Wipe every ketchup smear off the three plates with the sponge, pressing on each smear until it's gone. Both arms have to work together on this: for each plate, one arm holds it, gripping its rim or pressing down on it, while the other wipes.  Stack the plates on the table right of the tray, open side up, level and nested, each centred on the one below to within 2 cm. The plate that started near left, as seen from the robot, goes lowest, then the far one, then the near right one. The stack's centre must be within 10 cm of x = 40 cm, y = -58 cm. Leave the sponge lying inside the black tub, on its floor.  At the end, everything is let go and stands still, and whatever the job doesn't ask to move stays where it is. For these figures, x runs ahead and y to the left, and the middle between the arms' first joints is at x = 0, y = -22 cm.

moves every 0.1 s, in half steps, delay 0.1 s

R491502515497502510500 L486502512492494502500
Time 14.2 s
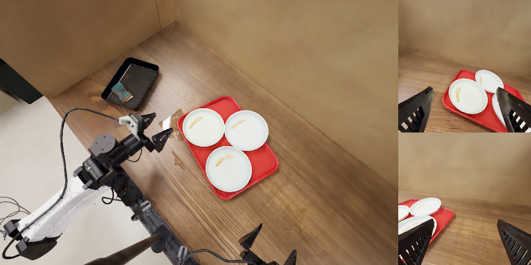C567 R553643234564502577576492436094 L472646321574506567567477429095

R479506531495506520500 L474506524484486504500
R466508557491516539492 L450502544469474505500
R466498564491532550492 L435486557461468502500
R474494566489546557490 L426476568458464500494
R481490566495558558493 L430478565456466499494
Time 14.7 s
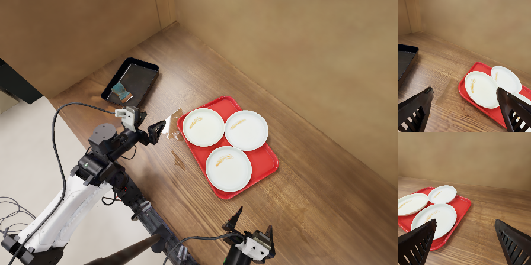C567 R540650250555533577581500442084 L458653331554531578583468455092

R477488573501558561490 L435484566455466501495
R467486583507554562493 L435484568457466502500
R458486594512550566491 L431484575458464503500
R447492603511546567494 L426486579460460504500
R439498608511542570491 L424490583461458507495
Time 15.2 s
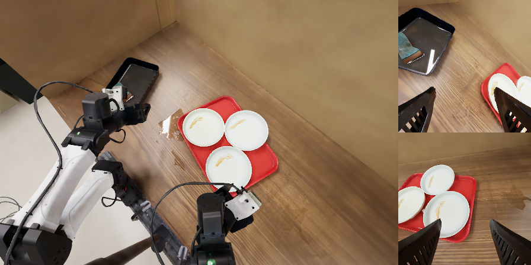C567 R533654264556563553561511422071 L444657343533561572592462490088

R430510612508538572494 L418492586460456508495
R424522611504534575491 L413496590459452513500
R420530613501532575493 L410500591461452514500
R422538610498530576491 L411504593462450517500
R424544606494530576494 L409512592459448517500
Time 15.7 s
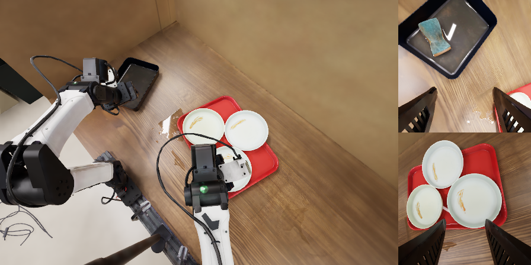C567 R519660287532587537532527409055 L428663358509589545591474533083

R431554599492528572491 L412520592461448518494
R437562593491526569494 L415526591461448518494
R449564572494520552493 L428530580471456517495
R460562558496514537500 L438534575481464516500
R475542538500508523500 L455522555493478512500
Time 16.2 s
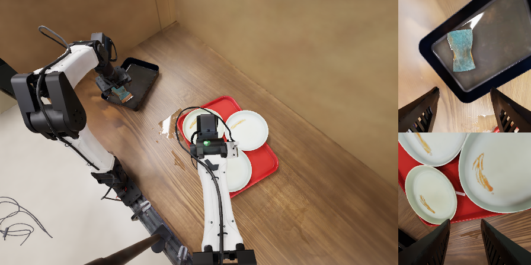C567 R509674303503596526508526404044 L416672372493599515579497561076

R486526531503506514500 L466514540501486510500
R494508522503504507500 L476500525505492508500
R500504516502504504500 L481492524506494506500
R501502514 L482490522506496506500
R500502512 L484490523506496506500
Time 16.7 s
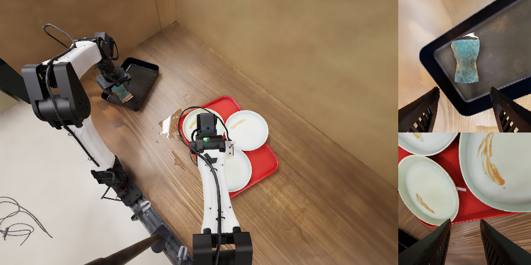C567 R507676305499596527506527404044 L414675374490599512577500564076

R500502512 L483492520504496505500
R502502513 L485492521504496505500
R500504512 L486494520504496505500
R502502513 L485494517504496505500
R502504513 L485494517504496505500
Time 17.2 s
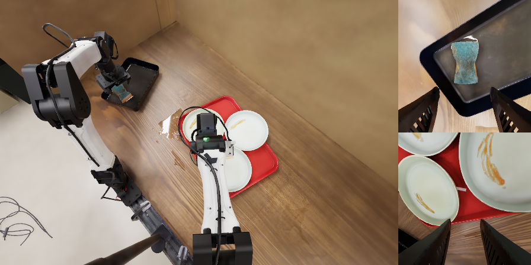C567 R507676305499596527506527404044 L414674375490599512576500565076

R500504512 L485494517504496505500
R500504512 L485494517504496505500
R502504513 L485494517504496505500
R502504513 L485494517504498505500
R500504512 L487494513
R500502512 L492496509
R502502513 L495496509
R502502513 L495496509
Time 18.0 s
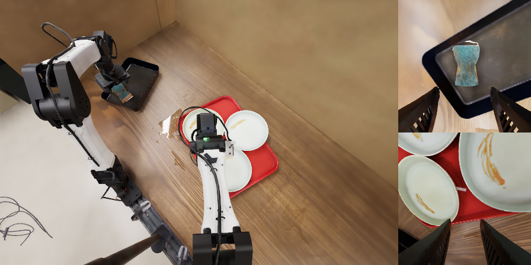C567 R507677305499596527506527404044 L412674376488598513576501565076

R502502513 L497496510
R500502512 L497496510
R500502512 L496498507
R502504508 L497500505
R502502508 L497500505
R502502508 L497500505
R502502508 L497500505
R502502508 L498500503
R502502508 L498498503
R501502505 L498498503
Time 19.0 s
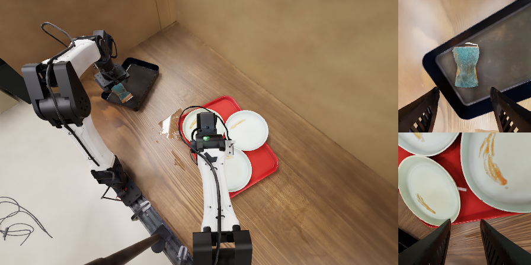C567 R507677306499596527505527404044 L412674376488598513576501565076

L498498503
L498498503
L498498503
R501506505 L498508508
R502514508503500499500 L497518510500498500500
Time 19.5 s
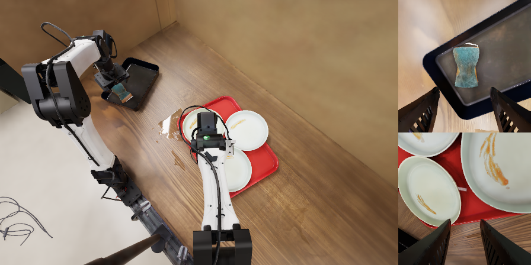C567 R507677307499596527505528404044 L412674377488598514575500566076

R502530515504500500500 L494540510500496500500
R502542513 L494552510
R503544499 L496546500
R501548491494500499500 L498552485491496499500
R501542491 L499552483491496499500
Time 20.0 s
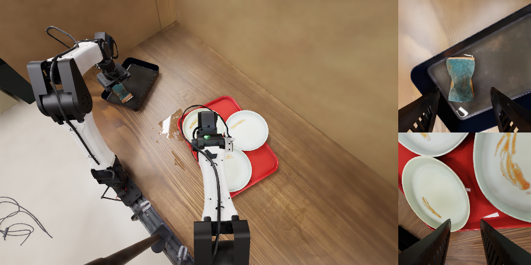C567 R508681312498594533504533406044 L410680382487598517575498566076

R502540489 L499552483491496499500
R500540484494498499500 L499546478489496498500
R500538484494498499500 L499540478491496499500
R500536484493498500500 L499536478492498498500
R500534484491498499500 L501536479492498498500
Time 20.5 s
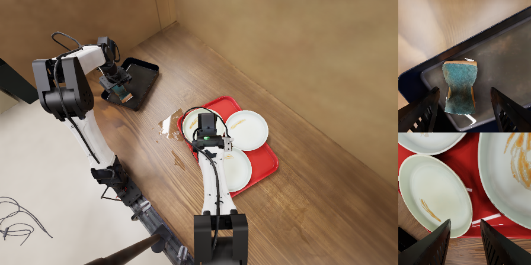C567 R508684314498594535504535406044 L410685383487598517574498567076

R500536484491498499500 L501538479491498499500
R499528486494498499500 L503534479491500499500
R500524488 L503532476491500499500
R499522486 L502530478492500498500
R499524483494498499500 L503528479492500498500
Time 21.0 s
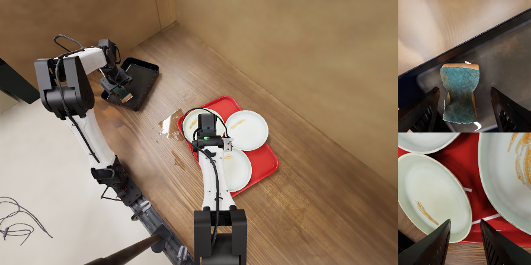C567 R508687315498594534504534406044 L409688383487598517573498568076

R500524481492498498500 L503526476492500498500
R500524481491498499500 L506522475492500498500
R498522480491498499500 L506520475492500498500
R500520481494498499500 L506518478492500498500
R500516481494498499500 L506518478492500498500
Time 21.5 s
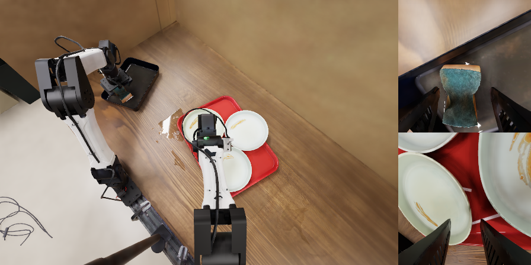C567 R508688315498594534504534406044 L409689383487598516573499568076

R500516481494498499500 L506518478492500498500
R500516481494498499500 L506518478492500498500
R500516481494498499500 L506518478492500498500
R500516481494498499500 L505516480494500499500
R500516481494498499500 L504512486
R498512485 L504506493
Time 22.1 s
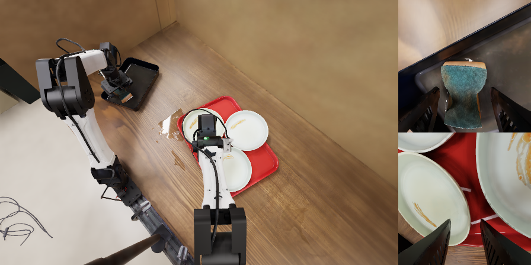C567 R508689313498595532504532405044 L409691381487598514573500568076

R499504490 L504502498
R499500495
hold
hold
hold
hold
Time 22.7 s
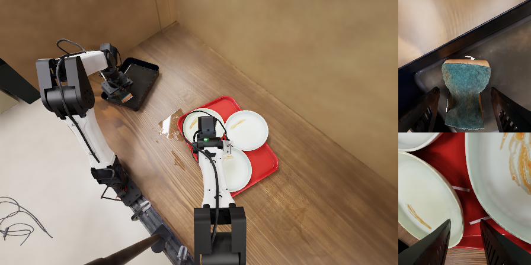C567 R508690312498595531504531405044 L409691380487598513573501568076

R500496500
R500496500
R500496500
R500496500
R501494503
R501494503
R501494503
R501494503 L500498500500500500495
R501494503 L500498500500500500495
R501494503 L500498500500500500492
R501494503 L500498500500500500492
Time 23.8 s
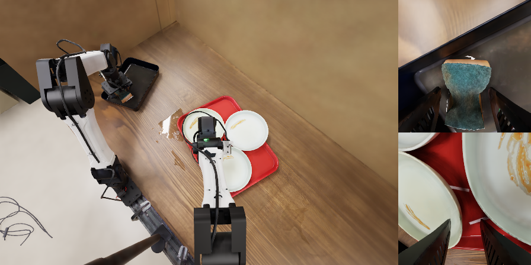C567 R508690312498595531504531405044 L409691380487598513573501568070

R501494503 L500498500500500500492
R501494503 L500498500500500500492
R501494503 L500498500500500500492
R501494503 L500498500500500500492
R501494503 L499498502500500500492
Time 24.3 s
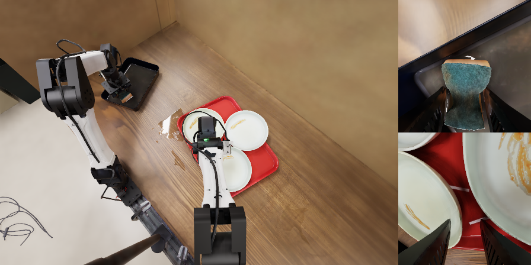C567 R508690312498595531504531405044 L409691380487598513573501568055

R501494503 L499498502500500500492
R501494503 L500498500500500500492
R501494503 L502498501500500500492
R501494503 L502498501500500500492
R501494503 L499498502500500500492
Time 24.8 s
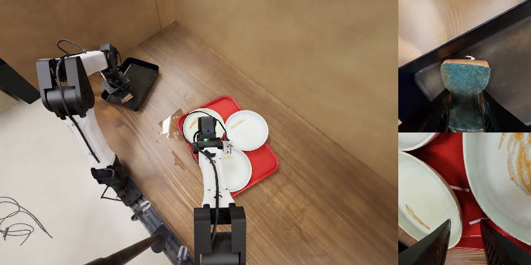C567 R508690312498595531504531405044 L409691380487598513573501568040

R501494503 L499498502500500500492
R501494503 L499498502500500500495
R501494503 L499498502500500500495
R501496503 L499498502500500500506
R501494503
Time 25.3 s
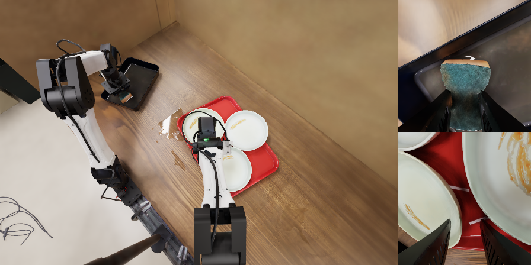C567 R508690312498595531504531405044 L409691380487598513573501568040

R501496503
R501496503
R501496503 L501498503
R501494503
R501494503
R501494503
R501494503
R501494503
R501496503
R501496503
R501496503
R501496503
R501496503
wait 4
R500498500500500500460 L500484504
R500498500500500500460 L500472504
R500498500500500500480 L501438505
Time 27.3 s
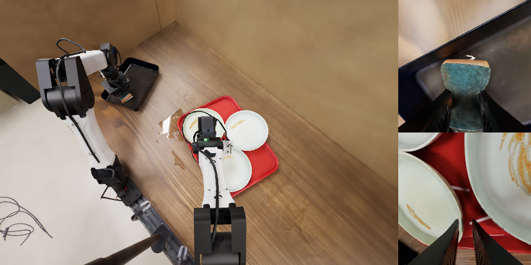C567 R508690312499595531504531405003 L409690380487598512573501568040

L506408506
L532388498507516500500
L559378491513532498500
L600392478514554497500
L626414469512572496500
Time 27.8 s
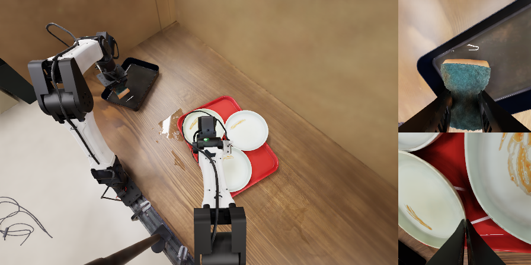C567 R508690312499595531504531405003 L415673378488599512579502561040

L639446451506580494500
L642474431499584495500
L639492425496584495500
L638496427496584495500
L637496428499584495500
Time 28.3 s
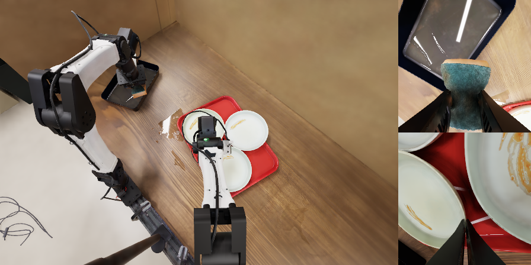C567 R508690312499595531504531405003 L441666370498598518598499519040

L637498428500584493500
L637504428500584493500
L636508430500584493500
L634514429500582493500
L629522429500582493500
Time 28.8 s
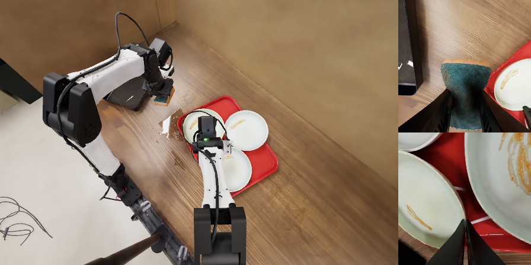C567 R508690312499595531504531405003 L472666358511598515592495461039

L612532434496568495500
L596542441494556499500
L566538456494536499500
L546526470497522498500
L525512482499512497500
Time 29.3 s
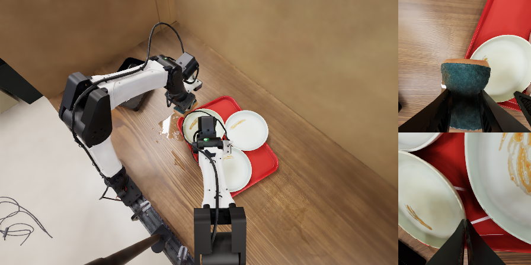C567 R508690312499595531504531405003 L489671350517598510576494435039

L514510488498508499500
L509510489498506499500
L509510489498506499500
L509510489498506499500
L507510488497506501500
L507510488497506501500
L507510488497506501500
L507508488498506499500
L507508488498506499500
L506508490
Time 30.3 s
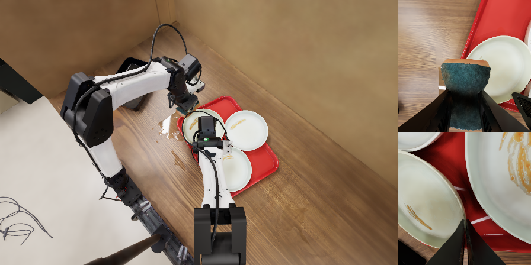C567 R508690312499595531504531405003 L491672349518598510574494434039

L503508490
L503508490
L503508490
L503508490
L503508490
L502508489
L499508490
L497506493
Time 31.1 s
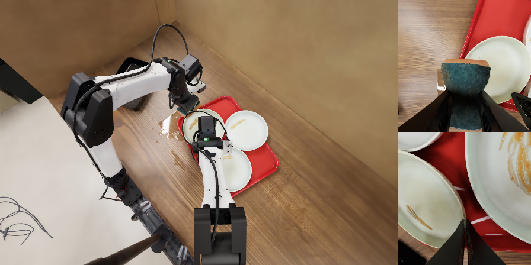C567 R508690312499595531504531405003 L492672348518598510573493432039

L499504497
hold
hold
L508504486498498499500
L517508475498496499500
L532520454498492499500
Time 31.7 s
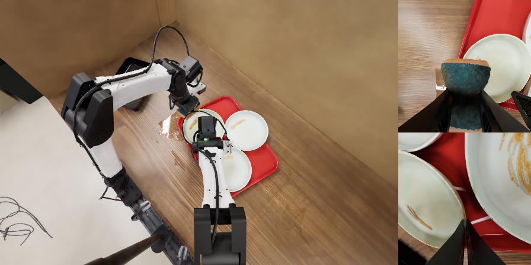C567 R508690312499595531504531405003 L493673346518598509572493431039

L541528443499486497500
L529522457498484499500
L517536468498482499500
L515554479501478498500
L507550481500482500500
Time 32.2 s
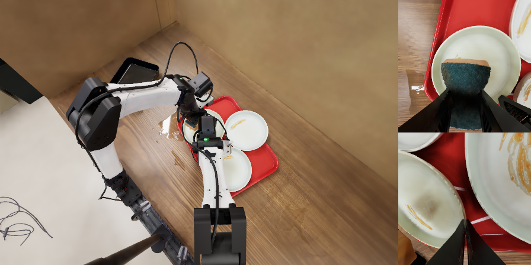C567 R508690312499595531504531405003 L502681337522597509573489433039

L497562486498484503500
L493568500501482503500
L489566510500492504500
L483556516499500506500
L488540528499516506500
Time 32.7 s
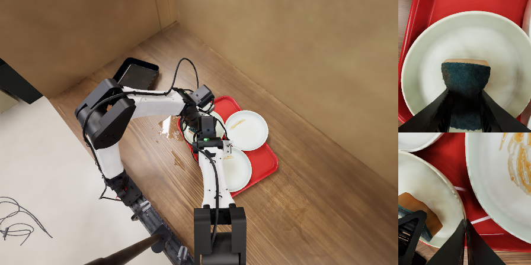C567 R508690312499595531504531405003 L504690335524597509575487435039

L493536538499532509500
L499534541498536511500
R497502498 L501530540499536509500
R490504497 L485528528502510508500
R487504494499494502498 L468524518502488508500
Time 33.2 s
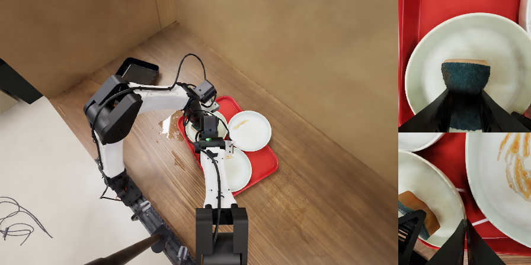C567 R510689313500595532501532405003 L507690338526597503562486423039

R486504496499494502498 L455524501502466508500
R485504493496494502498 L445522490499452509500
R485504493496494502498 L441520481497444512500
R486504496 L441522474494444513500
R491502499 L457520490496468514500
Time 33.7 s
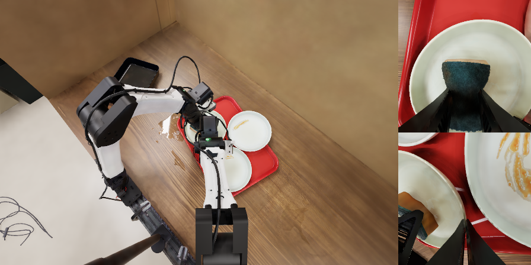C567 R509690312499595531504531405003 L504690338528596510572486433039

R495502501 L470520503494492513500
R496502502 L474518505494500513500
R496502502 L484520511496510511500
R496502502 L492520514496516511500
R496502502 L497520517497518510500
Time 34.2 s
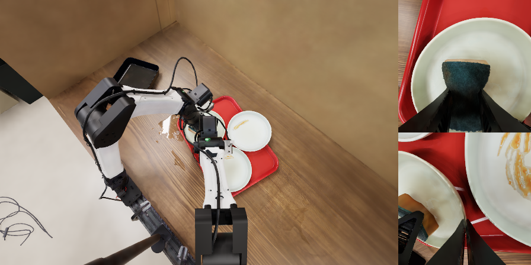C567 R509690312499595531505531405003 L503691338524597509574488434039

R496502502 L500520519498518508500
R496502502 L500518519497516505500
R496502502 L500518519498516503500
R495502501 L505516519498516503500
R493504500 L505516519498514503500
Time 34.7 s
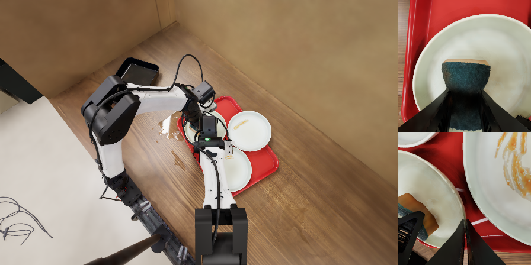C567 R510689312501595531502531405003 L504691339523597506566489426039

R493504500 L501516517498510503500
R490504501 L498514515
R488504500501494503498 L498514515
R488504500501494503498 L496514514
R488504500501494503498 L500500500500500500500
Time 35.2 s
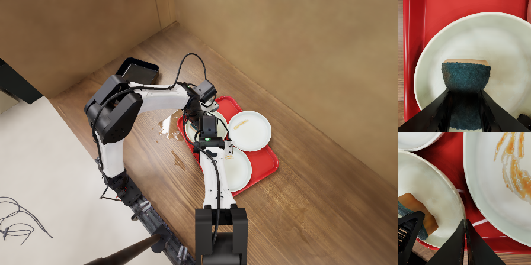C567 R510689312502595531501531405003 L505691339522597505563490423039

R488504500500494504498
R488504500500494504498
R488504500500494504498 L497500505
R488504500501494503498 L497500505
R488504500500494504498 L497500505
R489504498500494504498 L497500505
R488504500501494503498 L497500505
R488504500500494504498 L497500505
R488504500500494504498 L497500505
R488504500501494503498
R488504500500494504498
R488504500500494504498
R488504500500494504498
R488504500500494504498
R488504500500494504498
R488504500501494503498
R488504500501494503498
R489504498500494504498
R489504498500494504498
R489504498500494504498
R489504498500494504498
R489504498
R489504498
R488504497
R488504497
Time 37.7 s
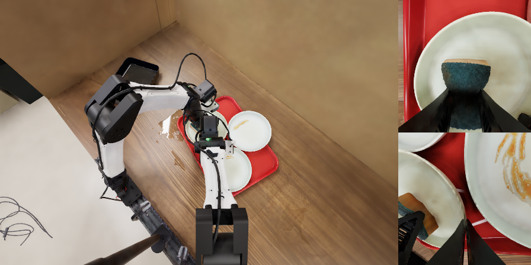C567 R510689312501595531502531405003 L505691339522597505563490423039

R488504497 L501486498
R489504498 L502474497
R489504498 L503444495
R496502500 L505416499
R503502499499506497498 L505408515506500490500
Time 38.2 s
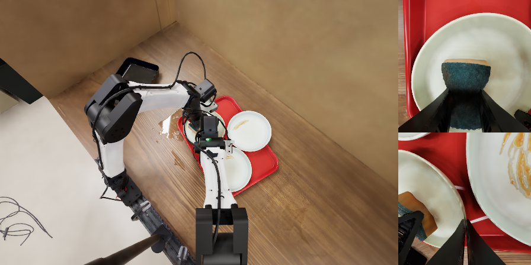C567 R507689312495595531506532405003 L502689337517599501564490424039

R514504497499510495498 L503406530511500486500
R515494498497510493498 L498414538512500484500
R514484499497510493498 L485424547511500486500
R513456501498512492498 L485430552512502488500
R513430506498512492498 L489432554512504488500
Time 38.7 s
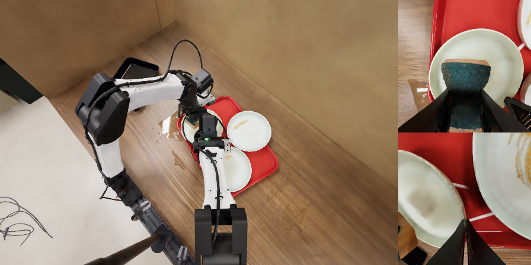C567 R506688312494595531507531405003 L500680341519598502565489424039

R539414505502510492498 L502434555513504487500
R570408505507512492498 L511440556512504488500
R620420486506510490498 L529450548509504489500
R662432472506508490498 L542466539508504491500
R686448451503504488498 L549484523504502493500
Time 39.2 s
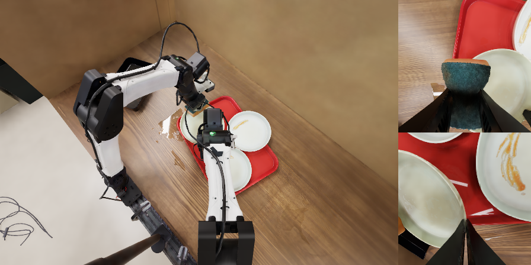C567 R514676310491595529511530405003 L503671352526596507563489423039

R687460433500502488498 L549494511
R683466417500502488498 L548502501503500502500
R681470406500500488498 L551502496
R659486391496496491498 L558492493507498500500
R646498382494492491498 L559486496509496496500
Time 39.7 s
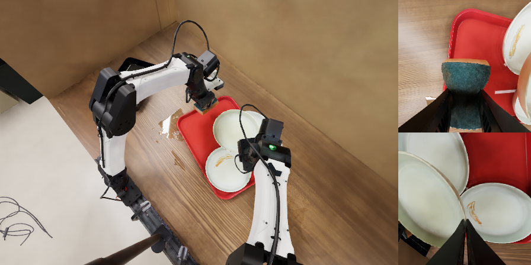C567 R545670298491594532514533407003 L511672353527596506562487422039

R635504373491490492498 L558486493509496496500
R631504369491490492498 L560488494509496496500
R625504363492490493498 L561490492509496496500
R619506357492488493498 L561490492509496496500
R610510352491488495498 L560490490509494496500
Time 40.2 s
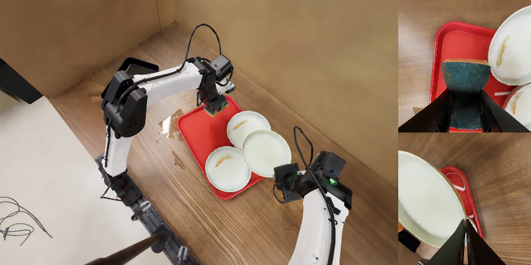C567 R571670276489594531521533408003 L521673349528596507561488422039

R603512349491488495498 L559488487509494496500
R596518345491488495498 L559488484509494496500
R591524342490486497498 L557488483509494496500
R581534339489488498498 L554490481509494496500
R578544339489488498498 L552492480508494495500
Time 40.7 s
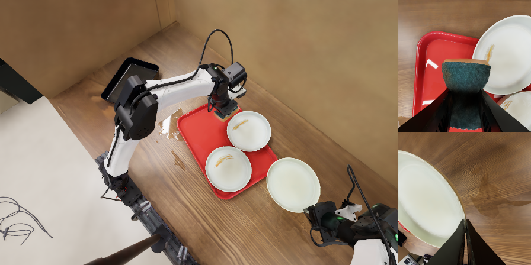C567 R592671244488594531529533410003 L532674344529595508561488422039

R569556350488492500498 L543490484508496495500
R559562360489496503498 L534488490508496495500
R541564389488498504498 L523486497509496496500
R528564412488500504498 L519484504509496496500
R517554438487502506498 L513484506509496496500
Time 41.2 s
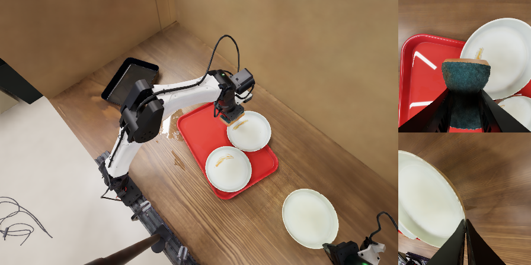C567 R604679222489594532535533412003 L537675341530595509562488422039

R507548453487506506498 L513484506508496498500
R499542462487508511498 L511486504508498498500
R495538466487510511498 L510486503507498497500
R491538464487512513498 L511486502507498497500
R491536464486512515498 L511486502505498499500
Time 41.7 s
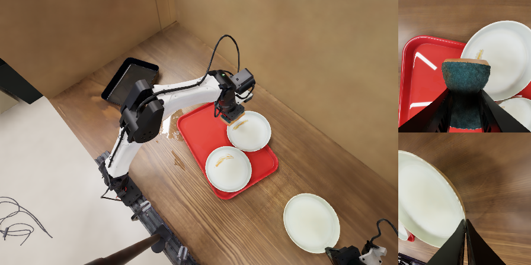C567 R606680221491594532539533414003 L537675341531595510562488422039

R490536466486514515498 L511486502505498499500
R490536466486514515498 L511486502505498499500
R491532464486514512498 L509486501505498499500
R492532467486514512498 L509486501505498499500
R490532466486514512498 L509488501505498499500
R490532466486514512498 L509486501505498499500
R490532466486514512498 L509486501505498499500
R490532466486514515498 L509486501505498499500
R490532466486514515498 L509486501505498499500
R492530467486512512498 L509488501505498499500
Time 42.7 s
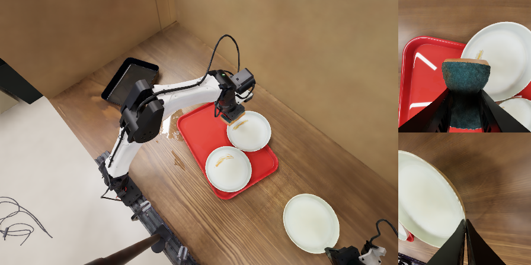C567 R606682220490594532539533414003 L537675341531595510562488423039

R494526471487512511498 L508488502505498499500
R494524471488512509498 L505490503
R493522473488512509498 L505490503
R491522472487512511498 L505492503
R491522472487512511498 L503492502
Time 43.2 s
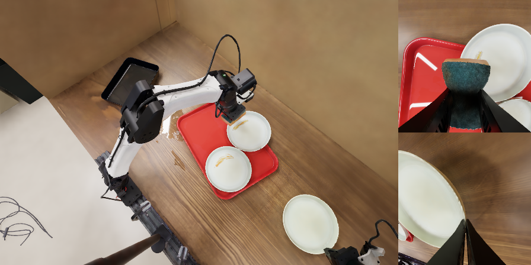C567 R606682220490594531539533414003 L538674341531594511563489423039

R493522473487512511498 L503492502
R493522473489512510498 L503492502
R493522473489512510498 L503492502
R492522474488512512498 L503492502
R492522474488512512498 L503492502
R492522474489512510498 L503492502
R495522474488512509498 L503492502
R492522474488512512498 L502494501
R492522474488512512498 L502496501
R492522474489512510498
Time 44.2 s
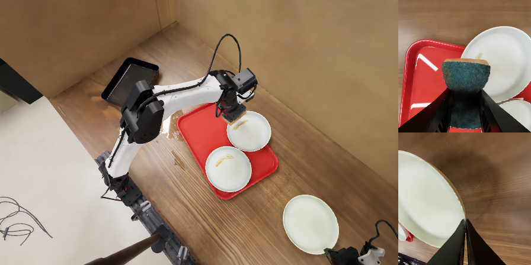C567 R605682220490594531539533414003 L538673342531594513563490423038

R495522474488512509498
R492522474488512512498
R492522474488512512498
R490528470489512510498
R488534465489512510498
R483546459490512513498
R484550457493510512498
R484554460491510511498
R482556464491508511498
R483550471491508511498
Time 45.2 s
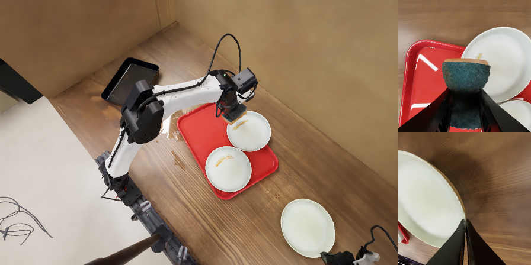C567 R604688216489594531536533413003 L538673342531594513563490423038

R483544474491508511498
R488534474491508511498
R488528477491508511498
R491526476492508509521
R490524478492508509521
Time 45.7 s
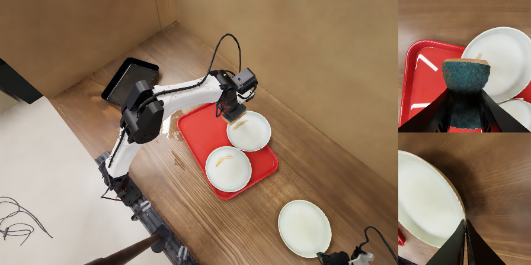C567 R603690216489594531536533413008 L538673342531594513563490423038

R490524478492508509514
R488524477491508511500
R488524477491508511500
R490524478492508509500
R490512473492508509500
R493502470491508511500
R495474466492508509500
R504446467492508505500
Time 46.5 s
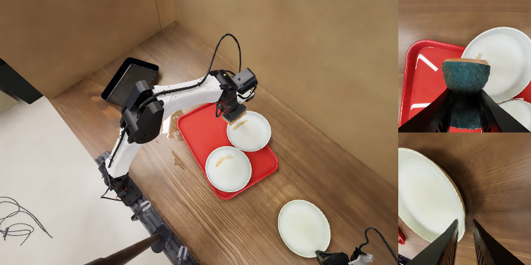C567 R601689214485594531535534413022 L538673342531594513563490423038

R503430499494506499500
R493422531494506494500
R475424572495508490500
R461432607497508489500
R445450621497512493507
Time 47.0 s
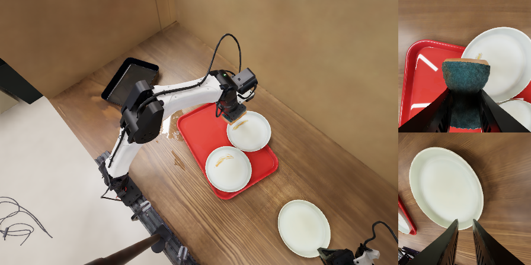C567 R598677225488594531540533415022 L538673342531594513563490423038

R438468619497516498507
R435480615495520501505
R435482615496522500500
R438482614494524499500
R442484612492524498500
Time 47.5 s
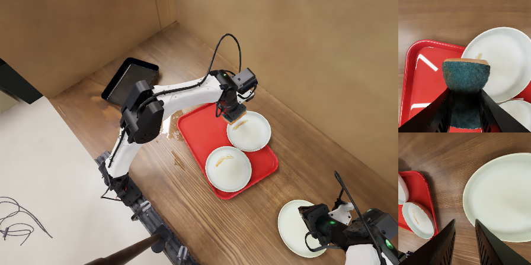C567 R584672255490593535544535418029 L538673342531594513563490423038

R448488609491526495505
R461488614494526491505
R468492619495526490505
R472504621492526490500
R471522613489526491500
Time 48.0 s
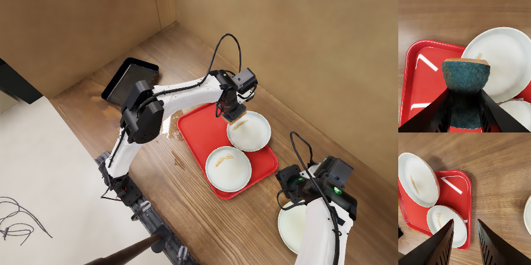C567 R570667280493592538546536419035 L538673342531594513563490423038

R475526611489526491500
R490528590489526491500
R502530571490526494500
R514532539490524494500
R520532517490522494500
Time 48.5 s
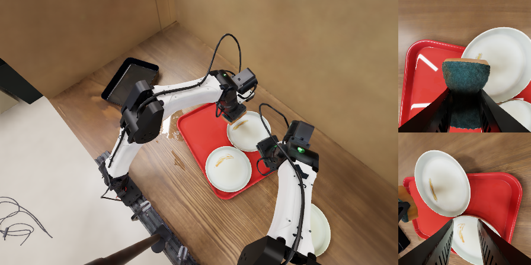C567 R560670304496592538544536418036 L538673342531594513563490423038

R524526503490520494500
R528518500491518492500
R526516499491516492500
R524516498491516492500
R524518496490516494500
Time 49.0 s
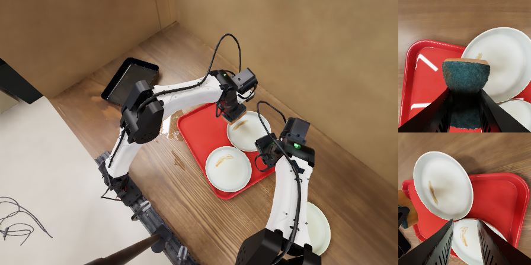C567 R560671305496593537543535417036 L538673342531594513563490423038

R522520495490516494500
R525518494490514494500
R523520493490514494500
R523520493490514494500
R523520493490514494500
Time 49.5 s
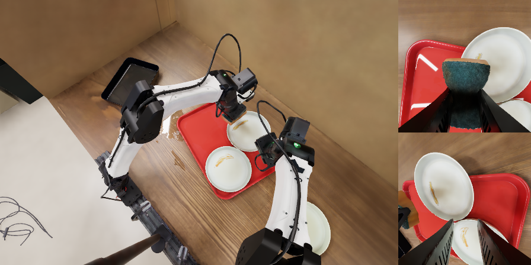C567 R560671305497593537542535417036 L538673342531594513563490423038

R523520493490514494500
R523520493490514494500
R521520492490514494500
R523520493490514494500
R519516493491512495500
R518512494493512496500
R518510494493512496500
R518510494493510496500
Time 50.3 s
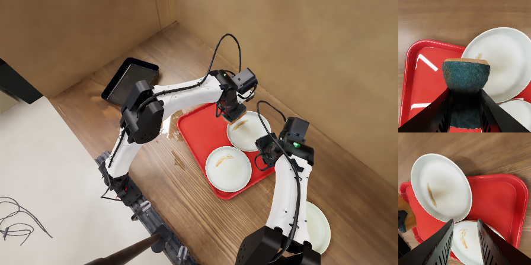C567 R561672305498593536541534415036 L538673342531594513563490423038

R518510494494510494500
R516512493494510494500
R516512493493510496500
R516512493493510496500
R516512493493510496500
R516512493493510496500
R516512493493510496500
R513510494493508496500
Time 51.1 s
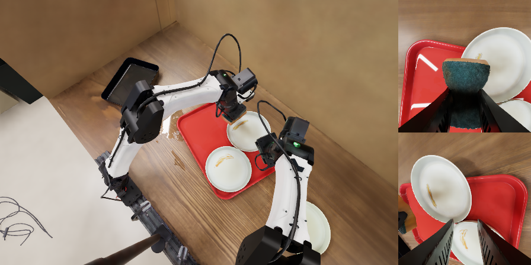C567 R561673305499593535540533415036 L538673342531594513563490423038

R510506495496506495500
R508514498
R506524501501502498500
R503542502503500499500
R499558497
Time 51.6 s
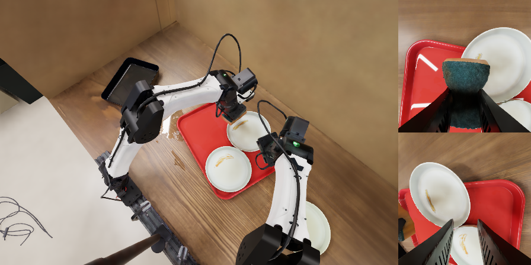C567 R564674307503593537539533414036 L538673342531594513563490423038

R495564492495500504500
R495552492
R494544491
R494536494
R494536494
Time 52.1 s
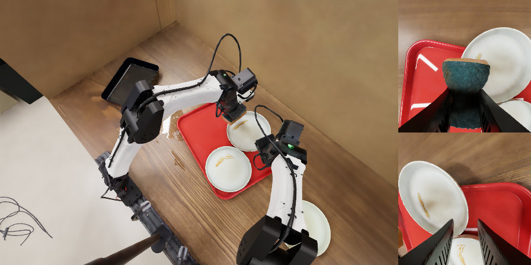C567 R564681308503593537539533414036 L538673342531594513563490423038

R494538494498500503500
R492536493
R491536492
R492534493495500504500
R491530492495500504500
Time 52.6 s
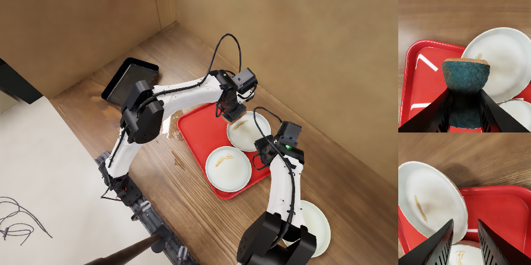C567 R564684308503593538539534414036 L538673342531594513563490423038

R491524492
R492518493
R492516493
R492516493
R492516493
R491516492
R491514492
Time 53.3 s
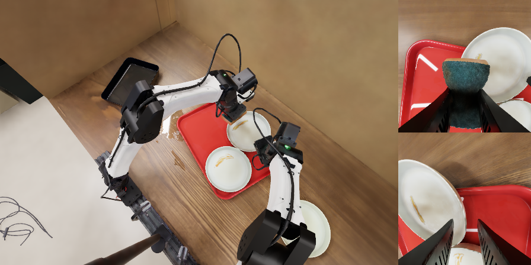C567 R564686308503593537538533414036 L538673342531594513563490423038

R493510496
R494506499
R495506497
R495506497
R495506497
R495506497
R495506497
R495506497
R495506497
R497504498
hold
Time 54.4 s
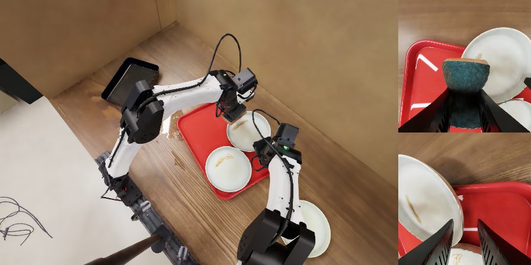C567 R564687307502593536538532413036 L538673342531594513563490423038

hold
hold
R498502499500500500464
R498502499500500500464
R498500499500500500487
hold
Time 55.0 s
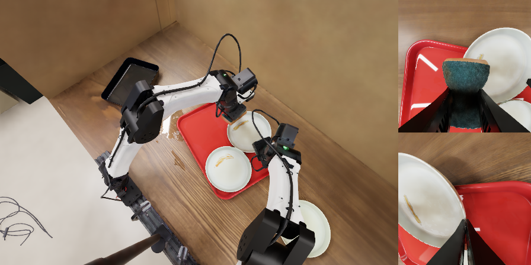C567 R563687308502593536538533414002 L539673342531594513563490423038

hold
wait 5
L509500485
L520502470501498498500
L537512450500494496500
L547524442500492496506
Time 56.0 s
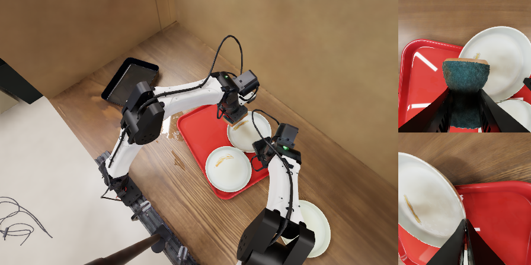C567 R563687308502593536538533414002 L542673338533593513562489422038

L532532454500490500500
L520566470499488502500
L514598488498484503500
L500608493497486510500
L489620496495490516500
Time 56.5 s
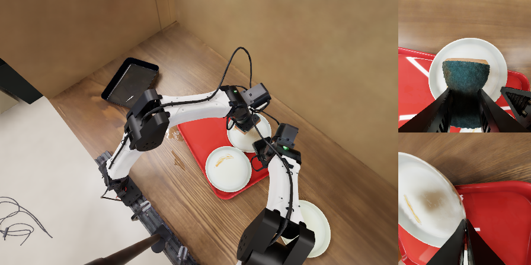C567 R563687308502593536538533414002 L552676331540590516564485425038

L487620502496492514500
L489602519499508513500
L485590528501522517500
L497568536504536516500
L514546543506544513500
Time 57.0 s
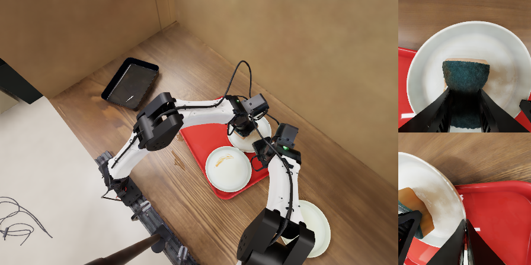C567 R563687308502593536538533413002 L554686332538592515560488421038

L504548535504528509500
L487558522500512507500
L464564502493486508500
L448570490489468507500
L437568476484454507500
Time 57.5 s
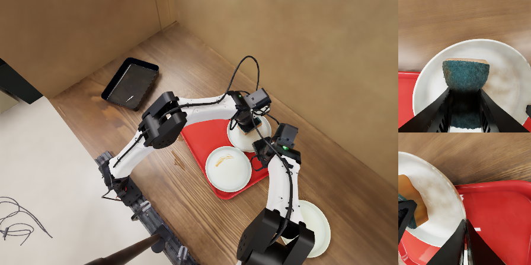C567 R563687308502593536538533413002 L557686335542590515552489416037

L431572468482448510500
L443572482485466517500
L457568493490490520500
L473564502494510522500
L485562510498518520500
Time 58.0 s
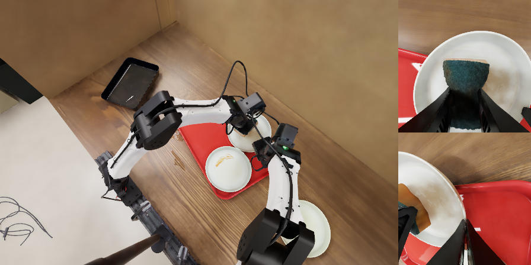C567 R563687308502593536538533413002 L552686334541590518566485426037

L494564513499522518500
L500560512499524513500
L497560512497522512500
L498560511496520511500
L501560510496520511500
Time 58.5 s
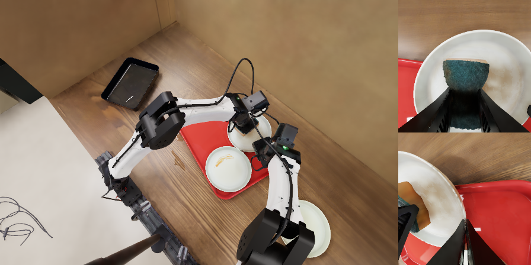C567 R563687308502593536537533413002 L555687335538591516558490419037

L504560509497522510500
L499560506497518510500
L492560505495512509500
L491562504493508508500
L489562503492506509500
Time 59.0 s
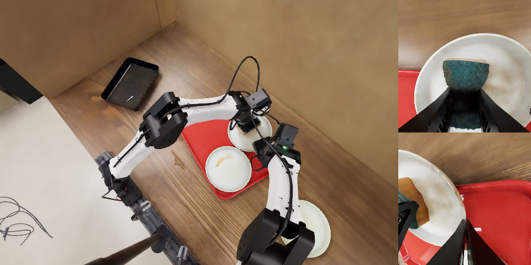C567 R563687308502593537537533413002 L556687336539591515552492415037

L500500500500500500500
hold
L498502503
L496504507
L496502507
L496504507
L496504507
L496504507
L496502507
L496504507
L496504507
L496504507
L496504507
L496504507
L497504505
L498504503
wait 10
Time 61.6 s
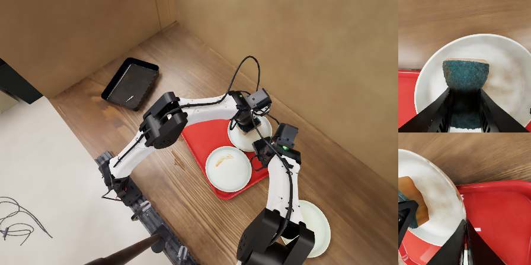C567 R563687308502593537538533413002 L557686336539591515551492415037

hold
L498504499
L498504499
L498490496
L495478492
L491448492
L487418490
L480404506500496500500
R503498502 L477394526500492496500
R506494506 L466402538500490496500
R509488512 L450416544500488496500
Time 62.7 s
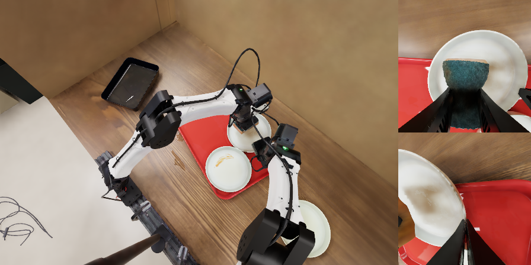C567 R563687308501593537539533414002 L550677336532594513554493416037

R516464524 L437434534499490497500
R523442540 L427448517497492498500
R534420541508504498498 L420468494493492503500
R539406535514504497498 L421478480493494503500
R557410499513504498498 L426484467493492503500
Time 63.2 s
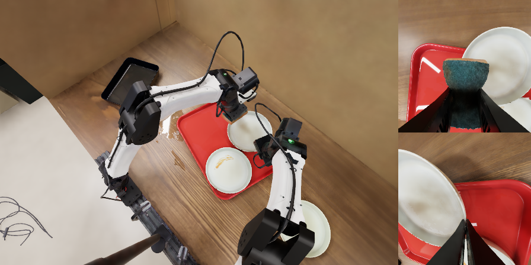C567 R563680307499595530540528413002 L535670340530594514560493420037

R576422464512506500498 L430486458493492503500
R592432425511506502498 L436488452493490503500
R595424408513504501498 L440490445493490503500
R581420393515500502498 L447494437495488504500
R574424393515498502498 L453496432495488504500
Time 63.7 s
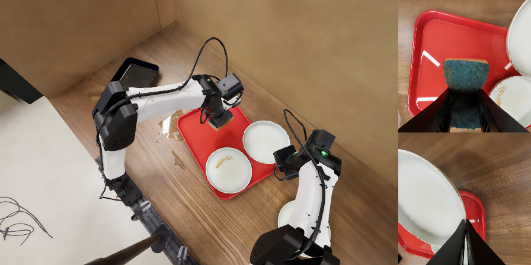C567 R580676287496597525535525409002 L521670331526596512565492425037

R565436388515496502498 L463500422497490505500
R562448386513496501498 L466502421497490505500
R556456380512496500498 L469502423497488505500
R555458379512496500498 L472504422499486506500
R550462378513496498498 L484504422499486506500
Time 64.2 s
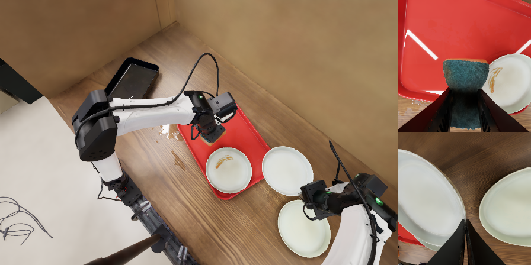C567 R592674257489597522532524408002 L515672315522597509569491428037

R550468378511496497498 L489506421499484506500
R544476377512496496498 L498508429499484506500
R542484376510496495498 L503506437498484508500
R535492388511494493498 L504504455500488507500
R532500400511494490498 L505504473500490507500
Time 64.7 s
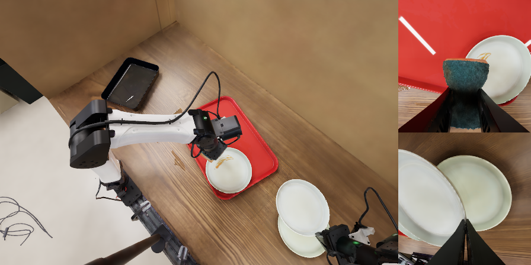C567 R599677226483596522529526408002 L516673301519598508573491432037

R527504432512494488499 L506502490501492505500
R524508456510496487498 L505502496502494504500
R526502483510498487498 L504502498504498505500
R523496497509500489498 L504502498504500505500
R524490507509502489498 L504502498
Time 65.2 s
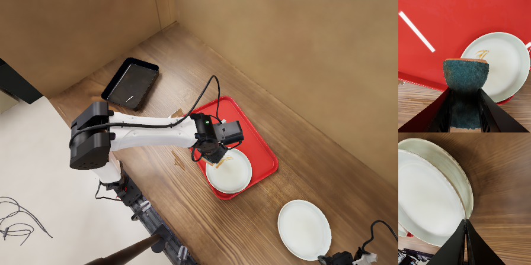C567 R599682215483596523533527410002 L516673300519598508575491435037

R521488508508504491499 L504502498
R521484508508506491498 L504502498
R523482509508506491499 L505502496
R523480509508506491498 L504502498
R524480510508506491499
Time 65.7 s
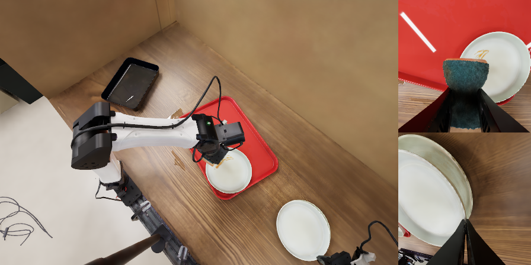C567 R599683214482596523534527410002 L516673300518598509575492434037

R524480510508508491499
R524480510508508491499
R524480510508508491499
R524480510508508491499
R524480510508508491499
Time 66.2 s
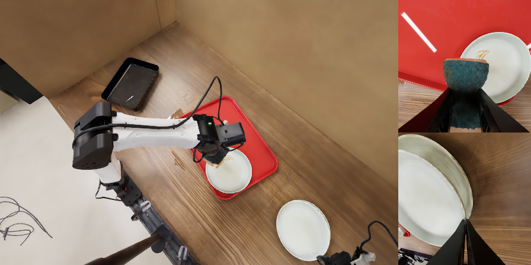C567 R599683214482596523534527410002 L517673300517598509575493435037

R524480510508508491499
R520480510507508492499
R516480508504506493499
R515482507504504493499
R516482505503504495499
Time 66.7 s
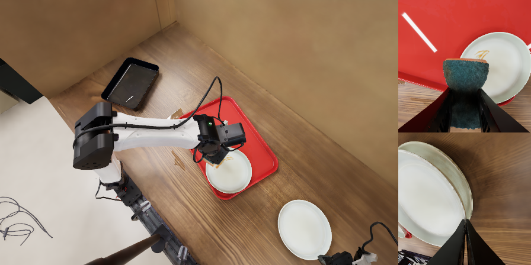C567 R600683215484596525533529410002 L517673300517598510575493434037

R516482505503504495499
R514482504501504494499
R516482505501504494499
R514482504501502494499
R514482504501502494499
R514482504501502494499
R514482504501502494499
R514482504501502494499
R514482504501502494499
R513484506501502494499
R510486503
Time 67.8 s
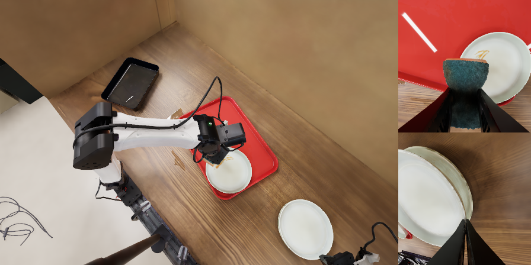C567 R601682215485596525533529410002 L517673300517598510575493434037

R505490503
R503492502
R503494502
R503494502
R502500501
R500506500
R499518497500500500499
R495530497
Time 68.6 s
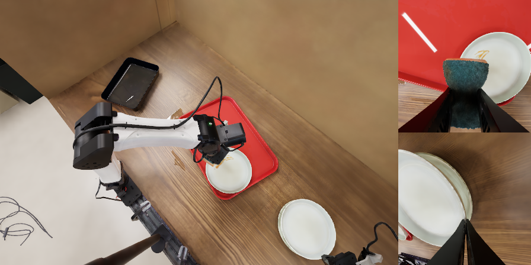C567 R603682215488596526534528410002 L517673300517598510575493434037

R489538496
R483546494499500509499
R481544493498500511499
R483542494498500511499
R480540495498500511499
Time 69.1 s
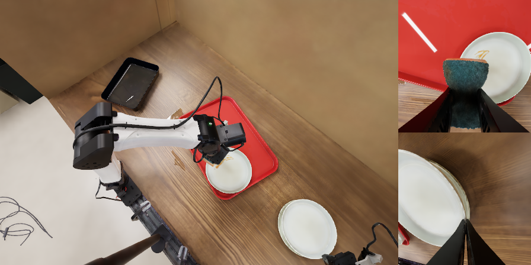C567 R604684215491596526534528410002 L517673300517598510575493434037

R479538497498500511499
R479536497498500511521
R481534496498500511521
R481532496498500511514
R480532495498500511500
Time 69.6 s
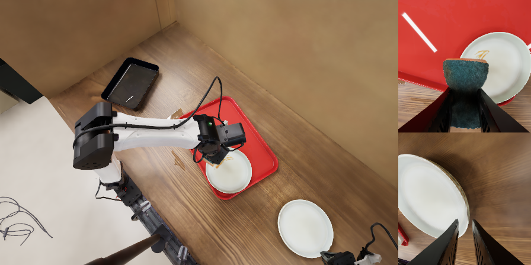C567 R604684215491596526534528410021 L517673300517598510575493434037

R480534495498500511500
R480534495498500511500
R483520490498500511500
R485506486498500511500
R488476486497498510500
R496446488497498505500
R484436526498482499500
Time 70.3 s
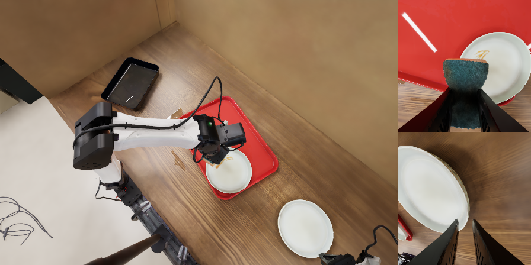C567 R601681214485595526531530410021 L517673300517598510575493434037

R467438559500470496500
R443450599500450496500
R427464629500438496500
R419480638500432496506
R417488634500432496506
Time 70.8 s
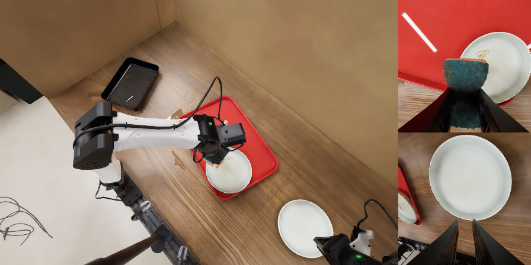C567 R590670233479595522556530423024 L517673300517598510575493434037

R418494633500432496505
R419498631499432497500
R419510631498430499500
R417530630495430501500
R417548623492434502500
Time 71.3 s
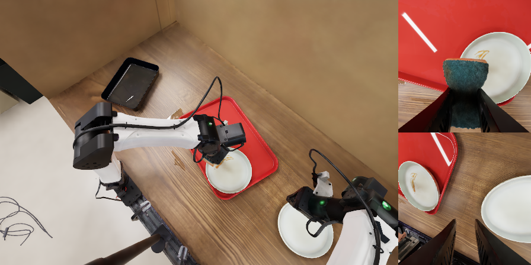C567 R572665263475596515585529457028 L517673300517598510575493434037

R419554619492436502500
R432556597492454502505
R446560577491470499505
R465558542490486501500
R478554522490494501500
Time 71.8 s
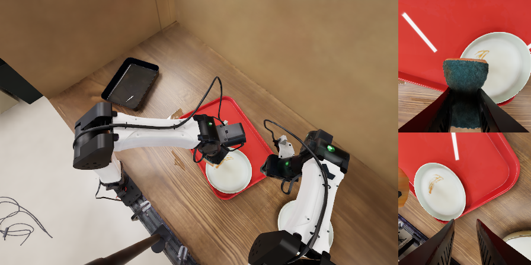C567 R558669283471595509594530483032 L517673300517598510575493434037

R490548505488498500500
R495544501488498500500
R494544499487498502500
R497544498487498502500
R497542498488498500500
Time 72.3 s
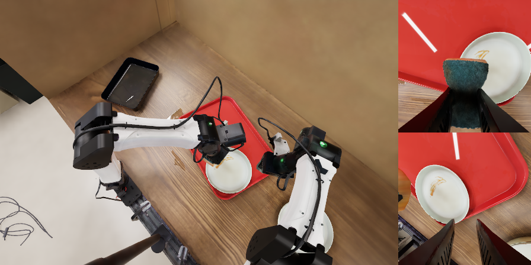C567 R557670285471595508594530484032 L517673300517598510575493434037

R497540498490498501500
R495540497490498501500
R495540497488498500500
R493540496487498502500
R494540494487498502500
R494540494487496502500
R495540497488496500500
R495540497490496501500
R495540497488496500500
R494540494487496502500
R494540494487496502500
R495540497488496500500
R497540498490496501500
R495540497488496500500
R494540494487496502500
R494540494487496502500
R495540497490496501500
R497540498490496501500
R494540494487496502500
R494540494487496502500
R492552493490496501500
R492564493492496502500
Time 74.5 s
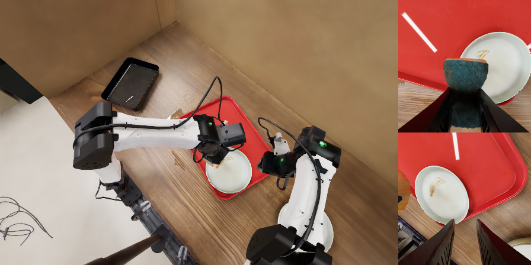C567 R557670285472596509594529484032 L517673300517598510575493434037

R482580487490496505500
R477580484490496505500
R476572486491496506500
R476556486491496506500
R476546490494496506500
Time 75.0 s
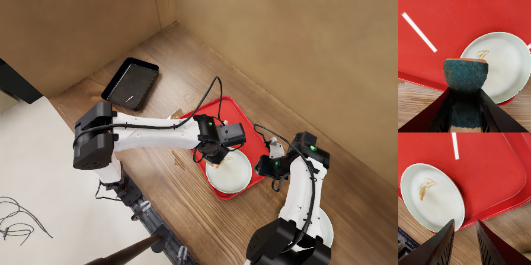C567 R556681285471595508594530483032 L517673300517598510575493434037

R477544491495496504500
R476542490492496505500
R476536490492496505500
R476536493493496503500
R476538493493498503500
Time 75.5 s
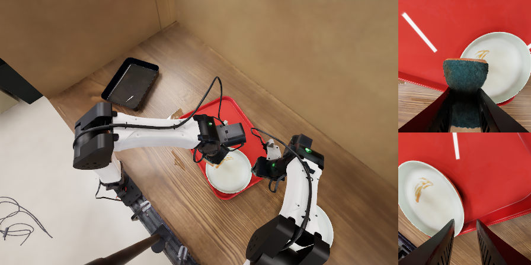C567 R555685285471595509594530484032 L517673300517598510575493434037

R477538491493498503500
R480532490492498505500
R481526489492498505500
R483524490493498503500
R483524490493498503500
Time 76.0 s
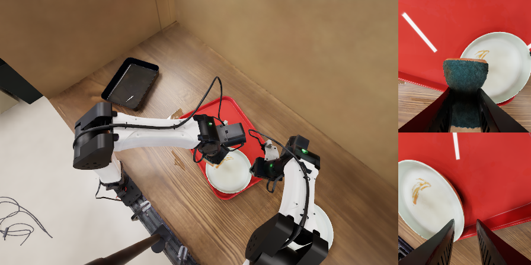C567 R555686285471595509594531484032 L517673300517598510575493434037

R483524490493498503500
R483522490493498503500
R483520490493498503500
R485520491493498503500
R484520492493498503500
R484520492493498503500
R484520492493498503500
R484520492493498503500
R484520492493498503500
R485520491493498503500
R491516492495498501500
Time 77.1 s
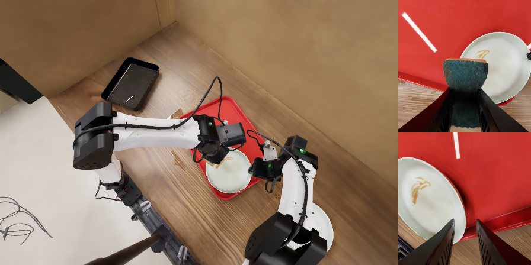C567 R553687284470595508594531484033 L517673300517598510575493434036

R497512493
R499512495
R500512496
R500512496
R500512496
R500510496
R500512496
R500510496
R500510496
R500510496
R499512497
R501512498
R501512498
R502512501
R502512501
R502512501
R502512501
R502512501
R502512501
R502512501
R502512501
R502510501
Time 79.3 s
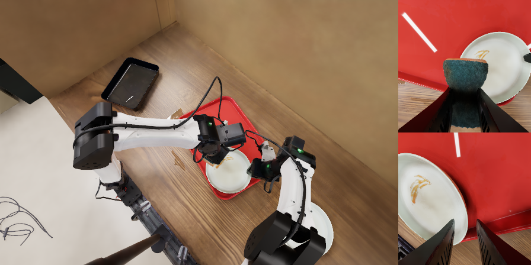C567 R552689284469595506594532484033 L517673300517598510575493434036

R503502502
R503500502
R503500502
R503500502
R504500500
R503500502 L498500499500500500506
R503500502
R503500502
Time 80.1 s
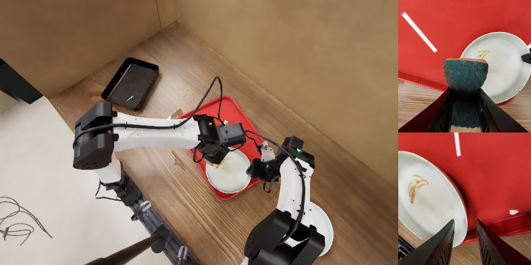C567 R552689284469595506594532484033 L517673300517598510575493434036

R503500502
R503500502
R503500502
R503500502
R504500500
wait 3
R503500499500500500467
R503500499500500500467
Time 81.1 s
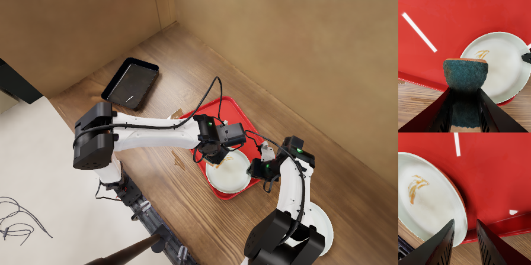C567 R552689284469595506594531485011 L517673300517598510575493434036

R503500499500500500489
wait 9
L513500489498504499500
L525502478499510497500
L543522463499518497500
L558542454498526496500
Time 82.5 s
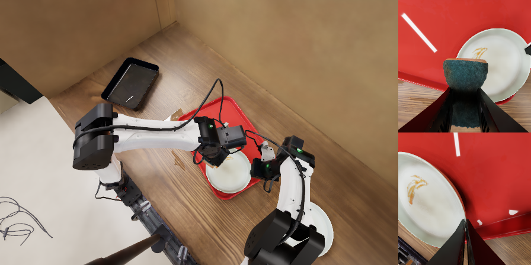C567 R553689284469595506594531485002 L518674296518598509573493432036

L548542466498522499500
L535558481498524499500
L531568491498526496500
L514566492497522501500
L491576495497524510500
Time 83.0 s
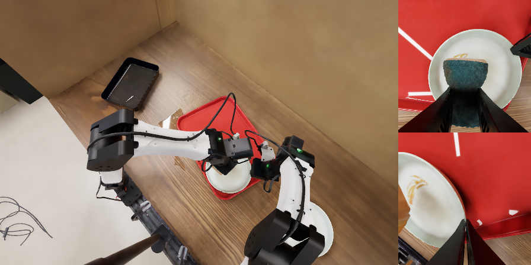C567 R553689284469595506594531485002 L526684292523597507563491423036

L495568501497526505500
L506556518497536505500
L507546530498544508500
L521538531496550507500
L531534533496552507500
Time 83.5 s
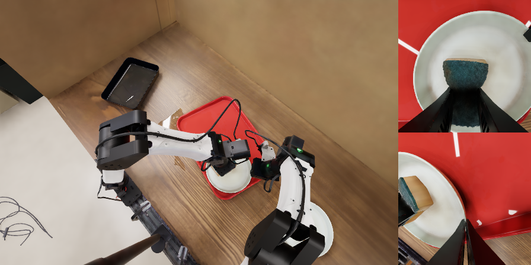C567 R553689285470595506594530483002 L528689293524597502546491412036

R496500500 L516534524497530505500
R491500499 L498532515498508503500
R491500499 L477532503498482503500
R491500499 L459532494497464505500
R491500499 L452530487495454509500
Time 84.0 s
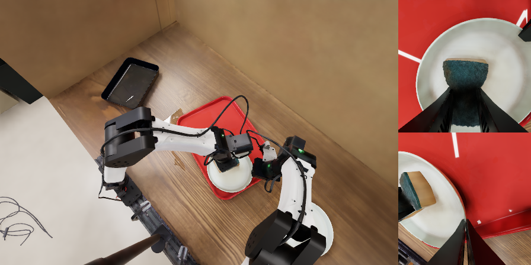C567 R554689284470595507594530483002 L530690295527596501541489409036

R491500499 L444532480494448513500
R496500500 L460532490494470513500
L475534503494494513500
L489534510494512513500
L498534511494522513500
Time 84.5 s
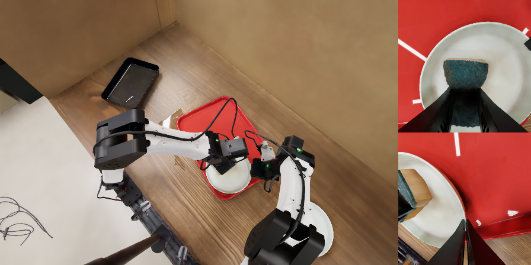C567 R553689284470595506594531486002 L527689294527596506554490416036

L504536509496526511500
L507534511495526509500
L508534510495524509500
L512534507495524509500
L516532505495524509500
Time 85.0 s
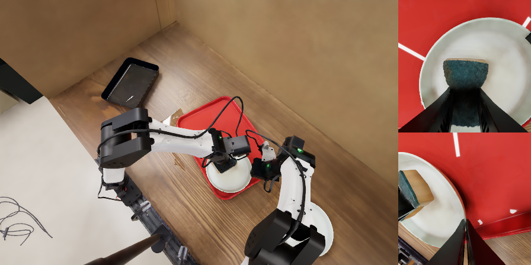C567 R553689284469595506593531483002 L528690295524597503544492411036

L519532504494524506500
L517532503493518503500
L512530503492514502500
L511530502492510502500
L511528502492508502500
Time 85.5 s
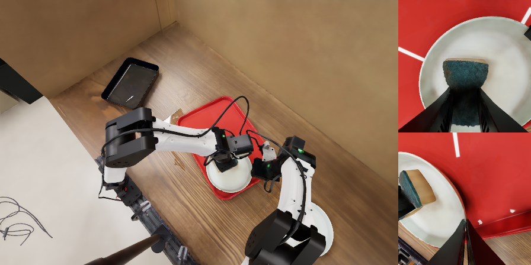C567 R553689284469595506593531482002 L529690295522597502538494408036

L500500500500500500500
hold
hold
L500502504
L500502504
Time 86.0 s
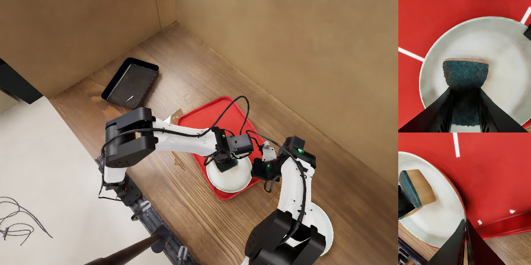C567 R553689284470595507594531484002 L529690295522597502538494408036

L500502504
L500502504
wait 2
L501488498
L502476497
L497442501
L496406507
R506498501 L474388536502494492500
R512498500499504495498 L459382564504488486500
R513488501499504495498 L428402592504478489500
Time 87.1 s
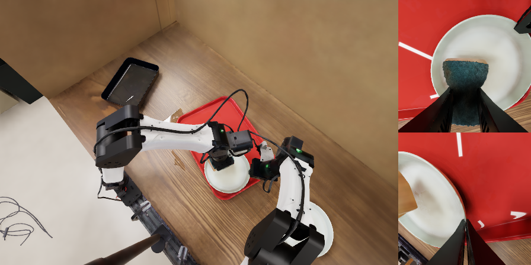C567 R551690284467594507593534486002 L523680297518598502540494408036

R514478504499504495498 L400432596503474495500
R516450505499504495498 L381460592502474501500
R521422512500504493498 L380470591501474503500
R543408510505512491498 L381472589502474501500
R563406501509520489498 L382474590503476499500
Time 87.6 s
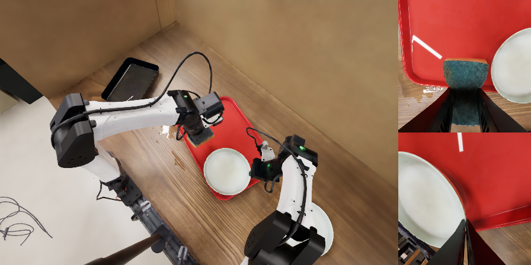C567 R551682283466594502593534485002 L499668320518598508562495421036

R593422463508538491498 L380476586502476501500
R624424437508556491498 L380480586500478500500
R639430409506570490498 L381484585500478500500
R633444391502576492498 L382486583500480500500
R618462382500576496498 L383488581500480500500
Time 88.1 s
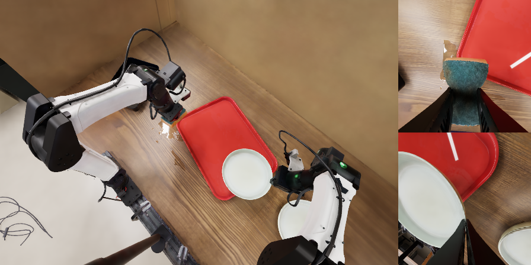C567 R571673269469594512585533459002 L472666340513598513579497439036

R613472379500576496498 L384488584503482499500
R605476372500576496498 L389490592503482499500
R600478369501576494498 L391492600503482499500
R590482363501576494498 L391502603502480501500
R585488360500574496498 L391508603502480501500
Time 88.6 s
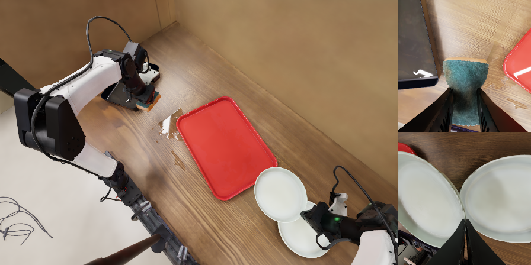C567 R591674241478595523557532424002 L445666358509598515591498458036

R572498366500560496498 L396520603503484499500
R564506375500548496498 L399530605503488499500
R546512404501530494498 L420548594
R536516428501516494498 L440562583
R524516456501508494498 L469562556504506498500
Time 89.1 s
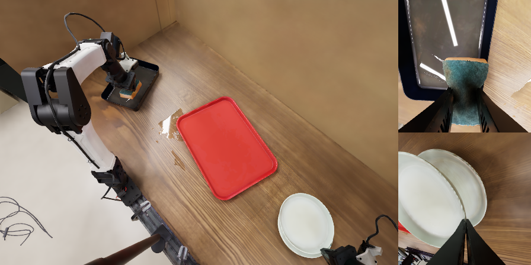C567 R601678218485595528533532411002 L425676376505599516595500470036

R519514476500504496498 L485556540504508498500
R514510485 L497536524502506497500
R513504489 L498530511498504496500
R512504491500506500498 L500522504
R512504491498506499498 L500514504
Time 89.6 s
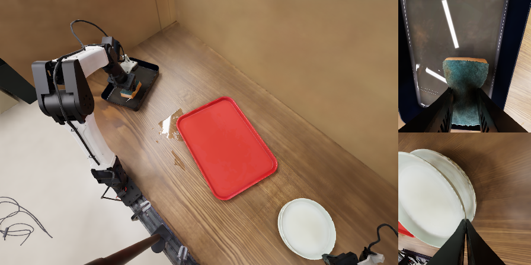C567 R601680216486595529535532412002 L423683381505598517595500468036

R512504491498506499498 L501512503
R512504491500508500498 L501512503
R513504489500508500498 L501512503
R512504491500508500498 L499512502
R512504491500508500498 L499512502
R512504491500508500498 L499508502
R512504491500508500498 L501506503
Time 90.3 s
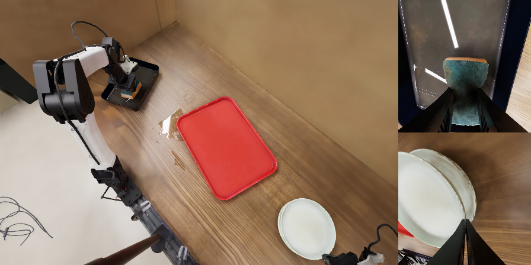C567 R601680216486595529535532412002 L423683381506598517595500468036

R512504491500508500498 L501506503
R511504493500506500498 L501506503
R510504495 L499506502
R508500498 L499506502
R510498499 L501506503
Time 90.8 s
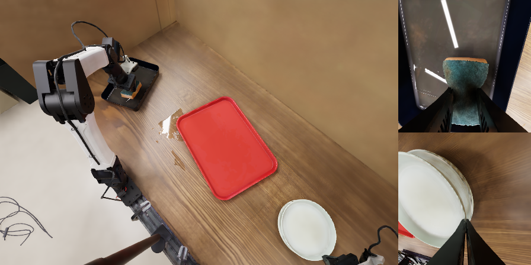C567 R602681215486595529534532412002 L423683381506598517595500468036

R510496499 L499506502
R510496499 L499506502
R510496499 L499506502
R510496499 L501506503
R510496499 L499506502
R509496501 L499504502
R509494501 L498502503
R506494501 L500502504
R506496501 L501502503
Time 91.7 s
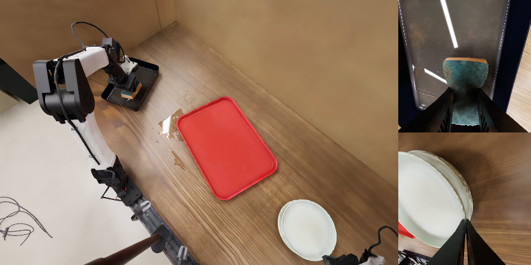C567 R602681215486595529533532411002 L423684381506598516595499467036

R506496501 L500502504
R506496501
R504500500 L501508503
R504506500 L500512504
R500516500498502499498 L499522502
R494526499 L499532497
R486534496 L500538493
R479538497496500507498 L501536491
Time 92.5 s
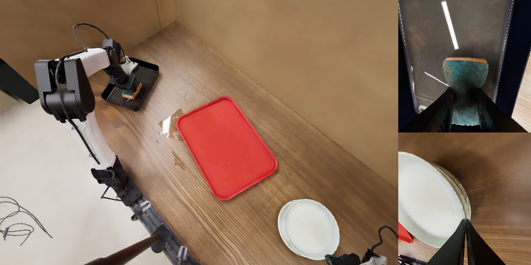C567 R605683215490595529534531411002 L423687382506598518595500467035

R481532496496500507498 L500528493
R481524496496500507498 L501522494
R483518497497500505498 L500514496
R483516497497500505498 L500512496
R486514496497500505521 L500510496498502499540
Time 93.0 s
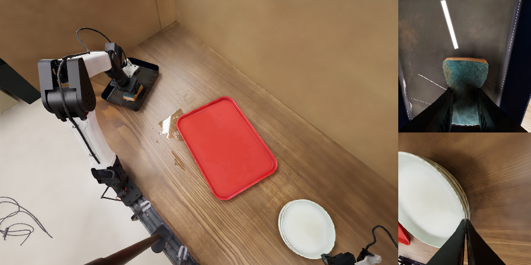C567 R604685215489595529534531411002 L423689382506598518595500467035

R486512496497500505521 L500510496498502499540
R486512496497500505514 L500510493497502498525
R486512496 L501510494497500498506
R486512496 L501510494
R486510496 L500510493
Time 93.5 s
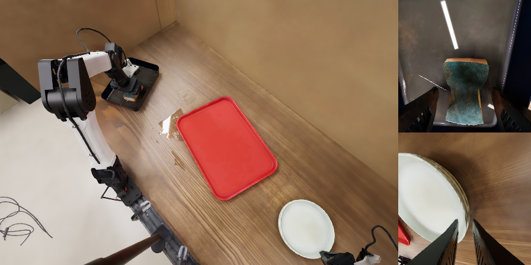C567 R603686215489595529533531411021 L423690382507598518594500467079

R490508497 L501510494
R495504497 L501510494
R499492495 L500496493
R498480492 L499482490
R504450481 L496450484
R514420473 L493416484
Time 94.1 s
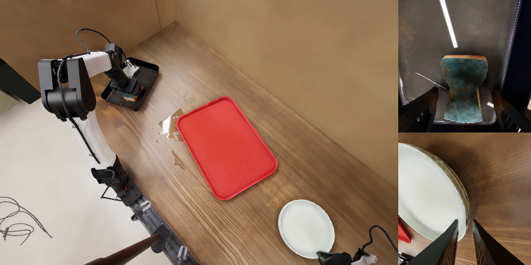C567 R600685214483594528531532411021 L423690378507599513594498467079

R524394456499498490526 L494380480510500499500
R521382442499496486526 L495354481519502500500
R511390432500494481538 L498366464519502500500
R504398428499492478526 L499392451516502500500
R502418443498492480519 L500430453510500499500
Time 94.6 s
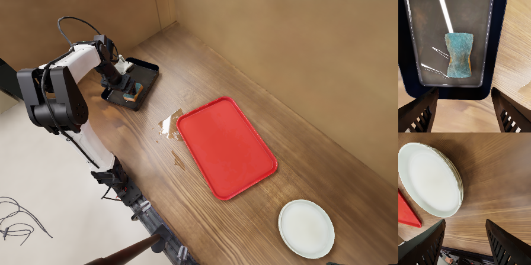C567 R600672205481594529526534410066 L423672371507599515594498467079

R503436460498490480508 L502462454
R505454480499490483500 L502482473
R504460489498490485500 L501488482
R507462492497492486500 L501486491
R506462494497494486500 L501486491
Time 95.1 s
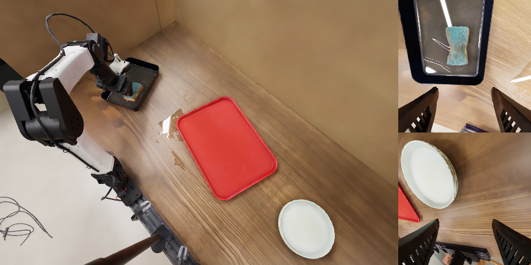C567 R599667199483594530529534410079 L423666365507598516594499467079

R509462494497496486500 L500488496
R508462495497496486500 L500490496
R508462495497496486500 L500492496
R509462494497496486500 L500492496
R509462494497496486500 L500492496
R508462495497496486500 L500492496
R508462495497496486500 L500492496
R508462495497496486500 L500492496
R508462495497496486500 L499494497
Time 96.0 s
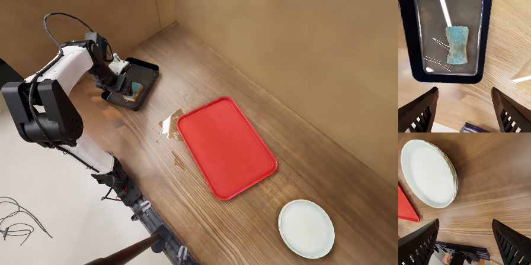C567 R599667199483594530529534410079 L423665364507598517595499467079

R508462495497496486500
R508466495498496487500
R504478498498496492500
R501494498
hold
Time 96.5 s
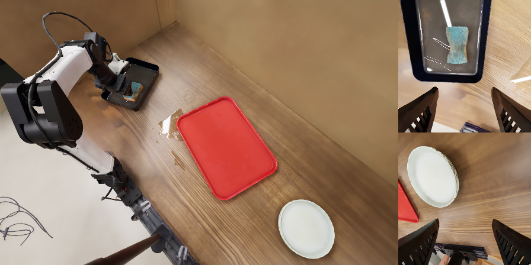C567 R601662198488595528532531410079 L423665364508598517594498467079

hold
hold
hold
hold
hold
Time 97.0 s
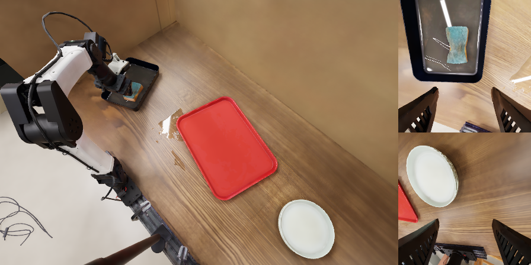C567 R601662198488595528532530410079 L423665364508598517594499467079

hold
hold
hold
hold
hold
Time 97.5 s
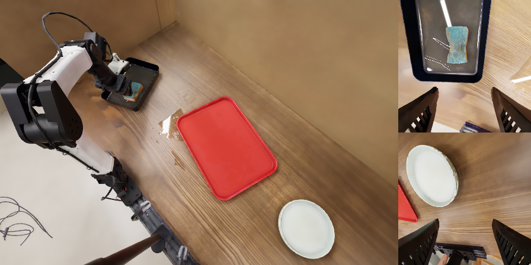C567 R600662198488595528533530410079 L423665364508598517594499467079

hold
hold
hold
hold
hold
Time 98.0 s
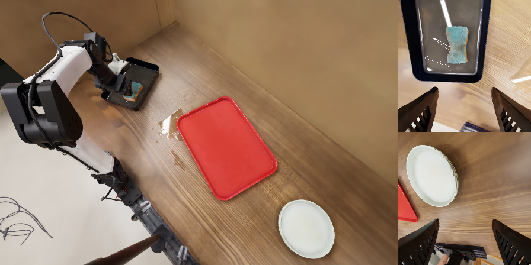C567 R600662198488595528533530410079 L423665364508598517594499467079

done
